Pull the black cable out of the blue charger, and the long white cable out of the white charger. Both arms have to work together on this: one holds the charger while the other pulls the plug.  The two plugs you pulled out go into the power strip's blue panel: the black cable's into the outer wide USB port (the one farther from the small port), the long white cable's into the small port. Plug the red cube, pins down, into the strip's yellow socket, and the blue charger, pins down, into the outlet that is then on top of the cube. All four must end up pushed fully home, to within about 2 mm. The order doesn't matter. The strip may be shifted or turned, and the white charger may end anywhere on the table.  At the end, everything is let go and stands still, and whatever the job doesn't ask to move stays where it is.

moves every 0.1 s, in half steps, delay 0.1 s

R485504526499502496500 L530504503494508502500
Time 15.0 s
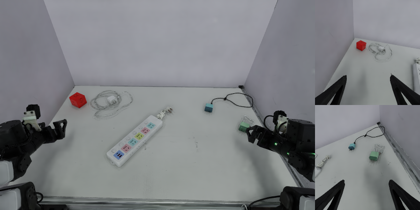C541 R602637364497554584595528486094 L395630373503530595599484501095

R471508550498506492500 L558506505490514501500
R458508575499508490500 L584508508486520502500
R477480574508512491500 L559498509490512501500
R484448591522518491500 L551488516492508502500
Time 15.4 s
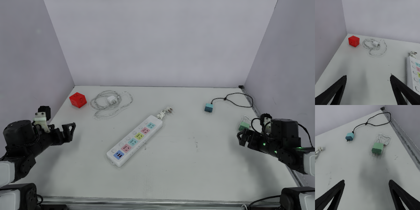C541 R595649367497567574597521485094 L407634372515537592598485490095

R481434602529518491500 L554484521492508502500
R465450611522516491500 L572488522489512503500
R474460587519514494500 L558486520492510500500
R476460585519516494500 L554486519492508502500
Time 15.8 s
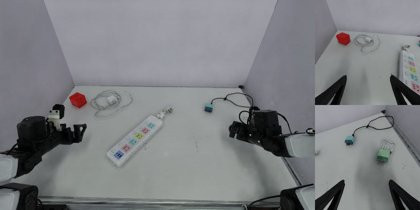C541 R590647380504564576597516481094 L418635373522544587597488481095

R472458588519516494500 L558486520492508502500
R460466602514516492500 L578486522490514503500
R470470580515514493500 L563480521494512502500
R471472578513514494500 L559484522492510502500
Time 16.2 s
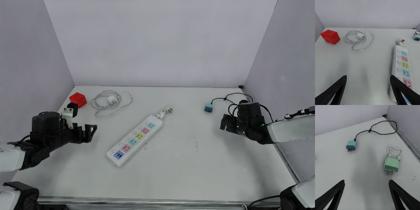C541 R585647390509563577597511479094 L429636374529550582596489473095

R471474576512514492500 L564490518493510504500
R460478594510514491500 L584484521493516504500
R468482573508512491500 L568484519494512502500
R472488565505514490475 L563484521495510504500
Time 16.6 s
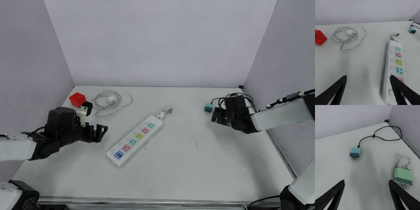C541 R579647402514561578597508476094 L439638375534556575593492464095

R473492563503514489475 L568486519493512504500
R461492579500514487484 L584490521492516507500
R469492562501512491500 L570488516493514504500
R471494557501512489500 L568490517494514506500
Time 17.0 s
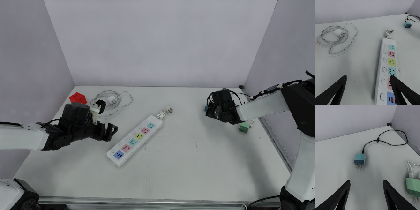C541 R573648413520560577596504472070 L451638376538562569590494457095

R473498556498514488500 L570492516494516508500
R462498574498514486500 L587494519493520511500
R469498557498512488500 L571492514497518509500
R487496525500510492500 L569498513497518511500
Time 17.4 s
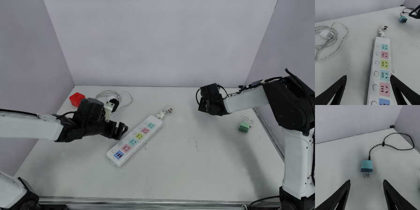C541 R567649423525560576595499469070 L462639378540566563586496449095

R504492501500508494500 L564504512497518511500
R506488498503508495500 L571506514495518512500
R502486501503506497500 L560502511497516509500
R502484501503506497500 L545506509500512506500
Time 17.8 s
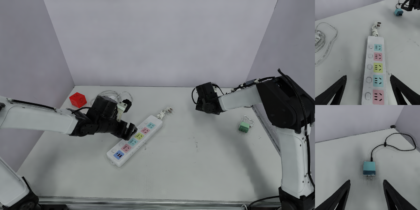C541 R568650423528561574594497467070 L469642379541570558582499443095

R499486504 L530510510501508504500
R497484505 L528516508501508502500
R495488506 L528510510502506501500
R499494502 L531498513506506498500
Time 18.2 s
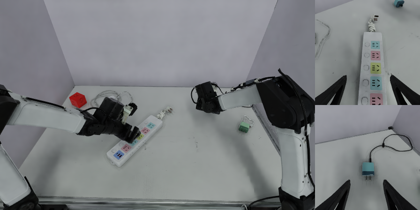C541 R568648423530560575594497465070 L471648378539574554581501441095

L535488519507506496500
L534486521508506493500
L534486523508504493500
L531486520508504493500
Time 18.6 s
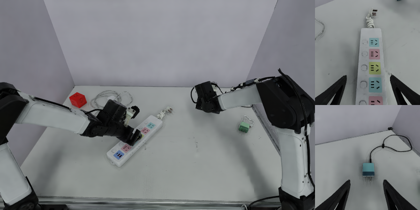C541 R568648423530559575594497465070 L472650378539575553579502439095

L531482518508504493500
L527476519508504493500
L525474522508502491500
L525474520508502491500
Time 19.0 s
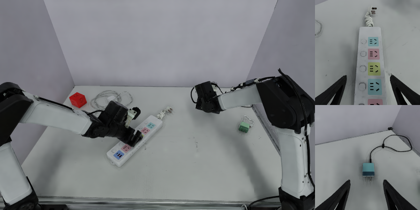C541 R568648423530559575594497465070 L473651378539575553579502439095

L525474520508502491500
L522478516508502493500
L514484510505502494500
L507494502
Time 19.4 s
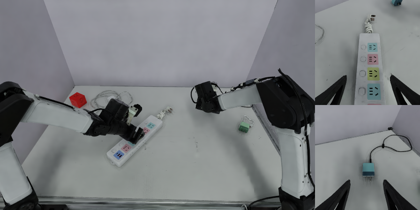C541 R568648423530559575594497465070 L476648381542572555579502438095

hold
hold
hold
R507518515 L502518501
R515538529 L506532505
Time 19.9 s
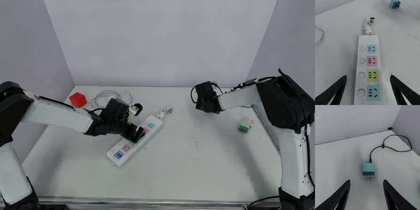C541 R568648423530559575594497465070 L476648381542572555578502438095

R520554540 L509546508
R525570547 L509548508
R526568544 L511544509
R520556544 L512540511
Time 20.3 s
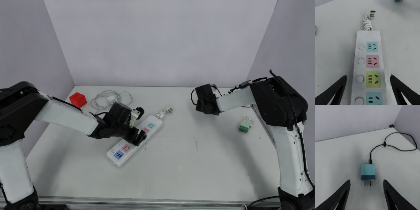C541 R572658428531561573593495464070 L478657382541573554578502438095

R510542539505498503500 L512540511
R505536536506498505500 L512542511
R504526526505498503500 L511524507
R504516520 L508508506
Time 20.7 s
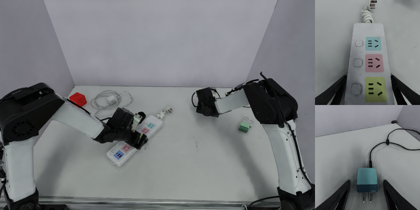C541 R572663432531560574593496464070 L479664383541574554578502438095

R504510513 L506492505
R503506511 L504490505
R503508510502498501460 L503492503502500499460
R505508509501498502460 L501494502502500499460
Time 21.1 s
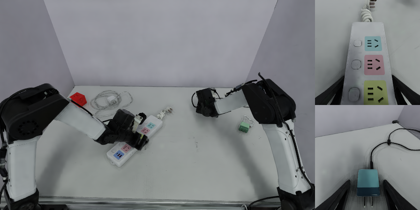C541 R572663432530559574593496465056 L479664383542573554578502438081

R504508507501498502460 L501494502500500500460
R504508505500498500460 L501494502500500500460
R502508501500500500460 L501494502500500500460
R499508498498500501460 L501496502500500500460
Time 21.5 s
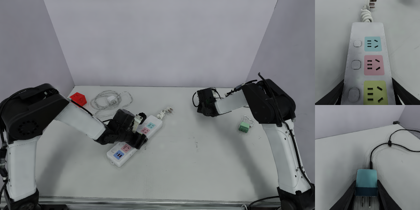C541 R572663434529558576594498465041 L479664383542573554578501438079

R501510496 L501496502
R500510494 L501496502
R495482483 L491494478502514499490
R487456471 L480492454502526499490
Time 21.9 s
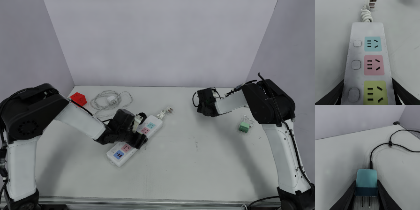C541 R572663434529558576594498465041 L479663383543573554577502436079

R486450469 L478492448502528499490
R479434458496494501490 L473492431501538498490
R463414455499486504490 L470490430501544498490
R442408453500474508490 L466490423503550495490
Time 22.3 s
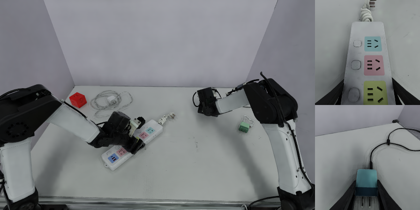C541 R572662430529562573594495467041 L476664374549574546567502426079

R424408456502462512490 L467490418503554495490
R416422459502454514490 L477494423503556495490
R413438455502448512490 L482496428502558493490
R411446456504444513490 L491496449502544493490
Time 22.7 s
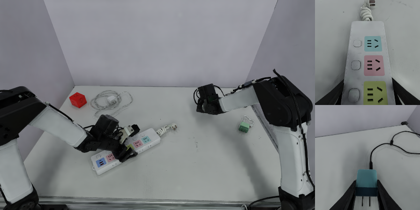C541 R563655424513565575599500483041 L471664365558575533549502413079

R406442460507442515490 L495494462502530493490
R401432463512440517490 L498494473502518493516
R398422466516440518490 L498494480500512494516
R400420468518442519490 L498464486500508494515
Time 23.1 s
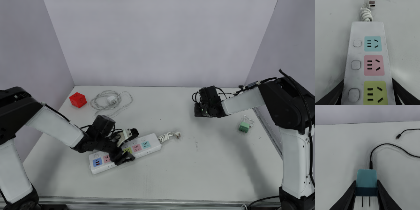C541 R552654417488568572599506511041 L471662362563573528538502408093

R405422468520444517490 L494440487499506496500
R419428474519454515490 L490442488
R422428471521454514490 L493440498493508504500
R419426468522452516490 L497446509488512508500
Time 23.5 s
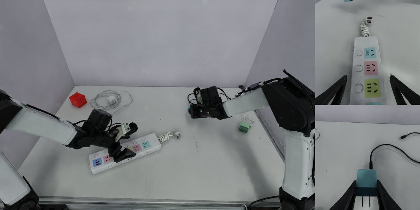C541 R543653413470566569595511531041 L473649364567568529535505406094

R429426472521458514490 L492468507485512511500
R427422472524456516490 L494470514485518513500
R425422473524456518490 L497476518483526513500
R429424472524458516490 L501478523483528513500
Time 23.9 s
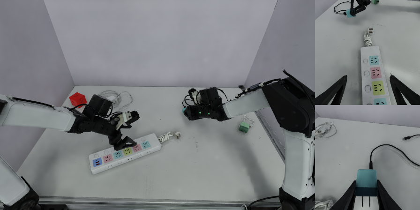C541 R536651410456563564587514546041 L475638371568569525528507404094

R428424470524458518490 L505484532483532512500
R427424466526456517490 L503496524480534510500
R429426465526456517490 L503498522478536511500
R428426463526456515490 L506492525479536506500
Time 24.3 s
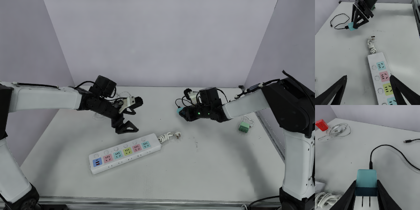C541 R529649407443558558578515561041 L478630382570570516514508401094

R426428462526456517490 L508484527480538502500
R428432461526456515490 L509486524479536500500
R425432460526454517490 L511488524479536498460
R425436458526452517490 L515488523476536497460
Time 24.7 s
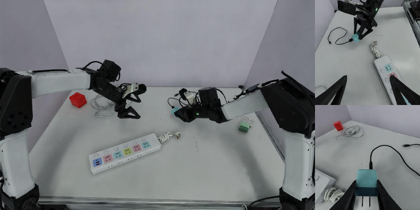C541 R523646404433553552568515572041 L482623392573569507500510400080

R430440463524456518490 L514496512476530497460
R423442461527452519490 L532508501476526497483
R421446461527450519490 L542522485474522497489
R429448467526458517490 L540526480475516499500
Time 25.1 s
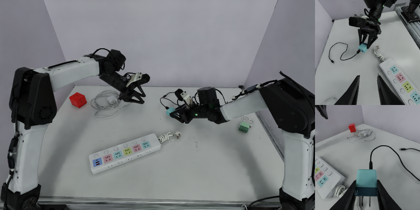C541 R515643400421546541551513585041 L488618400576565497487511401039

R429444465526458517490 L524530476475512501500
R431442467527458519490 L510532465476508503500
R432442468527458519490 L501526468478506503500
R446448473524466516490 L500526473480504502500
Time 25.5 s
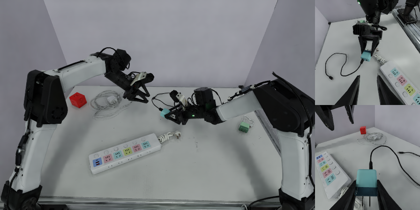C541 R509641397414540531538510592041 L490619399576565493484508402039

R451452471521470514490 L499524477480502504500
R456452472521474513490 L501524477482502503500
R454452474519474515490 L500524481484502503500
R456454474519474513490 L500518487488500502500
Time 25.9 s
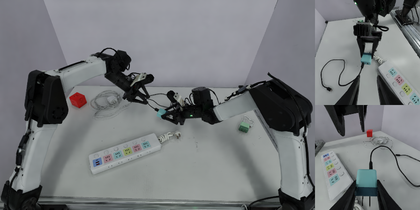C541 R505640395410536526530507595041 L490621397575565489483503401039

R458454473519474513490 L500512492492500500500
R459456475519476513490 L501506496
R461456474517476514490 L501504498
R466458477514480512490 L499504498
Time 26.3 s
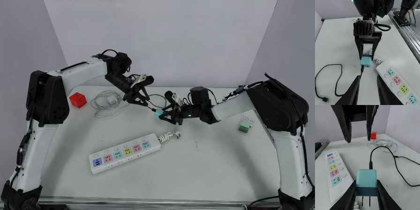C541 R503639394408534521524504597041 L490622397575565487483501402039

R471460480514484510490 L499504498
R476460482513488509490 L500506500
R476460482511488509490 L500506500
R476460484511488509490
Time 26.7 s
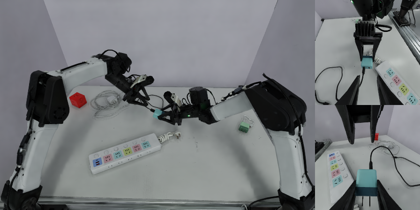C541 R502639393408533520522504597041 L490622397575565487483501402039

R478460484511490509490
R481464487511490507490
R486472490508494506490
R495478497506498505490
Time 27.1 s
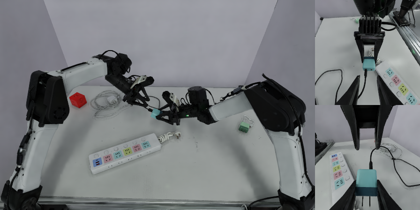C541 R499636391406530516517501599041 L490622396575565487483500401039

R501482502
R503486503
R502488501
R502490501
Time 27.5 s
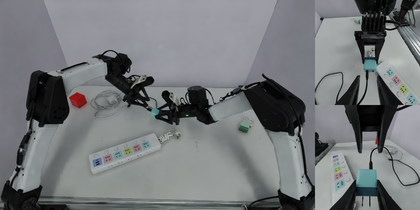C541 R499636391405528516517500599041 L490622396575565487483500401039

R502490501
R502492501
R502494501
hold
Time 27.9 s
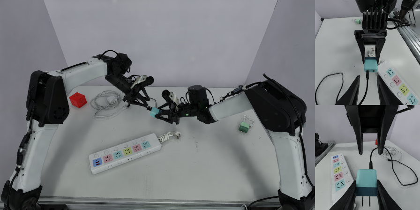C541 R499634391405528516517499599041 L490622397575565487483500401039

R502504501
R502506501
R502506501
R502506501
R502506501
R502506501
R502506501
R502506501
R502506501 L500514500499500502500
R502506501 L500524500
R502506501 L502534499497502503500
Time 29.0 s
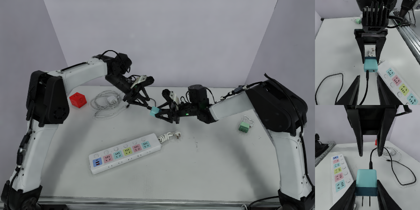C541 R499634392405528517517499599041 L490623397575565487483500401039

R502506499 L502536501
R502506499 L501526504
R502504499 L503518503
R502504499 L504514501
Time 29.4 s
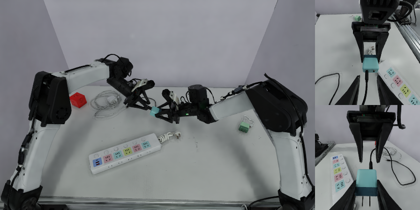C541 R499634392405528517517499598041 L490627396574566485483497402039

R501504498 L506518500
R501506498 L508520500501502502500
R501504498 L508518500
L506514500
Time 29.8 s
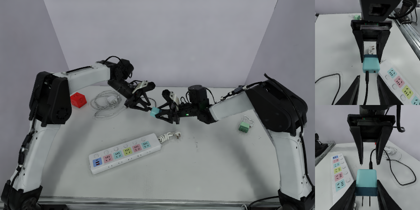C541 R499635391406528517517500598041 L491630396574566485482498402039

L503508503
L501504502
L499504502
L499504502
L499504502
L499504502
L499504502
hold
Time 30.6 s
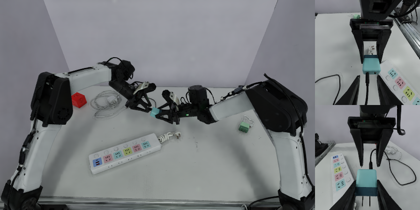C541 R499635391406528517517500598041 L491631396574566485482497402039

hold
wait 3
L501502504
L503508503
L503506503
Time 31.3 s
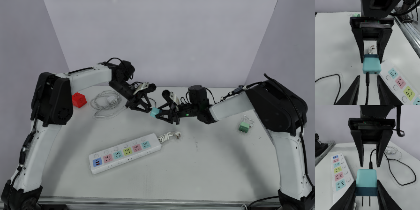C541 R499635391406528517517500598041 L491632396573566485482497402039

L503504503
hold
hold
hold
L502498499502502499461
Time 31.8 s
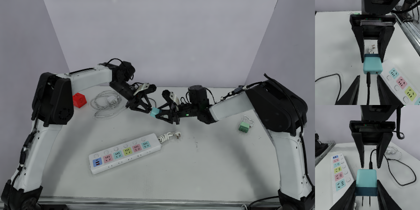C541 R499635391406528517517500598041 L492632397573566485482498402030

L502498499502502499461
L501498498499502498479
L500498500499500498494
L500498500499500498494
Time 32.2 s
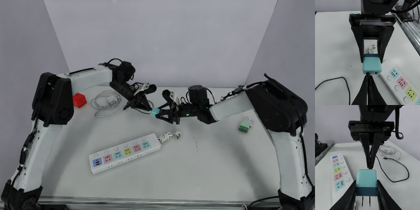C541 R499635392406529517518500598041 L492632397573566485482498402007

L500498500499500498494
L488494502
L475488506
L464484507
L456480505
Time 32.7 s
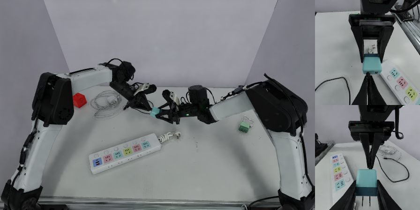C541 R499635392406528517518500598041 L492632397574566485480499402007

L444476507
L435474512
L425478494491490517494
R505504503 L416484478485484532494
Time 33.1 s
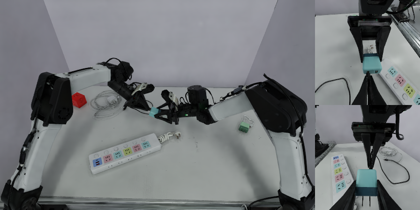C541 R497633390405527516516498599041 L489631395574564481478498403007

R528506508 L406490460480478546494
R550508514 L393494445476474558494
R572508522497504497490 L385498431472470567494
R575500519 L400500424472472565494
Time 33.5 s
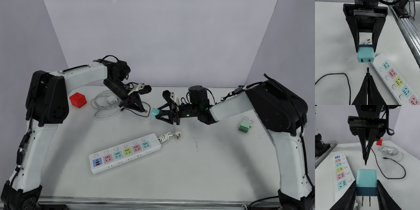C541 R503634393405527517518500598041 L480632391562576481486487402007

R561500502 L417496419475474562494
R553506490499494496490 L422492417479476561494
R553512488497492497490 L425490412481476560494
R556514491497494497490 L425488410483478560494
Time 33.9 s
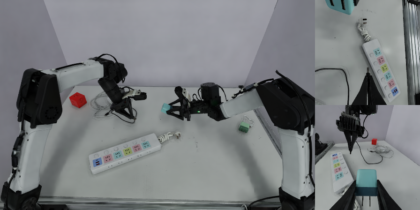C541 R515632396405526519519499598041 L470634381540589478502475403007

R559512495497494497490 L421488413485476561494
R558514493495494497490 L420488416490476562494
R557512489495492497490 L418488416494476562494
R557512489495492497490 L417488414496478564494
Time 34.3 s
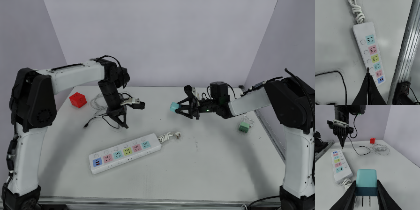C541 R525632398405526520520498598041 L463635370517596476516473405007

R537514485495492497490 L416486415501478565494
R517516480493492498490 L414486415505480565494
R499516475493492498490 L412488416512480565494
R493516477493494498490 L410486419515480564494
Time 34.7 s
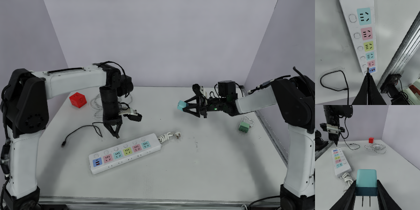C541 R530632399405526519519497598041 L455636358492597478528481406007

R494516479493494496490 L413492426518482559494
R492514481493496498490 L415496434521484554494
R493512483493496498490 L425510447517486543494
R492508488 L436518463516488533494
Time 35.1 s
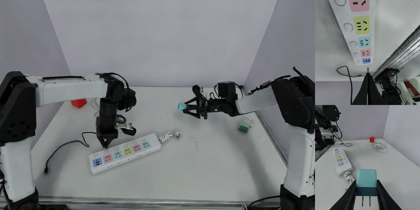C541 R530634398406527518519500598041 L447639347471594482534493406007

R493504490 L451518477515490521494
R494500494 L465518488512492513494
R497500497 L473512494511494509494
L478508496510496505494
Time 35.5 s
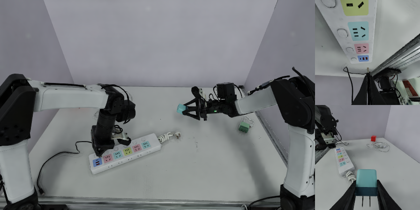C541 R529634396405528517517501598041 L444644345467593483537496407007

L477506494508496506494
L477506492508498506494
L477504492508498506494
L477504492506498506494
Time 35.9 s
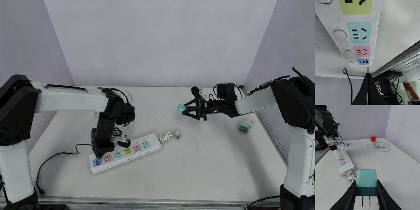C541 R529634396405528516517501598041 L443647344467593484538497407007

L477500494506498506494
L480494496506498506494
L478490496506498506494
L477488494506498506494
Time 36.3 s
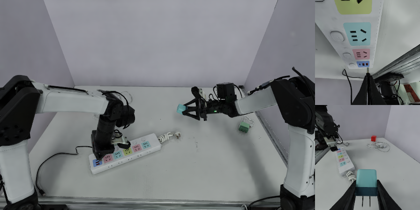C541 R529634396405528516517501598041 L443648345467593485538498407007

L477488492504498507494
L477486492504498507494
L481486493504498505494
L486488496
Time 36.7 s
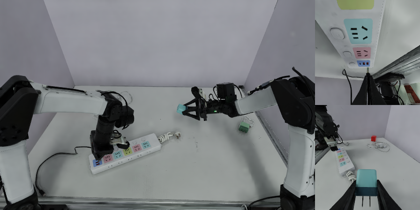C541 R529634396405528516517501598041 L442648344467593487538500408007

L488492495
L490498495
L492500494
L494500495
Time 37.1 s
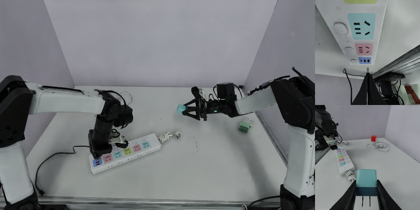C541 R529634396405528516517501598041 L441647344466593487539501408007

L497500497
hold
hold
hold
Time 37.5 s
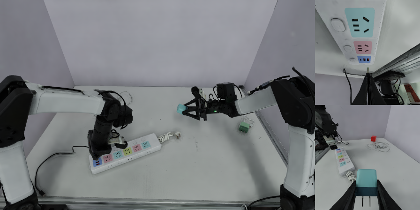C541 R529634396405528517517501598041 L440647343464592486539501408007

hold
L502510499
L500518500
L500522500
L503524503
L509526508
L509528510505502496494
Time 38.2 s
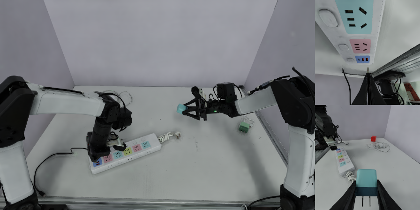C541 R529634396405528517517501598041 L439648342463592485539500408007

L509530510505502496494
L509526510
L510520512
L510516512
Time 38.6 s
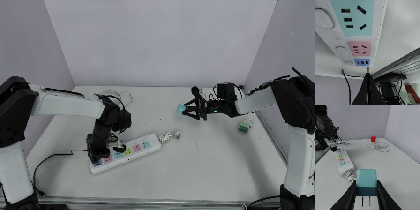C541 R529634396405528517517501598041 L439650342464592486539501408007

L509514510
L507512508
L504510505
L503506503
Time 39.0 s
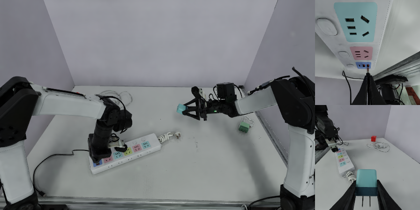C541 R529634396405528517517501598041 L440652343465593487538502408007

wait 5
L499498498
L499502496498500501494
L497506497497500503494
L496508495495500504494
L496512495494500506494
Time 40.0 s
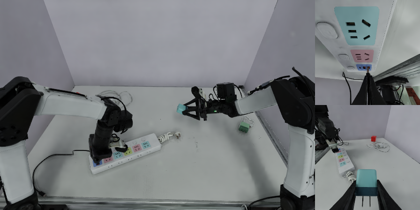C541 R529634396405528517517501598041 L440653344464592487538501408007

L496510495495500506494
L496512493494500506494
L494514494494500506494
L494512494494500506494
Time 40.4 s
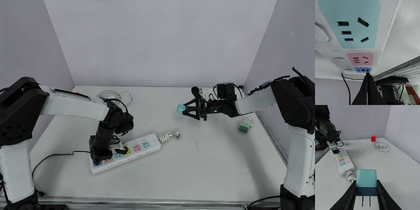C541 R529634396405528517517501598041 L440654343463592485538501407007

L494510494495500504494
L494510495495500504494
L494508494495500504494
L496508493495500504494
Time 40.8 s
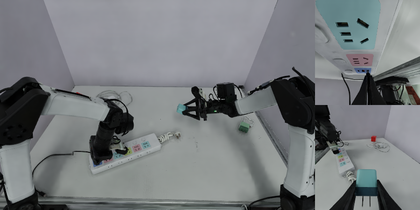C541 R529634396405528517517501598041 L440654343462591485538501407007

L496508493495500504494
L494508494495500504494
L494508494495500504494
L494500494
L496500493
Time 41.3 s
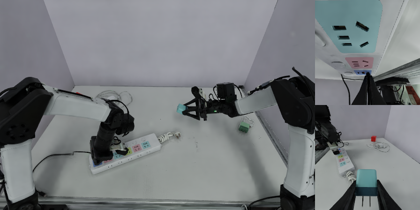C541 R529634396405528517517501598041 L440655343462591485538501407007

L494500494
L494500494
L494500495
L494500494
L494500494
L496500493
L494500494
L494500494
L497500497499500502524
L499500498498500501524
L507462502500500500535
L517418507501500498516
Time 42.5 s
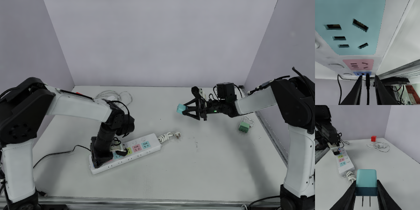C541 R529634396405528517517501598041 L439655343459590483538500407039

L523382514503498497510
L527362521507498496500
L512374526513492496540
L492392528518486499540
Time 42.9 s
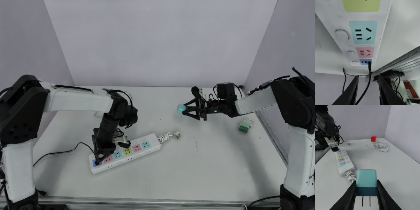C541 R529634396405528517517501598041 L444642347461591485538501408071

L475420541529476500535
L465438557537470499511
L460452575548464498507
L461458585553462496500
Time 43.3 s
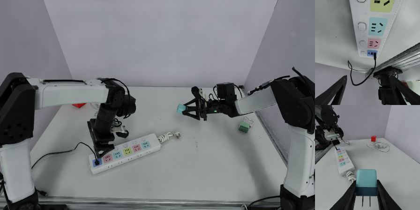C541 R529634396405528517517501598041 L439637353459591491549513414094

L465462592559462495500
L469466597562462492500
L469468597562462492500
L468470595563462493500
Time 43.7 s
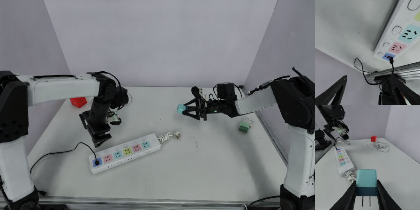C541 R529634396405528517517501598041 L433635364460591503562530427094

L466472594563460493500
L466470596563460493500
L466468596565458493500
L467464598565458493500
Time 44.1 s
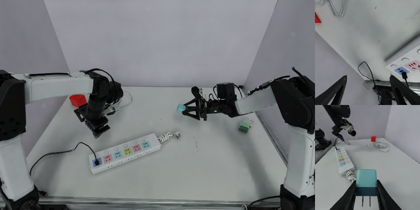C541 R529634396405528517517501598041 L428635374457589515573544447094

L466464596565458495500
L465464596565458495500
L463468597565458495500
L463474597565458495500
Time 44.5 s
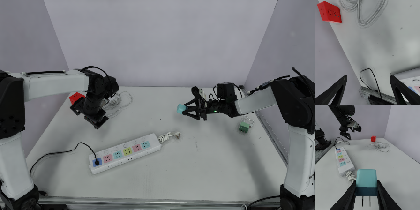C541 R529634396405528517517501598041 L422634385454585526580552471094

L463482597564456497500
L463490597564456497500
L463494597564456497500
L461490598566456497500
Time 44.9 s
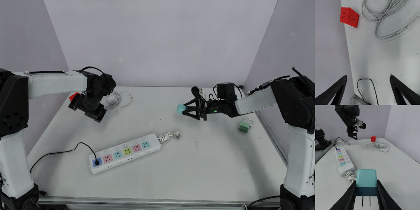C541 R529634396405528517517501598041 L417637395448578534583556497094

L461488598568456496500
L461486598568458496500
L461484598570458496500
L461480598572458495500
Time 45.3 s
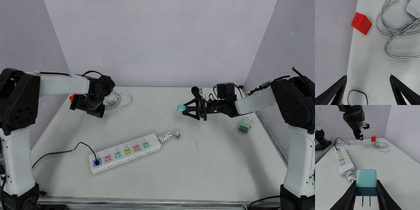C541 R529634396405528517517501598041 L413641403442571539581555520094

L461476598572456495500
L461474600574456496500
L462466603576458496500
L461460606578458495500
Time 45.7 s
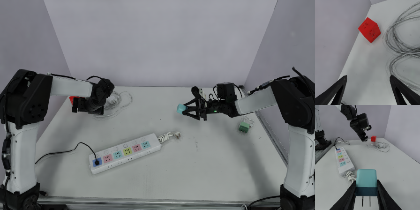C541 R529634396405528517517501598041 L407647412434563542575549544094

L461454606580458495500
L461452604580458495500
L471448582566468497500
L472448573564470497500
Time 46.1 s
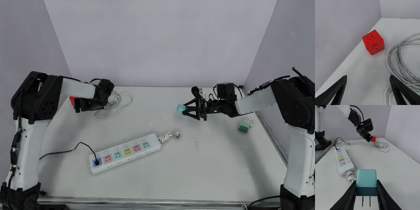C541 R529634396405528517517501598041 L403650423428554544567536565094

L472446567560472498500
L473448569560472498500
L476448558550476499500
L475448549546478499500
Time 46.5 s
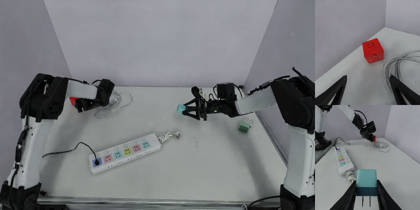C541 R529634396405528517517501598041 L400651429424547545560526576094

L479446546544482499500
L480446546544482499500
L480448544542482500500
L480450544542482500500
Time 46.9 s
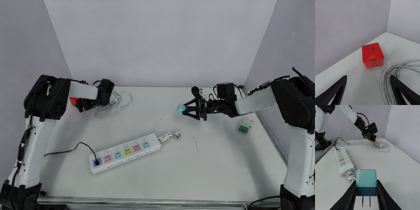C541 R529634396405528517517501598041 L399651432422544544557519580094

L479448542540482500500
L479448540540484500500
L481446535535486500500
L484444530531488499500
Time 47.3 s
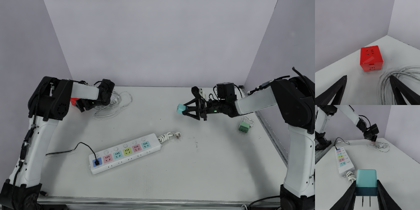C541 R529634396405528517517501598041 L398652434420541544553514583094

L487444527529490500500
L489444524527490500500
L487448521525492501500
L489448520525492501500
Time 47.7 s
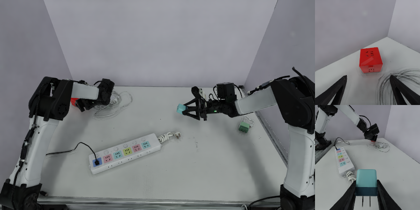C541 R529634396405528517517501598041 L398651435420540544552512585094

L491452519523494499500
L494458514518494499500
L497468509512498498500
L499478504506500500500
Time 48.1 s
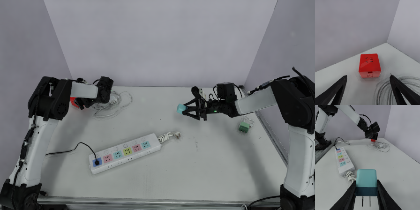C541 R529634396405528517517501598041 L396647437418536545549505587094

L502486501
L502490499
L501492498
L501492498
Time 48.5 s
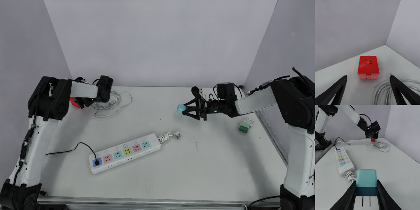C541 R529634396405528517517501598041 L396646438418535545549502587094

L501494498
hold
L501506496
L501512496
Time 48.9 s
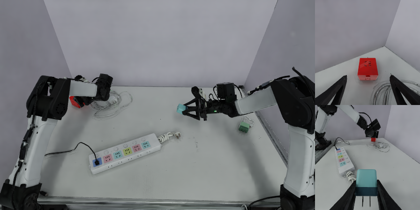C541 R529634396405528517517501598041 L396644438418535546549502587094

L501512496
L501510498
L501508498
L501506498
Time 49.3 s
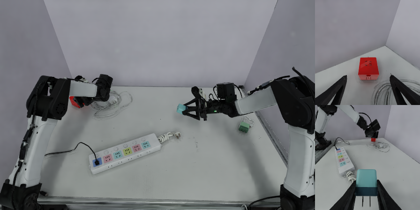C541 R529634396405528517517501598041 L396645438418535546550503587094

L501506498
L502504499
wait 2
L483524513
L466544525499498498500
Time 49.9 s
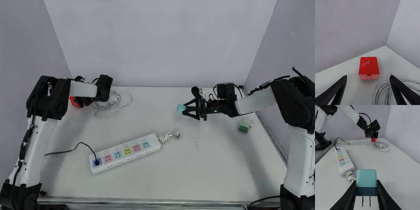C541 R529634396405528517517501598041 L396645438418535545550504587094

L464546526
L455566530
L457574536
L462570541
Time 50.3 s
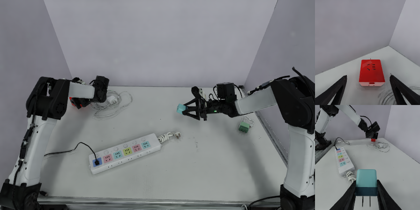C541 R529634396405528517517501598041 L389652440417535543548505588094

L467564542
L479544536505504496500
L492528528505504496500
L501514523505504496500
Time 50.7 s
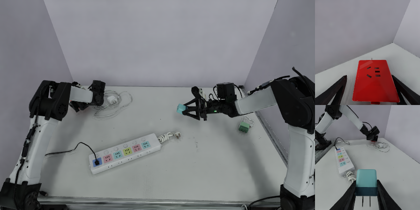C541 R529634396405528517517501598041 L385657442417536543548505588094

L504512520505502496500
L501514518503502497481
L501514516503502497481
L502518512501502498487
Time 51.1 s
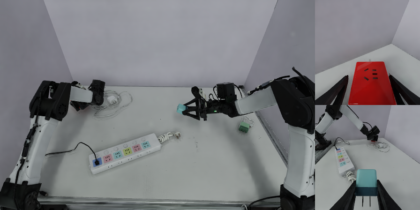C541 R529634396405528517517501598041 L385657444418535544549503587076

L499518504
L499510502
hold
L497494503502498499460
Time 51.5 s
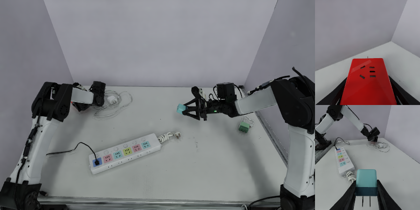C541 R529634396405528517517501598041 L386660445418536545549504587068

L496494501502498499460
L498496499500500500460
L499498496501498502460
L499498496501498502460
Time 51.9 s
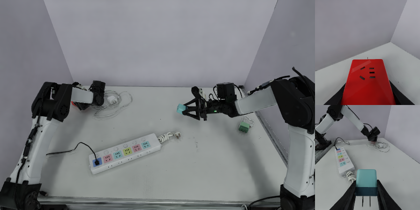C541 R529634396405528517517501598041 L385659445419537545549503587060

L499498496501498502460
L503468489
L509438481
L513410473
L517382468
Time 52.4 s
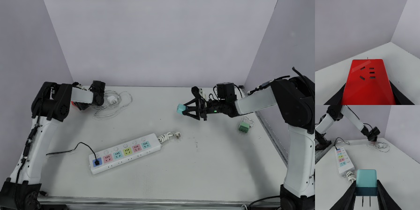C541 R529634396405528517517501598041 L385657443418538544549506587060

L537384457498508492490
L556404443493516485490
L561438440488520483490
L571466437483524478490
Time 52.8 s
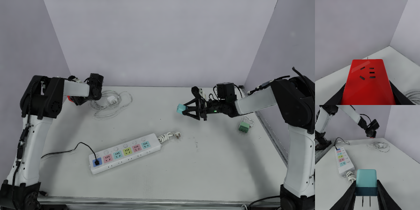C541 R529634396405528517517501598041 L389645438422542546553506584060

L573480436480526475490
L563486439480522477490
L566478434480522475490
L572470434481524472490
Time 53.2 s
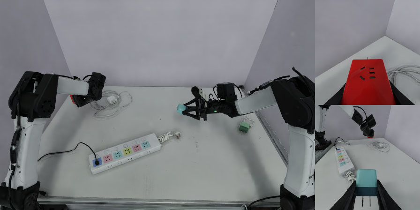C541 R529634396405528517517501598041 L397644430432554549563509577060

L564474437482522474490
L569476431479522473490
L570478427477522472490
L564486428475518474490
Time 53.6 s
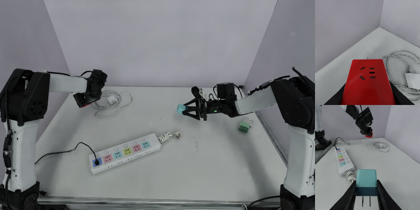C541 R529634396405528517517501598041 L406641422444566550572508569060

L568484421473518473490
L571484418472518471490
L564484422473516475490
L567482417471516473490
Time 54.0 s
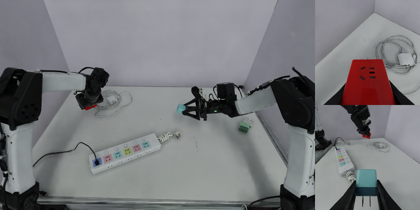C541 R529634396405528517517501598041 L415639414457577546579507561060

L567482413469516474490
L561484419472514475490
L567478417471514473490
L571470418470514471490
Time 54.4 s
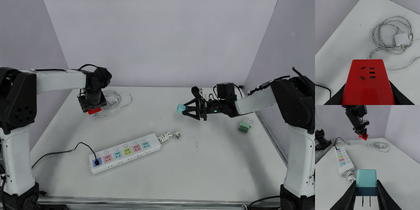C541 R529634396405528517517501598041 L424640403469588536584508553060

L567468425473512473490
L571464424470512471490
L573462417468510472490
L567464419469510474490
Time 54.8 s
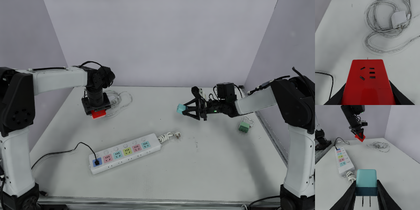C541 R529634396405528517517501598041 L432638396480594526588506548060

L570464414467508474490
L570466408465508473490
L564466414465506475490
L566468409461506476490
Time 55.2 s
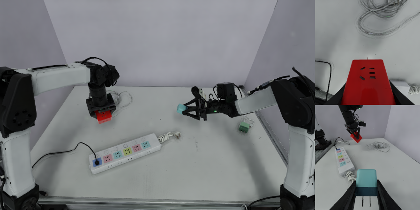C541 R529634396405528517517501598041 L442635387491599514590502543060

L569470404459504477490
L564476407459504481490
L566484402455504482490
L567490398451502484490
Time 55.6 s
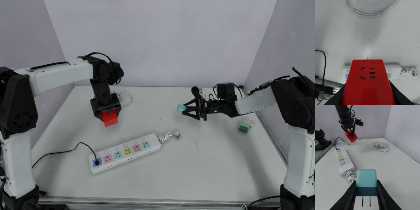C541 R529634396405528517517501598041 L451631379501600503592498539060

L560492402452500485490
L563494399449500484490
L561494400452500485490
L551496413457498488490
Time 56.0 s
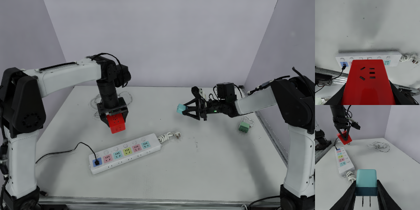C541 R529634396405528517517501598041 L461631369508598484593498537060

L541508423464498492490
L534516433470496492490
L528522439474496496490
L519530446476496497490
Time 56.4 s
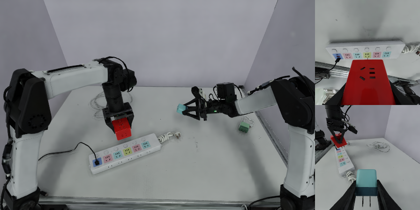C541 R529634396405528517517501598041 L465633364511597477593498537060

L517532453480496498490
L515532460483496499490
L514528464485496498490
L512524465485498498490
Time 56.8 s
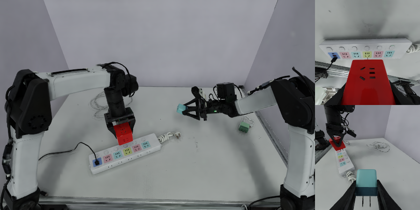C541 R529634396405528517517501598041 L467637362511596475593499537060

L512524463485498498490
L510526464485498498490
L510522464485498498490
L508516464485498498490
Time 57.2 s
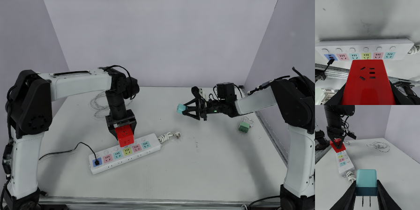C541 R529634396405528517517501598041 L467639361511596475593499537060

L507510467485498500490
L506508465484498501490
L504508465484498501490
L504506465484498501490
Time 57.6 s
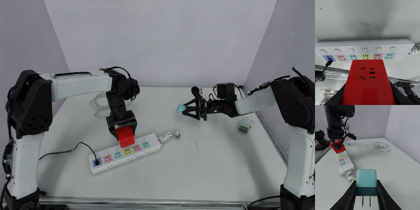C541 R529634396405528517517501598041 L468640361512596475593498537060

L503506468485498500490
L498502473488498502490
L497500482492498502490
L495498489
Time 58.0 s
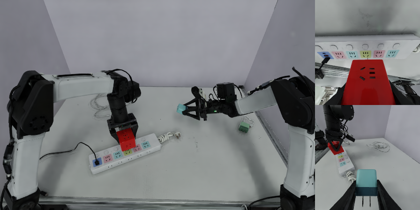C541 R529634396405528517517501598041 L469641358513594470593500538060

L494498495
L495500497
hold
hold
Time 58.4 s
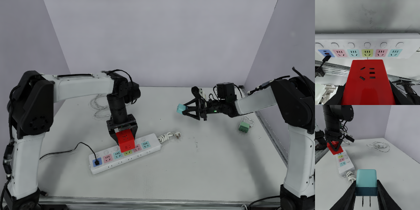C541 R529634396405528517517501598041 L468641357512594469592501538060

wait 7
L501506502500502500490
L501512502
L502518501498502499490
L502520501
L506522505
L508526506
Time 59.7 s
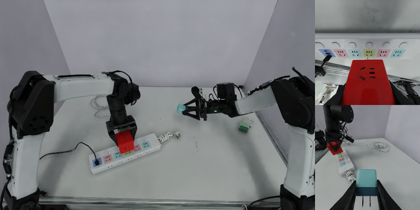C541 R529634396405528517517501598041 L467642356511594467592503538060

L508528506501504496490
L511524507
L511518507501504496490
L511514509501504496490
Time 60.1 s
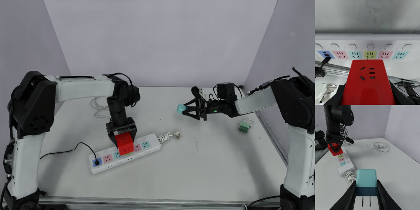C541 R529634396405528517517501598041 L467644356511594467592503538060

L511512507501504496490
L511512507501504496490
L511510507501504496490
L509508508
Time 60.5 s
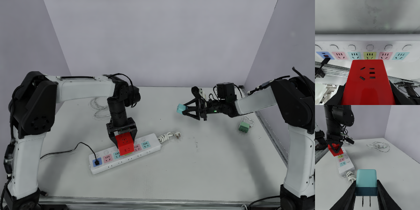C541 R529634396405528517517501598041 L468645356511594467593503537060

L508504506
L507498504
L505496503
L503496503
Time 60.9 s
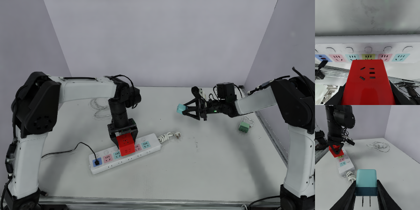C541 R529634396405528517517501598041 L468646356511594466593502536060

L503496503
L502496501
L502496501
L501496504
L501496504
L501496502
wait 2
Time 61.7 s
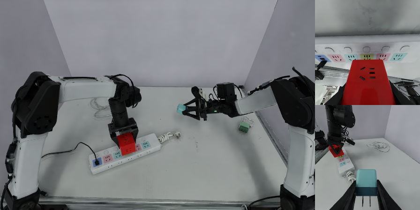C541 R529634396405528517517501598041 L469646356512594467593501536060

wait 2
L498500501
L498504501
L498506499
L498510499497498503490
L497514497
L497518497
L497520497495500504490
L497522497495500504490
L496524495494500506490
L497524497495500504490
L497524497
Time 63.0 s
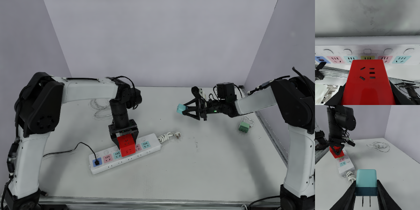C541 R529634396405528517517501598041 L469648356510593465593503536060

L497524497
L497528497
L496532495
L496536495
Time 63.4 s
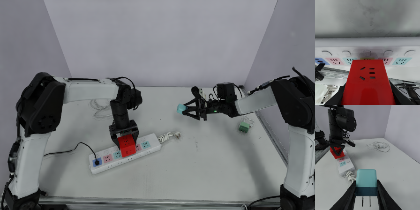C541 R529634396405528517517501598041 L469649357510593465593503536060

L496536495
L496534495
L496532495
L496534493
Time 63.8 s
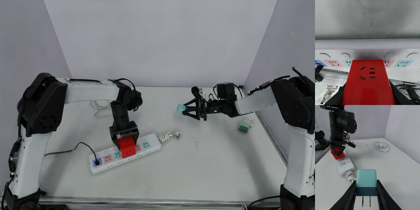C541 R529634396405528517517501598041 L469650356510593465593503536060

L494538494
L494540494
L494540494
L494538494
L494538494
L494538494
L494536494
L494536495
L495528497
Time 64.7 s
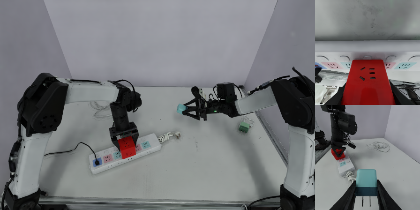C541 R529634396405528517517501598041 L468652356512593464593503537060

L493528496
L493528496
L493528496
L493528496
L493528496
L493528496
L493528496
L493528496
L493528496
L495518497499500502530
L498508499501500502531
L496480507501500502529
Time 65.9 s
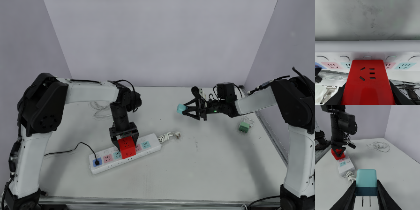C541 R529634396405528517517501598041 L469653357512593465593502537088

L492442515
L489424520
L491406524499500498500
L482402522498500499500
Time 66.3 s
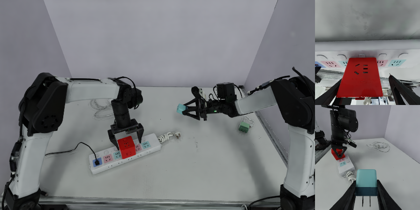C541 R529634396405528517517501598041 L471645361514593467593499537089

L477422513
L490434514497500490500
L502446514499502484500
L519454521503502470500
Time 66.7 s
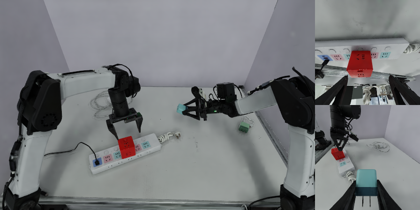C541 R529634396405528517517501598041 L470638364518593468593495537089

L534454536511502459500
R491500499502502499490 L542460542515504452500
R482500495501504498490 L551460545519504446500
R472500492503508497490 L554458546522506443500
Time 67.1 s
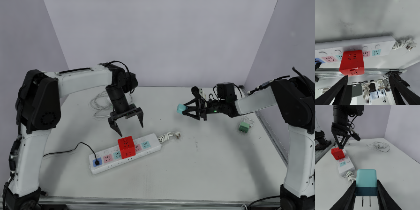C541 R529634396405528517518500598041 L475637369533589470591478536089

R467500489503510497490 L556454548526506442500
R467498489504512499490 L557446551530508441480
R471488494506514500490 L560440553534508440480
R473482500509516501490 L561440555536510439487
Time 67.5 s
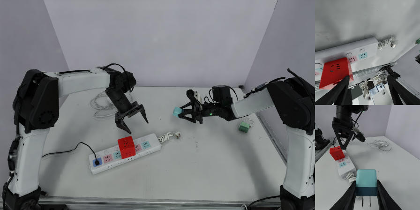C541 R524637393407531519520501598041 L482637374552582475584456532071

R471478500509516503490 L559442555536512439500
R471476500509516503490 L559442557538514438500
R471476500510516505490 L559442557538516438500
R471474500508516506490 L559448557538516440500
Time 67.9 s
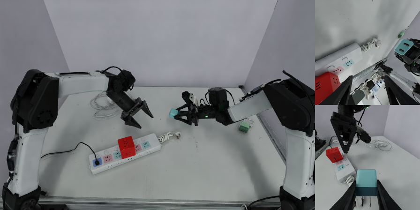C541 R519637392408531524525500597041 L490635381570570482572434522070

R473474500509516508490 L559456555537518443500
R480472504508514506490 L542468542528514456500
R491474505508512506490 L537476539526514461500
R499474509507510504490 L531476534524514463500
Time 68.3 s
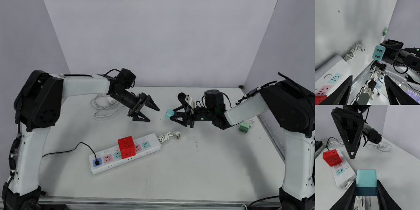C541 R515637391409530528530500596041 L497633387582555485556418509070

R502476508507508504490 L532472536526514463500
R499476504507504504490 L523472528522510470500
R499474504507504504490 L519470528522510475500
R499476502507502504490 L516466524520508475500
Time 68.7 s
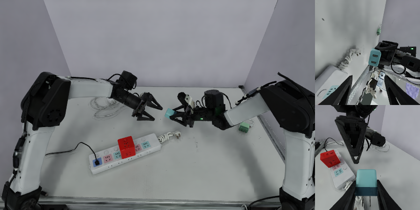C541 R516636392409529530531499595041 L501634389587548485548413502070

R498484501505502503490 L516470524518510478500
R498494499 L516472526518508478500
R499504498 L517470528518508478500
R499506498 L519462530522508475500
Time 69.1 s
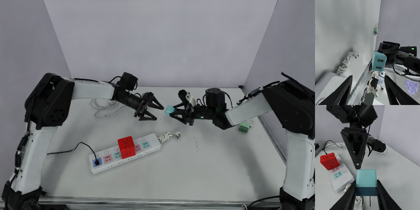C541 R515633392409527532532497595041 L503635390589543483543410498070

R500506500 L515456529520508477500
R500506500 L512454526519506482500
R500506500 L507454523516504485500
R500504500 L504456520515502487500
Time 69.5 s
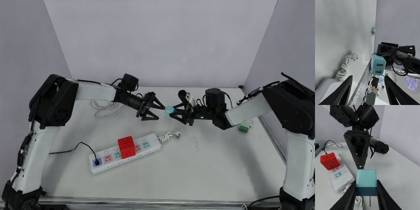C541 R515634392409527532532497595041 L504635392590539482539408494070

R500504500 L503458518513502488500
R500504500 L501460518514502490500
R500504500 L501464516512502490500
R500504500 L501472510508502493500
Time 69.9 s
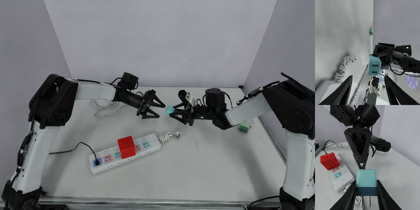C541 R515634392409527532532497595041 L505632394592536484535407490070

R500504500 L501484504505502496500
R500504500 L501492498
R500504500 L501496498
R500504500 L501496498
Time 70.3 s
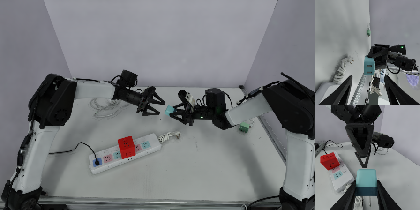C541 R515634392409527532532497595041 L505630394592535483534407488070

hold
R500504500
R500504500
R500504500
R500504500
R500504500
hold
L518504497501498502500
L530508497
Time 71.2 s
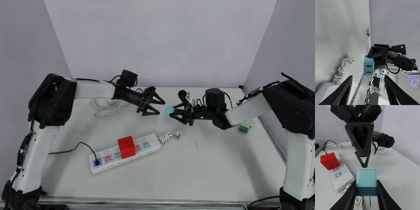C541 R515634392409527532532497595041 L505630394592535483534407488070

L535508500502496501500
L539512503504494501500
L535522506502492501500
L528526510503492503500
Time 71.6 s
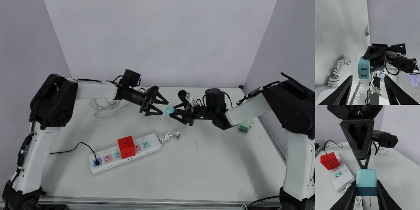C541 R515634392409527532532497595041 L509629393592535483533407486070

L523530514501492504500
L521534513499492504500
L521536513499492502500
L522536510499492502500
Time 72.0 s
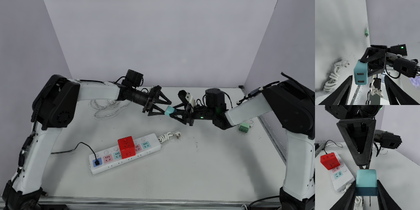C541 R515634392409527532532497595041 L512629393592535484533407485070

L521534508499494502500
L516532510499494502500
L510532512499494502500
L506528513499492502500
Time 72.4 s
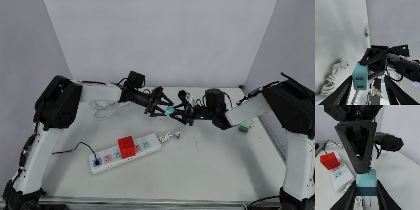C541 R515634392409527532532497595041 L514630392592535484533407485070

L506526513499492502500
L506528513499494504500
L505528509497494505500
L504524505
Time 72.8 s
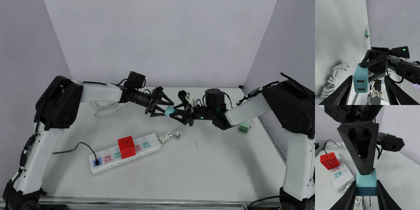C541 R515634392409528532532497595041 L514633394592536486535407487070

L502510501
L502496499
L500492500
L499494498
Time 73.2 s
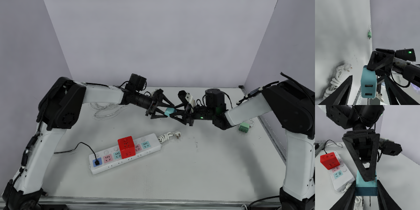C541 R515634392409528532532497595041 L515634394592537487536407487070

L498494499
L498494499
L498494499
L499496498
L499494498
L499494498
L498496499
L499496498499502498460
L499496498499502498460
L499496498499502498460
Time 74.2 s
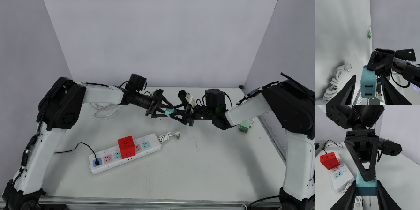C541 R515634392409528532532497595041 L515634394592537487536407487031

L499496498499502498469
L499496498500500500474
L501498496500502500474
L501498498500502500474
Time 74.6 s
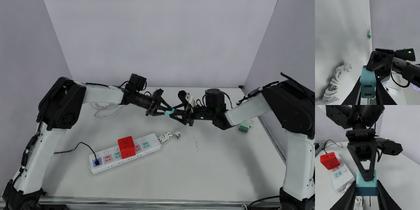C541 R515634392409528532532497595041 L515634394592537487535407487027

R500498500500500500530 L499498498
R501498502500500500530
R500498500500500500528
hold
hold
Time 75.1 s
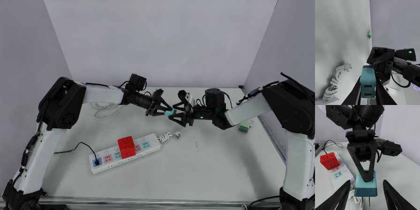C541 R515634392409527532532497595069 L515634394592537487536407488027

hold
L500496500
R527510492 L501496502
R553520482 L501496502
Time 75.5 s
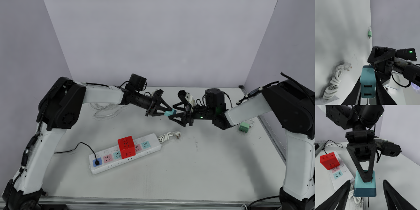C541 R516635392409528531532498595069 L514634393592537486536407488027

R579522478500500500525 L493488504
R599516480502500501525 L485480507
R576488489509498503516 L485480507
R572464495514496506500 L481472508
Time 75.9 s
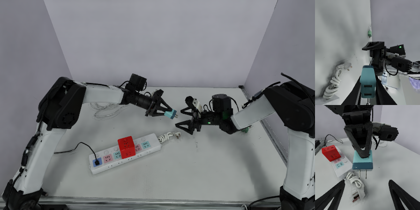C541 R528641390411531532535502594093 L514634393591538485536407488027

R572458495514494504500 L477466513
R577466491509494503500 L474462516
R589472496505494503500 L466462504512498505490
R589480492501494502500 L462466491520498511490
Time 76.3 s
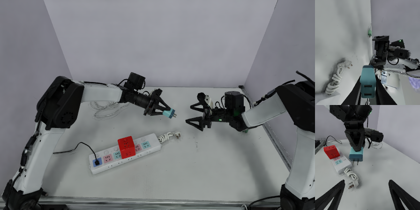C541 R539636393410527534535497594093 L512632393591538485536408488027

R588486488498492501500 L458474477526498517490
R560488484498492501500 L448488468532498528490
R530486482500492500500 L442508461534498536490
R505486482501492502500 L439524456534500544490
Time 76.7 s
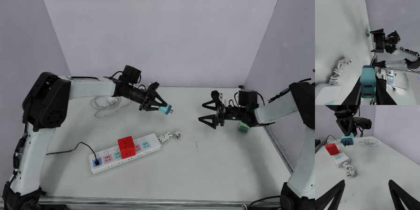C541 R551636394410528535535498593093 L506623390589545490541413473027

R497484484502492501500 L434532453534504548490
R498482488502494501500 L435532453534508550490
R499482490502494501500 L435532451533510553490
R500482494 L433536451531514553490
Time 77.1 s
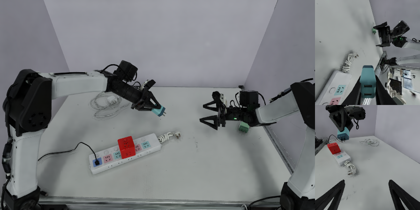C541 R550635392409527532533498594093 L499621383578562497554430454027

R501488496 L429536451529516554490
R502496499 L429536453527518554490
L428534455527520554490
L430530454525522555490
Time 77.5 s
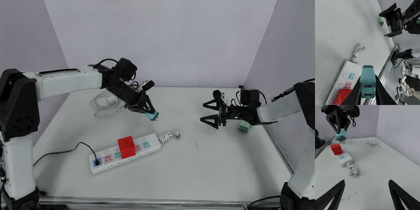C541 R550633392409527531531498595093 L492622377566575499561447441027

L430524456525524553490
L431518460525526553490
L433510466526528551490
L434504468527530548490
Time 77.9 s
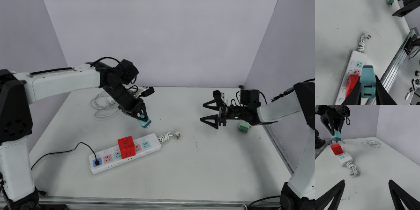C541 R550634392409527531531498595093 L485623369547588500559469426027

L434502468525530549490
L434502468525530549490
L434502470523532549490
L435510472520528546490
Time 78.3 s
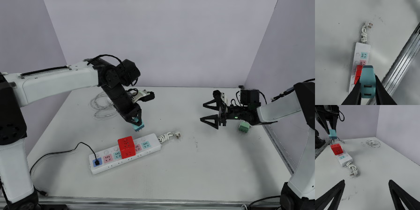C541 R550633392409527531531498595093 L479622364531595504549487414027

L438516475517524541490
L447518483514516533490
L452526485510510526490
L454536487504504522490
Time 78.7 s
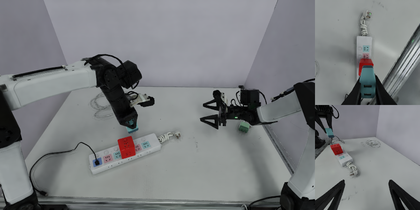C541 R550633392409527531531498595093 L475621361523597508541498409027

L459542489502500520490
L467540493501500516490
L472536496504498513490
L474534496504500513490
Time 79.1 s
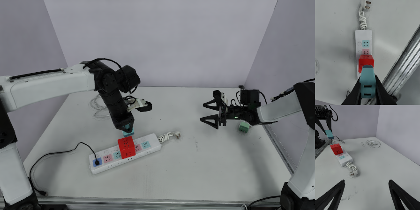C541 R550633392409527531531498595093 L472624359519598506540498408027

L476530497505498511490
L482524501505498509490
L482522503505498509490
L485520505505498509490
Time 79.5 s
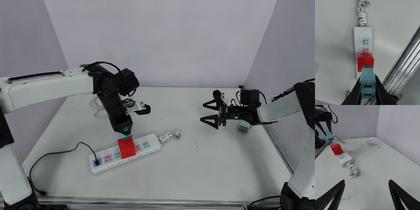C541 R550633392409527531531498595093 L471625358519598507539499408027

L483520505505498509490
L482520503503496510490
L482520503503496511490
L484518503503496510490
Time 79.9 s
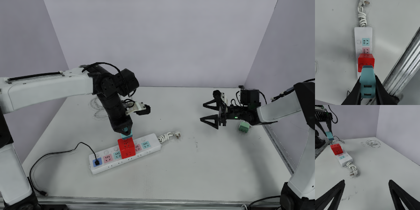C541 R550633392409527531531498595093 L470626358517598508539500408027

L490512503502498506490
L494508502
hold
hold
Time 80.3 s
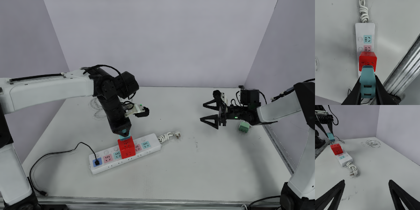C541 R550633392409527531531498595093 L469628358514599509540503408027

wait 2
L501506498499504498490
L503512497501508498490
L503518495503512495490
L503516497503512495490
L506512498504512493490
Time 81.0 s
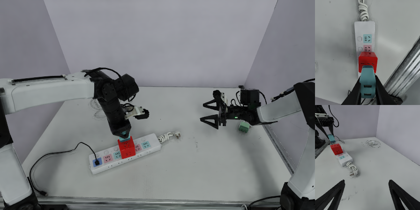C541 R550633392409527531531498595093 L468631358514599509537503407027

L509506501504510493490
L508502500502508493490
L508498500501506496490
L508494498499504496490
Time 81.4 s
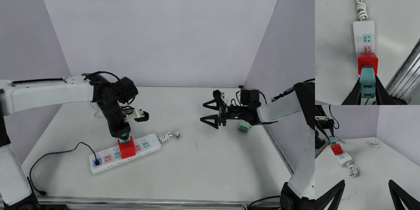C541 R550633392409527531531497595093 L469632358516598510535504407027

L507496496
L505496496
L505496496
L506496498
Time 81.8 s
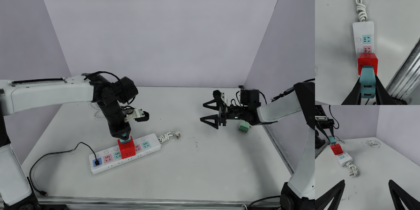C541 R550633392409527531531498595093 L469632358516598510535503406027

L504496499
L502496499
L502496501
L502496501
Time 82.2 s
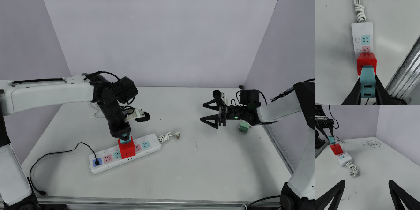C541 R550634392409527531531498595093 L469632358517598509534503406027

L501496502
L501496502
L501496502
L501496502
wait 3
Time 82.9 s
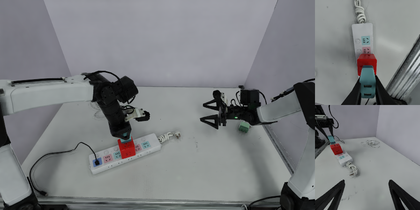C541 R550634392409527531531498595093 L470632358517598509534503406027

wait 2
L496500499
L496504501
L498508501
L498512499497500503490
L498516499
L498520499495500506490
L498522499495500506490
L498526499494500506490
L498530499494500508490
L498534499494500508490
L498536499494500506490
L498536499495500506490
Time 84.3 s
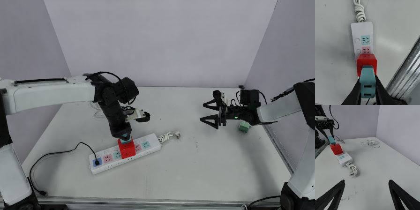C541 R550634392409527531531498595093 L470633358516598508534502406027

L498542499495500506490
L498544499495500506490
L496546499495500506490
L498550499495500506490
L498550499495500506490
L498550499495500506490
L498548499
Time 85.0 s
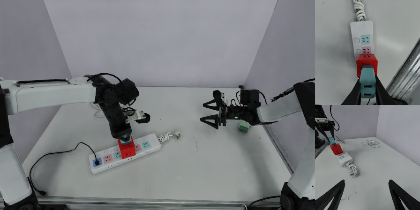C541 R550634392409527531531498595093 L470635358516598508534502406027

L498544499
L498540499
L498540499
L498540499
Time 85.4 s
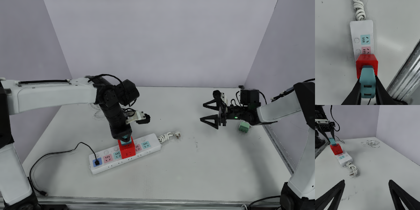C541 R550634392409527531531498595093 L470635358516598508534502406027

L498538499
L498536499
L497536497
L497536497
L497536497
L497536497
L497536497
L497536497
L499534496
L499534496
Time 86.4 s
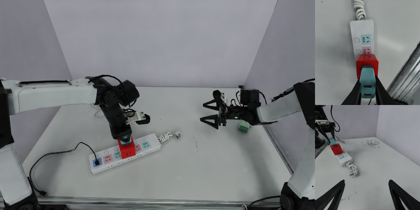C541 R550634392409527531531498595093 L469637358515599508534503406027

L499528498
L499526498
L499526496
L499526496
L499526496
L499526496
L499526496
L499526496
L499526496
L499526496
R472504490500492494500 L499520498496500501540
R444510480498484488500 L499514498498500501540
R423516473497478482500 L499508498498500501540
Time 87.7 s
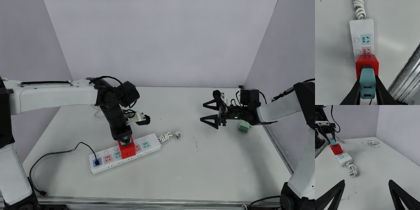C541 R548633392409528530530496595093 L470639358515599507534502406063

R407522463496472478500 L493468498500500500507
R411532460492472475500 L491434499
R423538461490474474500 L487416498502498499500
R425540458490474474500 L483406507506492498500
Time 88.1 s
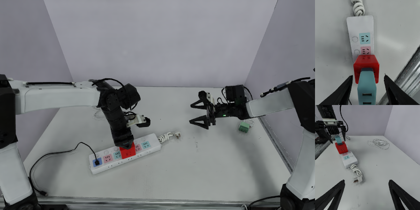C541 R532634388408537515513493599093 L470636358514599507533502406069

R424540456491472471500 L474410512506486500500
R433536458492472473500 L468420512507484502500
R430536456492470473500 L463436530509474503500
R432536454492468473500 L461450543514466504500
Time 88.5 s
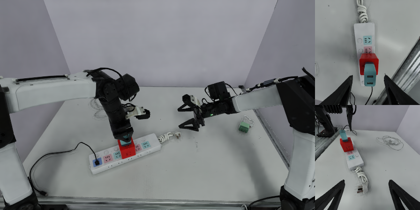C541 R521637384411545503500493600093 L469630360515599509536503407069

R443534457492472475500 L463458543514466504500
R437534450492468475500 L464464553518460505500
R436534448494466473500 L467468562522456504500
R447528457495470476500 L470472559520460502500
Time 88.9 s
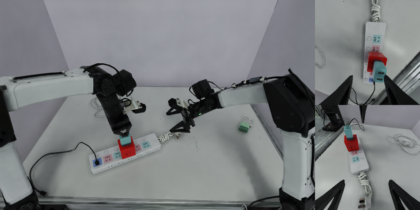C541 R508640380417555489482493598093 L464628367510598516551509414069

R446536452494466475500 L472476571523456501500
R448544447492464473500 L473480582525450501500
R464536457493472477500 L479480569523460499500
R473556452492476480500 L477480576525456499500
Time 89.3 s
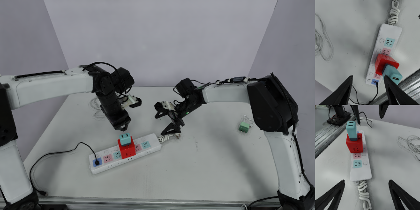C541 R498643378424561479468493595093 L462630373505597523563515424069

R483572451490478480500 L476476580527454498500
R490558467493484485500 L479476569525460499500
R494542475495488489500 L477476576527456498500
R504518474494494494500 L474476581529452498500
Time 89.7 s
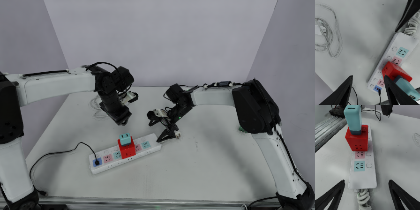C541 R496653374430566472461498592093 L459631382500595531575520437069

R503498482497496497500 L470476593532446496500
R503496482 L466478602536442495500
R503496482 L464480601538440495500
R501496483 L466480600538440495500
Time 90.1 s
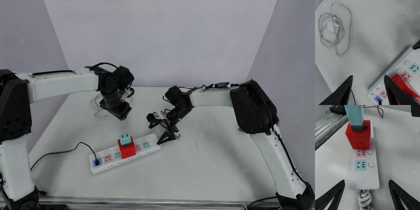C541 R496653374431566471461498592093 L455634392492591540587526458069

R502496485 L468482602540440494500
R501496489 L467484604542440494500
R503494495 L464486603544440493500
R501494498 L462486601544440493500
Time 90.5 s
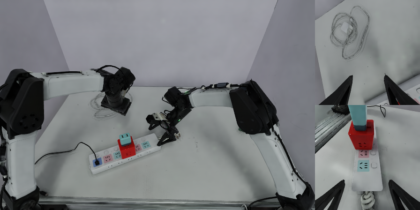C541 R496653372432567470460500591093 L452638404483586548594528483069

R502494499 L462484603546440492500
R502494499 L462482603548442492500
R500492500 L462482601550442491500
R501492502 L459482600550442491500
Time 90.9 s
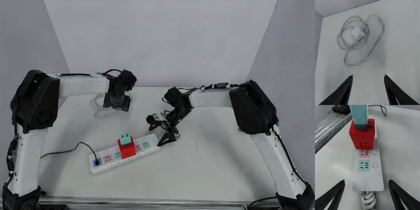C541 R497654372432567469459501591093 L449643415473579555596526509069

R499490502 L459482600551442491500
R499490502 L459480600551442491500
R499492502 L464470576541456492500
R499496502 L467466569539458492500
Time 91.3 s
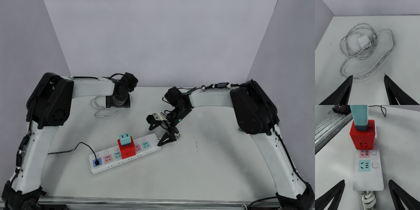C541 R496653372432566470459500591093 L446648426465573559593521530069

L467464562538462495500
L470464566540462494500
L471468550532468496500
L469470541529472498500
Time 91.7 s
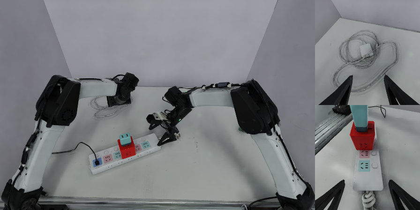C541 R496652372432566470459500591093 L444650432460567562589514543069

L470464538527474498500
L473460542527474498500
L472460540527476498500
L473464535525476501500
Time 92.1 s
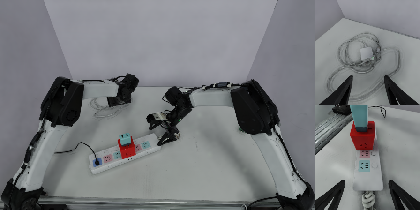C541 R496652372432566470459500591093 L443651436457564563586509550069

L471466530523478501500
L473466533523476501500
L475464528521480500500
L476460524519482500500
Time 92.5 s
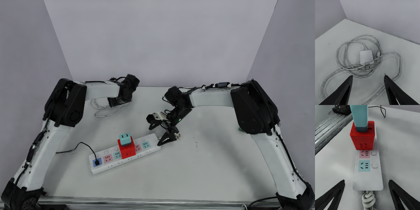C541 R496652372432566470459500591093 L443652439455562564584506554069

L476460516516484504500
L477458513516486504500
L477460513514486504500
L479462513513488502500
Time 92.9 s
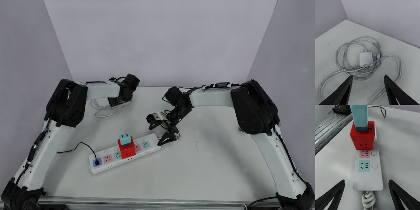C541 R496652372432566470459500591093 L442650439453560564583505556069

L481464512511490503500
L483476505507492502500
L490486501
L498492499
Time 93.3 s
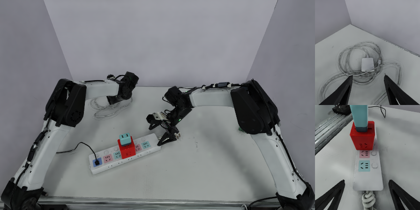C541 R496652372432566470459500591093 L439647441450557565580503560069

L503494497
L503498497
L503500497
L503500497
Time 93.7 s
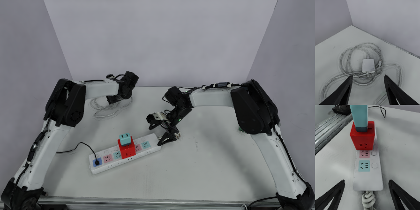C541 R496652372431566470459499591093 L439647441449557565580503560069

L504498499
L504498499
L504498499
L504498499
L504498499
L504498499
L504498499
R494516500 L491514517
R489530497 L479528536500500500500
R484546495498500501500 L471542550
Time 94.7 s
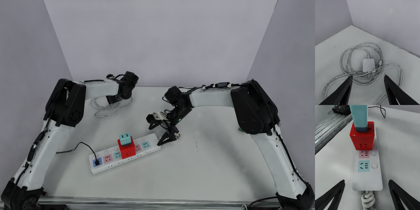C541 R496652372431566471460498591093 L439647441449557564580503560069

R480560489 L462558562500498500500
R480572483491498497500 L463574551
R479574479491498497500 L472578540
R485556479491498497500 L485572527
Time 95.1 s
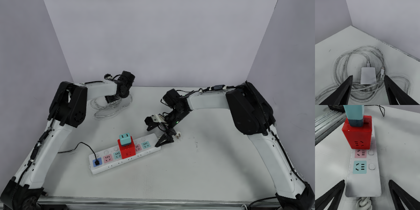C541 R493661372431566470459499591093 L433655448447557563578504562069

R487532485 L495562525
R492514488 L498544520
R493508490 L497532518
R495510489 L496524514
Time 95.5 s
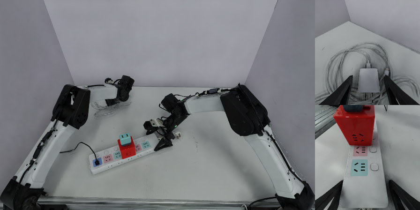C541 R493662372431566470459499591093 L433659450448557563579504561069

R494510487 L494520514
R495510489 L493522512
R497510490 L493524512
R500508494 L494522508498500501460
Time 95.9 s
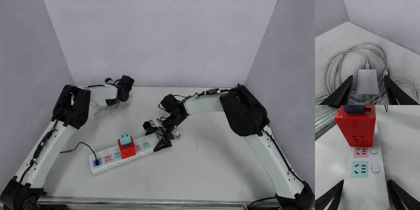C541 R492663371431565469459500591093 L433659451449557564579503561069

R502504499 L497518503498500501460
L500508500498500501460
L501504498498500499460
L501504498498500499460
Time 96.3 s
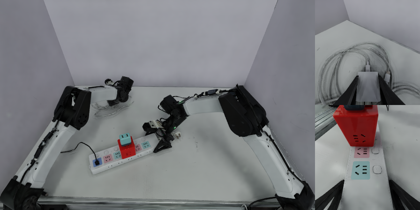C541 R492664370431565468459501591093 L432661452448557564579503561042

L501504498498500499460
L501504498
L501504496
L500488485
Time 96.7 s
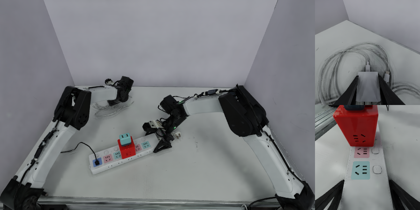C541 R492664370431565468459501591093 L432661452449557564579503561042

L499476477
L498468471
L498468471
L501460475
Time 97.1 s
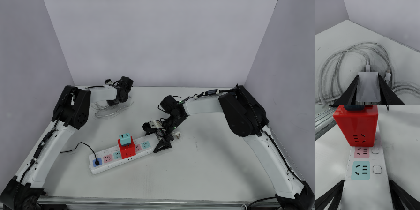C541 R492664370431565468459501591093 L432661450448558563579504561042

L501454477
L503450476
L504444478
L505440482508498500490
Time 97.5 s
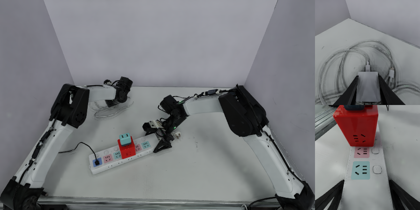C541 R492664370431565468459501591093 L431661447448560561579506561042

L503434482508496500490
L504430484510496499490
L503432491512496498490
L504434493512498498490
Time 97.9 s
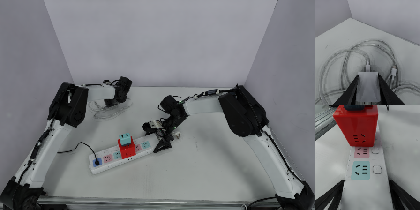C541 R492664370431565468459501591093 L430660446448560560579507561042

L505438494512498498490
L505440496512498498490
L506440498512498498490
L506440500512498498490
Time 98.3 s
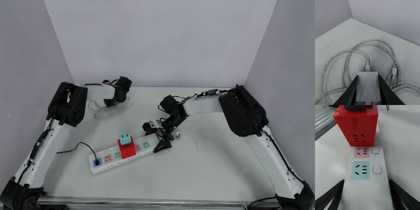C541 R492664370431565468459501591093 L430659445448560560579508561042

L506442500512498498490
L505452503512496498490
L500472500508496500490
L496494499
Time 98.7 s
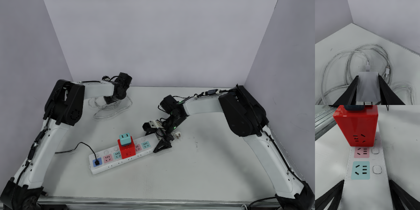C541 R492664370431565468459501591093 L432651445449558564579502561042

L494510500
L494512500
L496510501
L498510501
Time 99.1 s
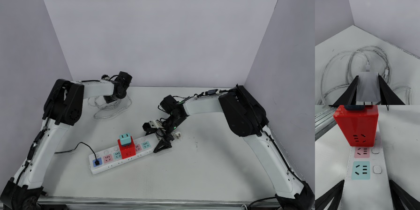C541 R492664370431565468459501591093 L431651445448557563578502562042

L500510500
L500510500
L500510500
L500510500
L500510500
R500500500500500500460 L514504492488514502490
R500500500500500500460 L528500481479526500490
R500500500500500500460 L540494473471538500490
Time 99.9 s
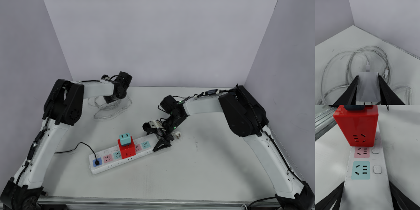C541 R492664370431565468459501591079 L431652444448558563579505561042

R500500500500500500460 L549476470468548497490
R529500491502506499460 L556452472471552494490
R557498483502510499460 L559440474474552491490
R566498478502510499490 L550448479479544492490
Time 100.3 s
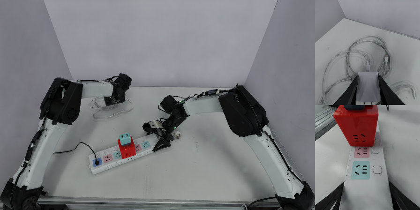C541 R495663369430564469461501592079 L437651440462568563590512542042

R581498477501512498490 L547462475477544494490
R585496483503514497490 L547474469474546496490
R580496482501516498490 L542480466476542497490
R587496484503516497490 L546472467478544496490
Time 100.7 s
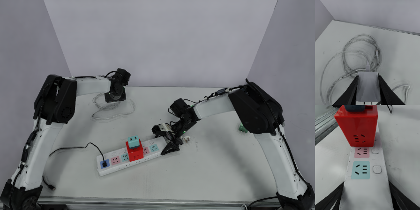C541 R506663365428564472465501594079 L441650438473574561596514526042

R589494483503518497490 L548464466479546494490
R579494484503516495490 L545462470481542493490
R585494485503518495490 L547460469483546493490
R588494486503518495490 L548462465483548493490
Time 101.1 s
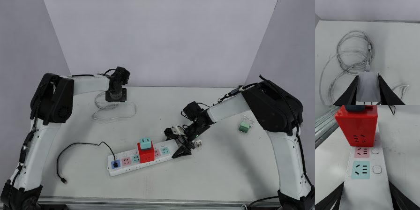C541 R517663362427564477471501596079 L446648435483579559599514509042

R579494486503516495490 L545466468483544493490
R585492485503518495490 L546464465483548493490
R587492482503516497490 L550462464484550490490
R578492481503514497490 L546460467486546490490
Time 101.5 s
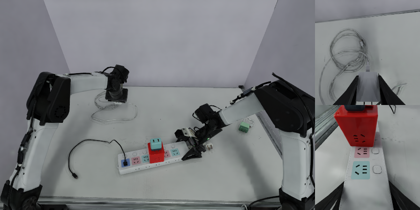C541 R527663359426564481477502597079 L449648432493583555599513493042

R584492481503516497490 L548454466488548489490
R583492479504516499490 L550454464488550489490
R577492477504514499490 L546458467490546488490
R580490476504514499490 L548456465492548488490
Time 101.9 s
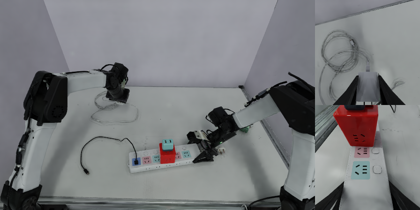C541 R540663356425565487485502599079 L454646429504586551596511475042

R580490476504512499490 L550452464492550486490
R572490476502512499490 L546452467493546485490
R577490472502512501490 L550452464493548485490
R578488468502512501490 L553450461495552483490
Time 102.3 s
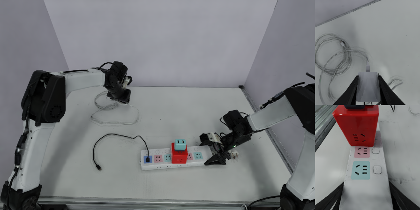C541 R551664355425566493492501600079 L458645426514588546591507459042

R569488466501508502490 L550450464495548483490
R573488465501508502490 L552444463497550482490
R574488463501508504490 L555442462498552480490
R564488462501506504490 L552440465500548479490
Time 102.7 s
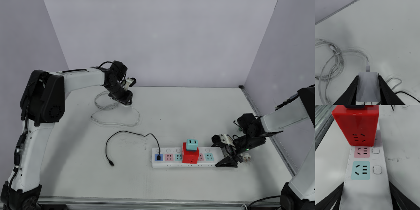C541 R565664353426567500501500600079 L463645422526589538581502441042

R569486458501508504490 L555434467501550477490
R568486456502506506490 L558430465503552476490
R560486457502504506490 L555430469503548476490
R535486464502502506490 L558426465504552474490
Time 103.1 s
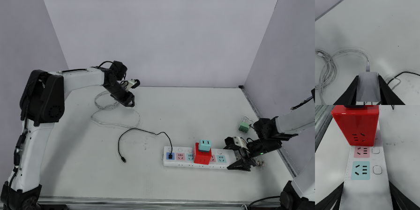C541 R576664350426567505507500600079 L467644419534588532571498430042

R505486467502496506490 L564422464505556469490
R487486472502492506516 L569420458507562467490
R488486474502494506516 L571420453508564464490
R488456474500494506515 L570422454508562464490
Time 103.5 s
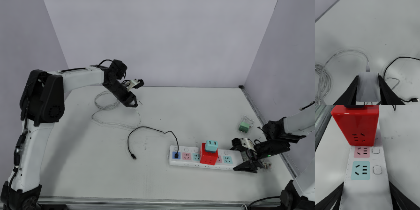C541 R578663349426567506507499600093 L473640415548584524552494415042

R489428476500496506500 L567426452508560464490
R490420480 L561428459507552467490
R492410488 L559432459508552466490
R493410490494498502500 L556438456506550465490
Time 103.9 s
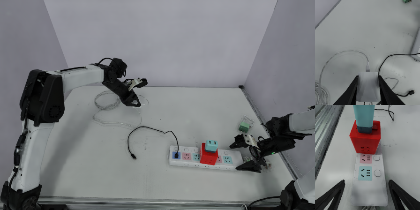C541 R577653348425566508506495600093 L478636413558579518537494407042

R492420488492498502500 L554444456505548467490
R484416490496496501500 L557444453506550465490
R476418491500494500500 L562444450507552462490
R477432492 L555452454504546465490
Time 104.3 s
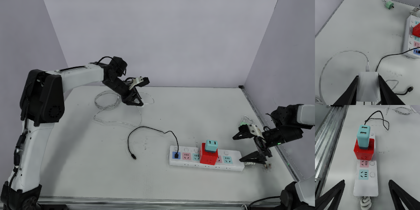C541 R576638350425566508503492600093 L483632409568573510518496402042

R466436504510494497500 L556456452503548463490
R455442516515492495500 L559456453505550461490
R457454517515492495500 L552460457503544463490
R455452532524492495500 L552460453503546461490
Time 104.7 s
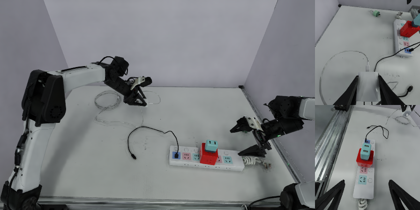C541 R569630350425566507496485599093 L488630406575566502503500400042

R455452543529494493500 L554456450504546459490
R458460542529494493500 L549456456505542461490
R457454551538494493500 L539460463502534466490
R457452557542496494500 L529462472500526471490
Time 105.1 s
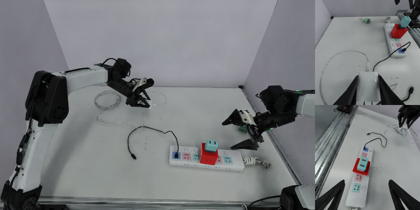C541 R562624353425565510490473596093 L492629402580560494491503400042

R462458555538496495500 L523464480499520475490
R457450559543496497460 L522466483497516478490
R455446564546496501460 L520466483496516478490
R459450558542498500460 L520466483496514478490
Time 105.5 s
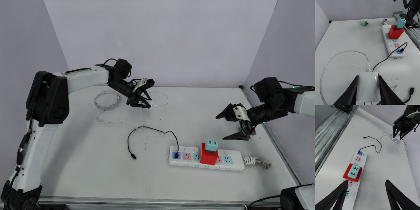C541 R554618358423562515484458589051 L493628402581558493488504401042

R452442563545496503483 L518470484496514480490
R450440568548496506489 L511476482493512485490
R454448562542496506500 L510482484494508487490
R447454566545496509500 L506488486493506492490
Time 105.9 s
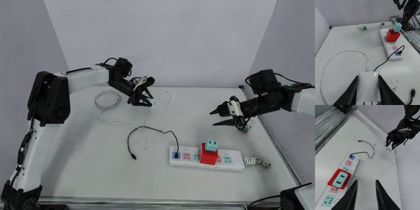C541 R548611362420557520480444581038 L495625402584553490484505401042

R441462572546494513500 L500496487493504496490
R429478576553490517500 L500500492
R423492578556488520500 L498502494
R421508576557486522500 L497504497
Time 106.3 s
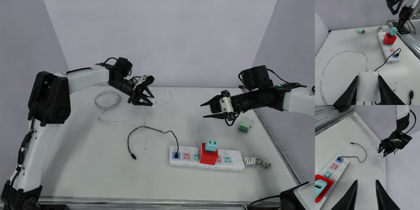C541 R539609370415547524479429567038 L495624400585550487483504402042

R419522571556484525500 L498504499
R439508554546488520500 L498504501
R440504550551488522500 L499504502
R437498548555486523500
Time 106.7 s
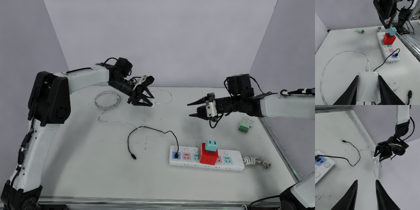C541 R529616378410537524481418554038 L495624400585551486483502402042

R447498539546488521500
R441514541546486520500
R439508541551486522500
R448498535544488520500
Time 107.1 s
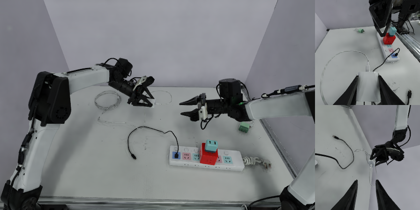C541 R520622383406525521484409537038 L495625400585551486483502402042

R444496536546488521500
R447478539549488523500
R446472542551488524500
R459478529539492519500
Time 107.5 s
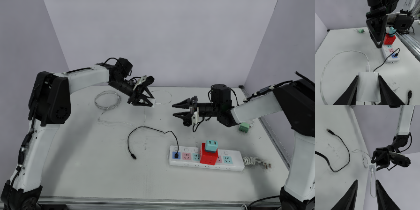C541 R514625388403517518488404524038 L495624400585551486483502402042

R467482521534494517500
R470478519532496515500
R467478523532496515500
R470486519527498513500
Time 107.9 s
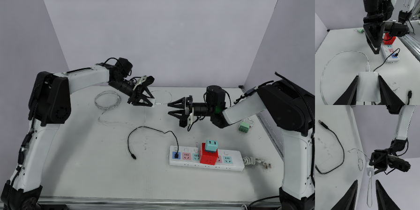C541 R510626390402510515492401514038 L495624400585551486483502402042

R474490516522498512500
R477488515522500510500
R477488515520500511500
R477490515520500511500
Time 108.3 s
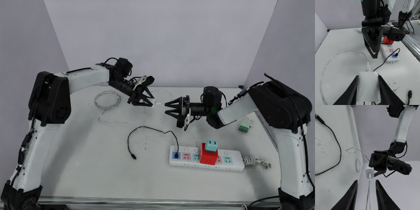C541 R508627392401506512495400507038 L495624400585551486483502402042

R479490513517500509500
R485490511515502508500
R490486507512504507500
R492484507512504507500
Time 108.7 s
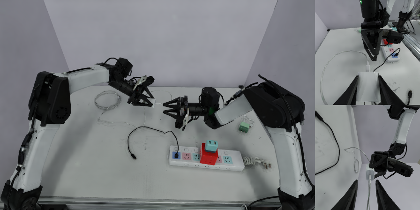C541 R506627392401505511496400505038 L495624400585551486483502402042

R492486507511504507500
R492486507510504505500
R492490509508504506500
R494492508505506503500
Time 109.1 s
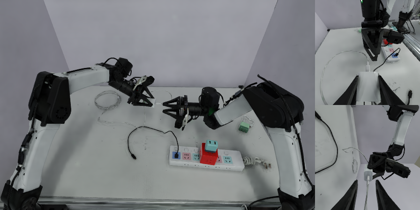C541 R505626392401502510498400500038 L495624400585551486483502402042

R499496509502506501500
R500500508
R502500506
R501502504
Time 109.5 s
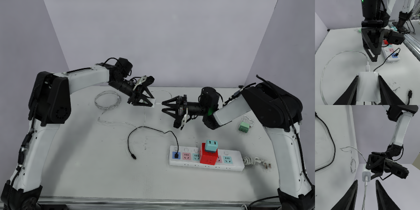C541 R505625393401501512498400499038 L495624400585551486483502402042

hold
hold
hold
hold
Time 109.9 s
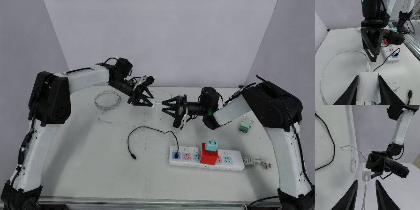C541 R505625393401501513499400499038 L495624400585551486483502402042

R491502511496498501500
R483502520495498504500
R480504523495498504500
R479508519492498502500
R481508512492498500500
R481504512494500502500
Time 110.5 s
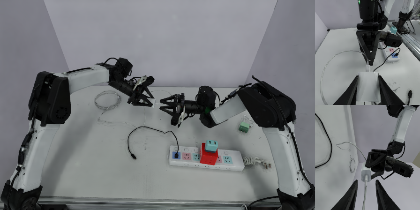C541 R502625397401500512500400500038 L495624400585551486483502402042

R485504511494500500500
R485510511494500500500
R484510509493500498500
R482510510493500498500
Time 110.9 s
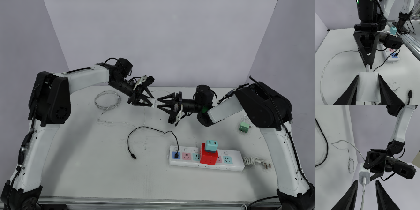C541 R500624398401498512502400500038 L495624400585551486483502402042

R485512507493500498500
R491512505493500498500
R497514503493500498500
R499512502493500498500
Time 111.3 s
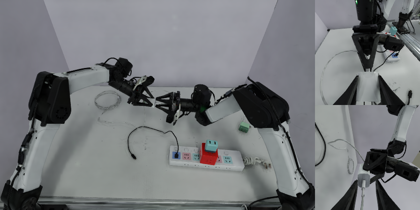C541 R498624399401498512502400500038 L495624400585551486483502402042

R499512502493500498500
R499512502493500498500
R499510502
R499506502
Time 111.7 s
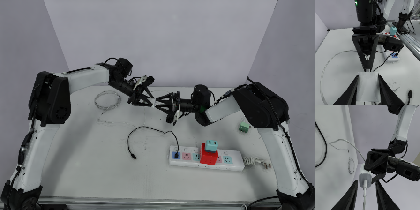C541 R498626399401499512501400502038 L495624400585551486483502402042

R500502500
hold
hold
hold
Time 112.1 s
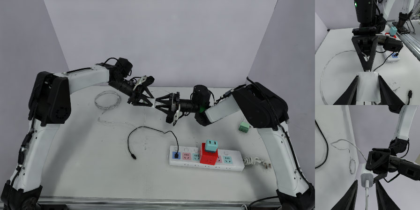C541 R498626399401500512501400503038 L495624400585551486483502402042

R500498500502500499462
R500498500502500499462
R500500500502500499479
R500498500502500499495
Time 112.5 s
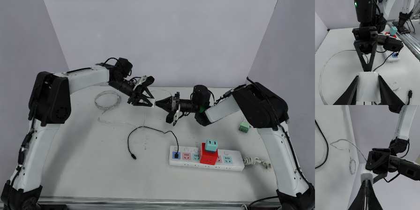C541 R498626399401500512501400503005 L495625400585551487483502402042

R500498500502500499495
R500498500502500499495
R511498497
R522498496
R531500493
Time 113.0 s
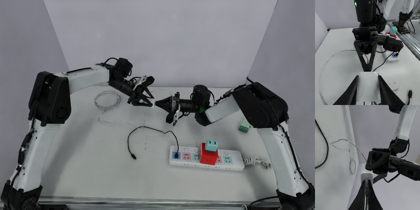C541 R498626399401500512500400503005 L495625400585551486483502402042

R541500490
R547496488 L499496498
R551492489 L500492500
R550492485487504498495 L495490504
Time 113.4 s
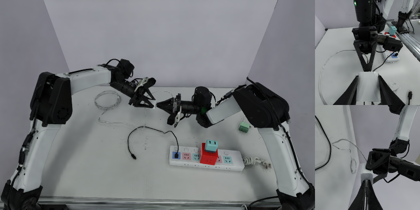C541 R501627397401500512500400503005 L497626398584552484481502402042

R547492482473508494495 L492490507
R544492480464510490495 L467510521502492499490
R534490481461510489495 L447530531504488499490
R524480482464510492495 L439550527502486501490
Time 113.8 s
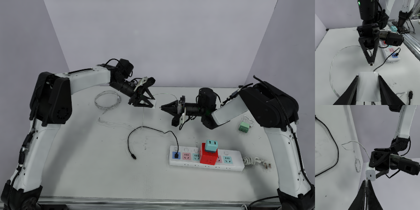C541 R505629394401508515495402518005 L491629403585552489486501401042

R519478488475510495495 L461538510502492501490
R519484488474510496495 L467530510506494500490
R519488486473512494495 L467526514510494499490
R519488482468512491495 L451542517508490500490
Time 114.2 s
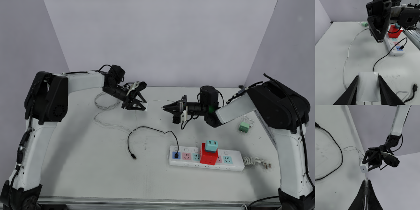C541 R507629393403513518493405529006 L485635405585552492490501401042

R516482485477510494495 L458534513506492500490
R513478481477508494495 L455536518506490500490
R512484478473510494495 L458534519508492500490
R515490474468512491495 L451548519506490500490
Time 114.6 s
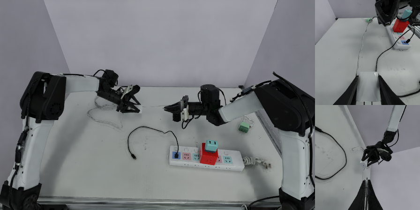C541 R508629391405521521489410543006 L477642409586551498496504400042

R517484472465514488495 L442562522503488503490
R521482473462516486495 L435576526502486506490
R523484478467516489495 L444572523500486506490
R521492473464516486495 L467582508498492507490
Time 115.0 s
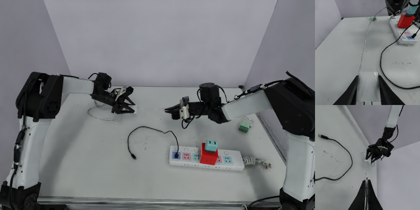C541 R510627389408531524487418556006 L467646414587550506503507400042

R519500467459516483495 L488590495496498507490
R519502461454518479495 L500594487494500508490
R519492461454520479495 L500594487494500508490
R521484464456522478495 L500578485494500506490
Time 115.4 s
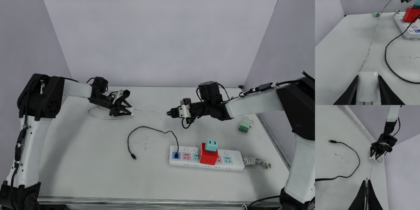C541 R512631384414547522483434573006 L466654415586550506503507400042

R520478469458522477495 L500560485495500506490
R522478468457524475495 L500546485495500506528
R523482466456524474495 L500540485495498506528
R524484463458524473495 L500510481492498507527
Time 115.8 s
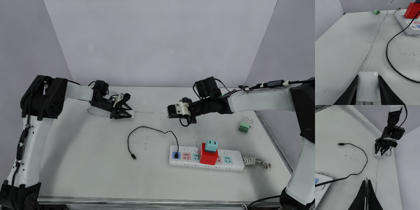C541 R514630380424562520483452586006 L466656415587550507503508400068

R524486461460524472495 L499482477487500506500
R520484469471518480495 L500474479487500506500
R520482469473518479495 L528458475483500505500
R520482469474520477495 L556440477480502502500
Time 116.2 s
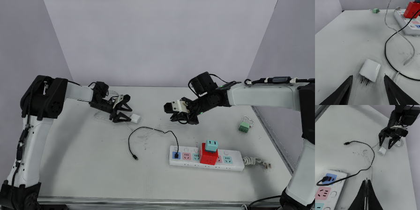C541 R516631376435575516486468594006 L466657413586551504504502400069

R515478474480516481495 L559440482484502501500
R513482475482516481495 L577446477479502500500
R517490474479516479495 L586460467475502501500
R517494474478518477495 L594468465469500501500
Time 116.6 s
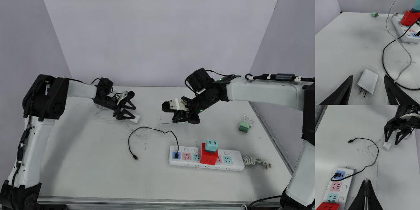C541 R518628373445582514489477597006 L476651411586551499502496400069

R515496473478518475495 L603476467467500502500
R515506473477518473495 L602490465463500503500
R518514471475518472495 L600508463460498506500
R516514476481514479495 L568526469462498507500
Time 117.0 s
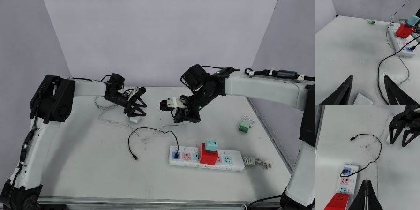C541 R519627370454588511493484599006 L490645409587548494500489401069

R518510476483514478495 L567536467462498507500
R516508476484514476495 L572536468463498509500
R513504475484514474495 L586532467462500507500
R511506480485512479495 L568526471469500507500
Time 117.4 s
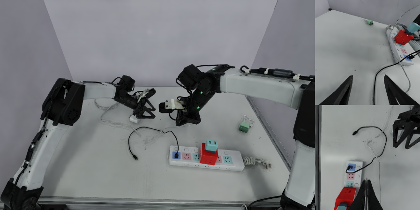C541 R520628367465593508497491600006 L499648407587548488500476403069

R516508478485512479495 L568526463469500507460
R519508480487512479495 L560526463469500509460
R513504481490512480495 L560524469471500509460
R509504483490510482495 L553526474473500508470
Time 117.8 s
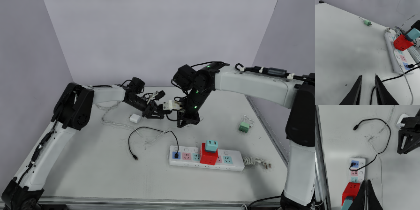C541 R522628365474596505501495600006 L510650403586548483499468405025

R511506482491508484495 L541528471473500508476
R510506486492508486495 L535526471475500508493
R511506488493508490495 L533522471477502507500
R508504491493506492495 L529516472483502505500
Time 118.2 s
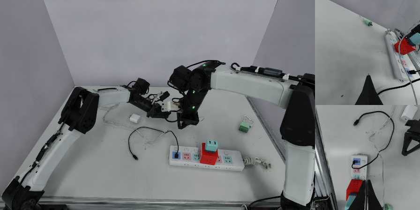C541 R523628364481598503503497600006 L514652403586548481500462408000

R509504487492508488495 L521514473485502505500
R507502483492508481495 L513514473487502506500
R508504479491510476495 L511514476487502506500
R513506475490510474495 L509514476489502505500
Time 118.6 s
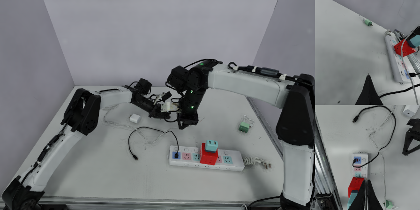C541 R523628363487599502505498600006 L515652403585548480501460408000

R516506478492510480495 L509514476489502505500
R518506484492508486495 L511512480490502503500
R515502489494506494495 L508512485492502502500
R508502493496504495495 L504508493
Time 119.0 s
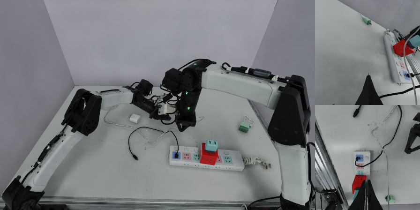C541 R523628361493600500508500600006 L516654400584549477501457410000

R507502496
R505502496 L499494502
R503502497 L499492504
L501492502
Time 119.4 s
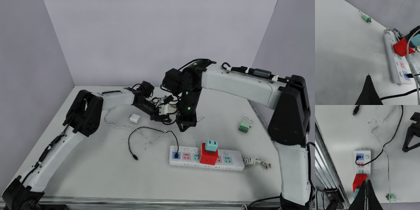C541 R524628360495600500509501600006 L517655399584549476501455411000

L501494502
L500494500
L501496502
L501496502
L501496502
L501496502
L499506477492500500500
L497518455482500501500
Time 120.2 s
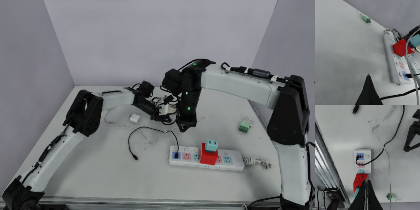C541 R524628360495600499509501600006 L517655399584548476500455411000

L493528435474500504500
L492516427471498502500
L499488429477500499500
L500480425479500498500
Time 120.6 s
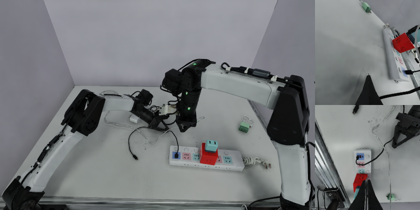C541 R524628360495600499509501600006 L514662388582547468503440420000

L497484421479502500500
L491486421477502501500
L484488419475502501500
L479492417474502504500
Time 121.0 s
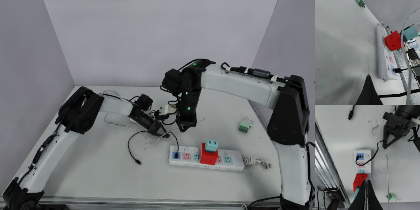C541 R524628360495600499509501600006 L513661378582544464502434425000

L474496414473502506500
L471498411473502506500
L468502416475502508500
L468504422479502506500
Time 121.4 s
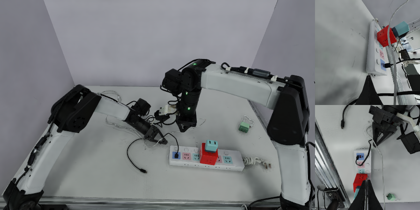C541 R524628360495600499509501600006 L509660366581540458501427432000

L471506433481502508500
L479506452485500507500
L480508456488500508500
L481508460488500508500
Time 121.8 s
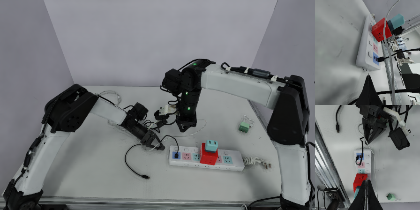C541 R524628360495600499509501600006 L507660361581539456501424435000

L478508456488502508500
L479508458488502508500
L479508458488500508500
L479508458488500510500
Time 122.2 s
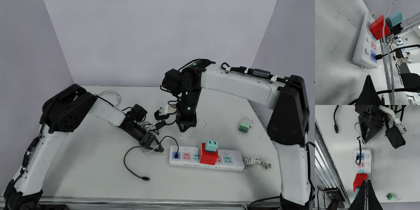C541 R524628360495600499509501600006 L505659359581538455501423436000

L479508458488500510500
L483508465490500509500
L485508471492500507500
L489508476492500507500
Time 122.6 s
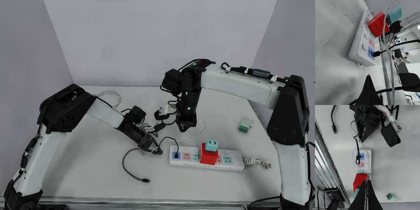C541 R524628360495600499509501600006 L504660356580538454502422437000

L489508478494500506500
L489508478494500506500
L489508478494500506500
L490508480494500506500
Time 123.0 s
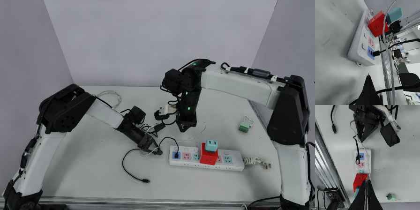C541 R524628360495600499509501600006 L504660355580538454502422438000

L492508486494500506500
L493508492495500506500
L494506495
L494506495
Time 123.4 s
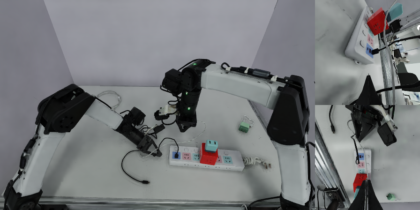C541 R524628360495600499509501600006 L503660354580538454503421439000

L496506495
L497506497
L497506497
L498504499
L498504499
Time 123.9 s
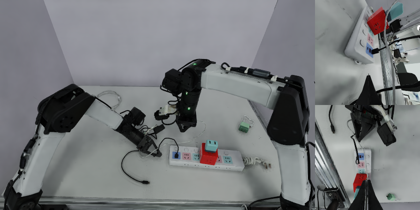C541 R524628360495600499509501600006 L503660354580539453503421439000

L498504499
L500504500
hold
hold
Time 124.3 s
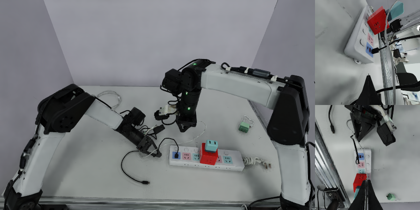C541 R524628360495600499509501600006 L503660353579539453503420440000

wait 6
R493522496
R488544493499500502495
R484564488
R480578483
R478572484
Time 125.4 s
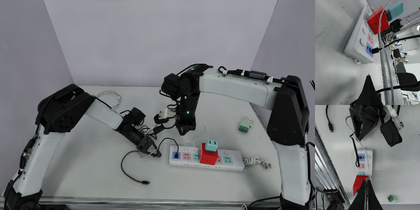C541 R524636358497600498508502600006 L503660353579539453503420440000

R476566484
R482548489
R486542494504504505495
R491540497
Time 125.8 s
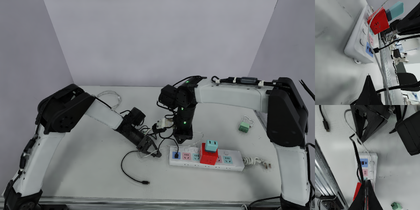C541 R522642356496600498508502600006 L503660353579539453503420440000

R494542494
R494532495
R493526496
R494526495
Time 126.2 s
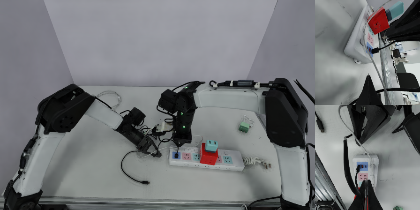C541 R522646356496600499509501600006 L503660353579539453503420440000

R496530493
R496532493
R496532493
R498530492
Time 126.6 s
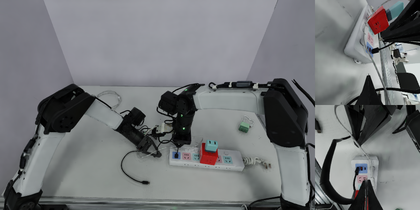C541 R522649357495600500509500600006 L503660353579539453503420440000

R497528490
R499524490
R499520490
R499520490
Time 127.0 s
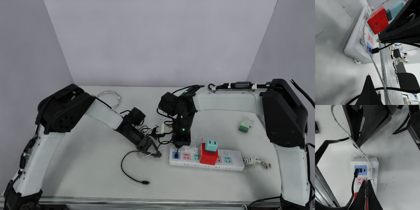C541 R521649357494600500509500600006 L503660353579539453504420440000

R499518490
R499518490
R499516490
R500512492
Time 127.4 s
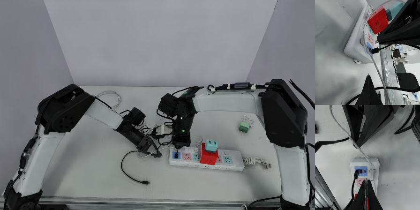C541 R521651356495600500510500600006 L503660353579539453504420440000

R501506496
hold
hold
hold
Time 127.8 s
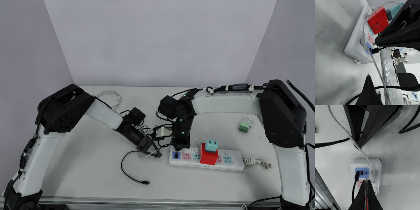C541 R521652356495600500510501600006 L503660353579539453504420440000

hold
R499502498
R498508499500500500495
R495512497502500501495
R495518497
R495520497
R496514499
R498508499
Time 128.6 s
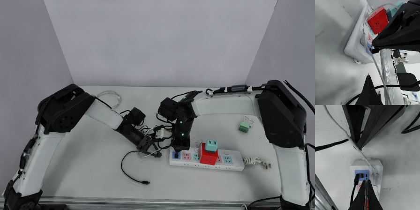C541 R521654355494600501510500600006 L503660353579539453504420440000

R498504501
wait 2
R502506499
R501510498499498496495
R503514497
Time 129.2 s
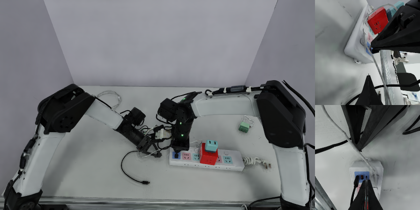C541 R521655355494600501510500600006 L503660353579539453504420440000

R503516497
R504516499498500494495
R506518498498500494495
R506516498498500494495
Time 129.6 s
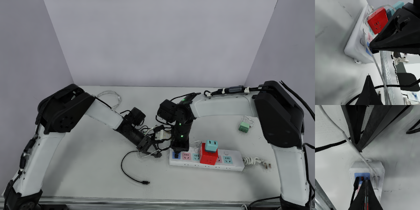C541 R521657355495600500510500600006 L503660353579539453504420440000

R506516498
R506516498
R506516498
R506516498
R506516498
R506514498
R505512496
R503512497
R503510497
R503504497
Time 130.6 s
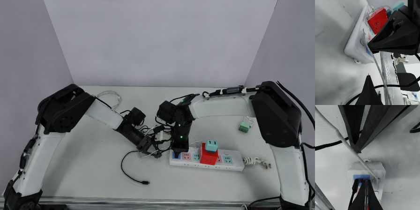C541 R521658355496600500510500600006 L503660353579539453504420440000

R503504497
R503504497
R503504497
R503504497
R503504497
R503504497
R503504497
R503504497
R503504497
R503502497498498499514
R503500497498498499508
R503472497498498499506
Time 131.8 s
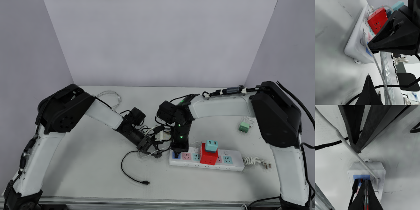C541 R521658355497600499510501600016 L503660353579539453504420440000

R502436499
R501406502
R499384502
R501396502504500505500
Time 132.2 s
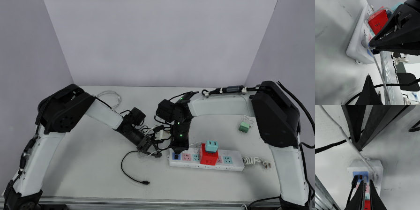C541 R521653355499600498510502600013 L503660353579539453504420440000

R502386501505500509500 L498500515504500499500
R508378498504500513500 L499498530508500498500
R504364501507500517500 L499496538510500497500
R501346504509500522500 L498492542513500496500
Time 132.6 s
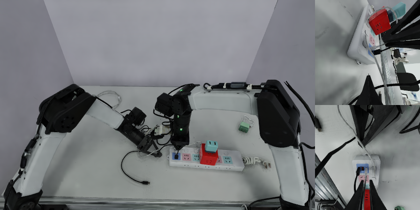C541 R521644355499600498510503599013 L504661354578540452505419441000

R502338501507500523500 L495488552517498495500
R504340501505500524500 L496486562522498491500
R508372500504500520500 L490478576529496491530
R513406496503500516500 L484468584533496490530
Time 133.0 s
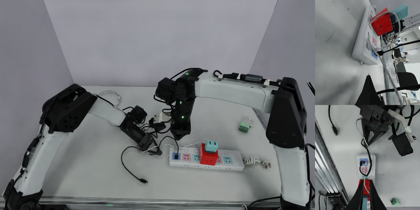C541 R519630355494600499509502600013 L503662360578543454506422438017

R515430495504500513500 L478454584536498489524
R512438498504500513500 L478442580536500487500
R507438504507500515500 L482436566533502486500
R506438505507500517500 L493438546527502486500
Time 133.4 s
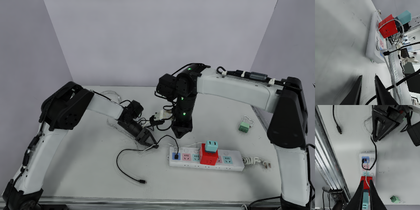C541 R520629354495600497509503600013 L499661368578548460508429430030

R504440507509500516500 L497438539524502484500
R502450508508500514500 L500434540524502484500
R499470504505500509500 L499428544526502482500
R498494501 L500422548526502482500
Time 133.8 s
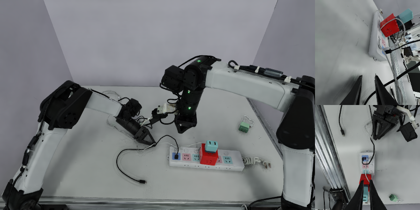C541 R521620354487599501509500600013 L497661370577550461508432428030

R498510501 L500420548526502482500
R498514501 L501420546526502482500
R499514502 L503420543526500482500
R499514502 L504422541523500480500
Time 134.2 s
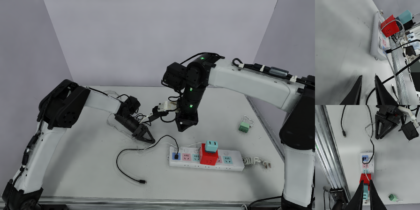C541 R521620354487599501509500600013 L496660372577552462508434425030

R499514502 L505422538523500480500
R499512502 L509420535521502481500
R499512502 L510420534521502481500
R500508500 L510420534521500479500
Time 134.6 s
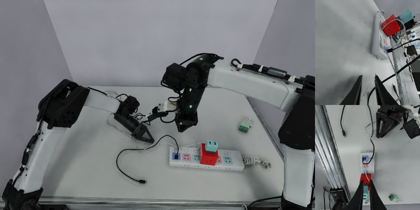C541 R521622354488599500509501600013 L495660373577552463508435425030

L510422533521500479500
L509426529519500480500
L511434524518502482500
L513452515512502486500
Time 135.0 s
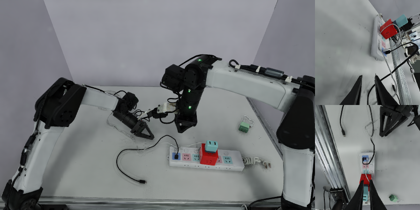C541 R521622354488599500509501600013 L495653376579551467506440421030

L510476505503502491500
L505498496
L500508494
L500510494
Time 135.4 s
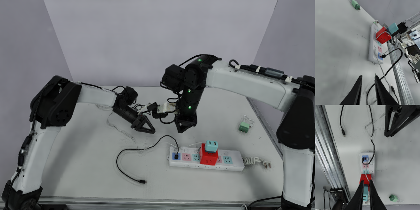C541 R521622354488599500509501600013 L497649378582548468502442418030

L498512494
L499512496
L499512496
L499512496
L499512496
L499512496
L499512496
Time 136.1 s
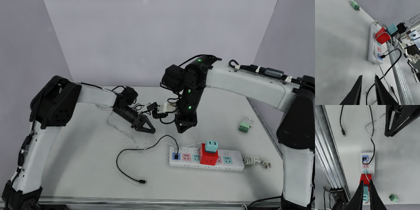C541 R521622354489599499509502600013 L497649378582548468502442418030

L499510496
R499496502 L499510496
R499496502 L499510496
R498496501 L499508496
L499504496
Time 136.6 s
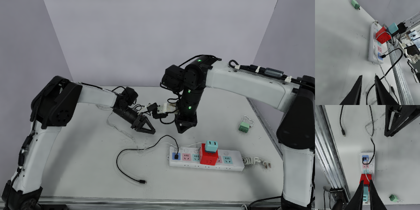C541 R521622354489599499509502600013 L497650378581548468502441419030

hold
hold
hold
hold
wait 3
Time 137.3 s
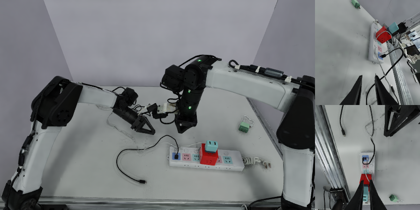C541 R521622354489599499509502600013 L496650377581548467503441420030

hold
hold
hold
hold
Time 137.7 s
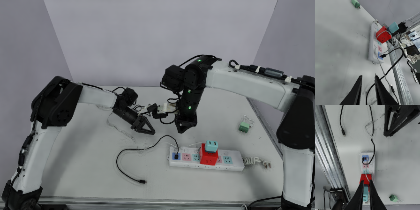C541 R521622354489599499509502600013 L496650377581548467503441420030

hold
hold
hold
hold
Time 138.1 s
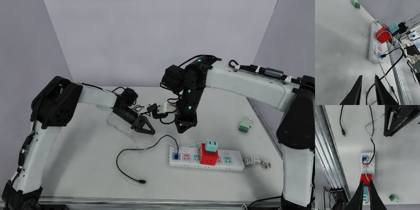C541 R521622354489599499509502600013 L496650377581548467503441420030

done
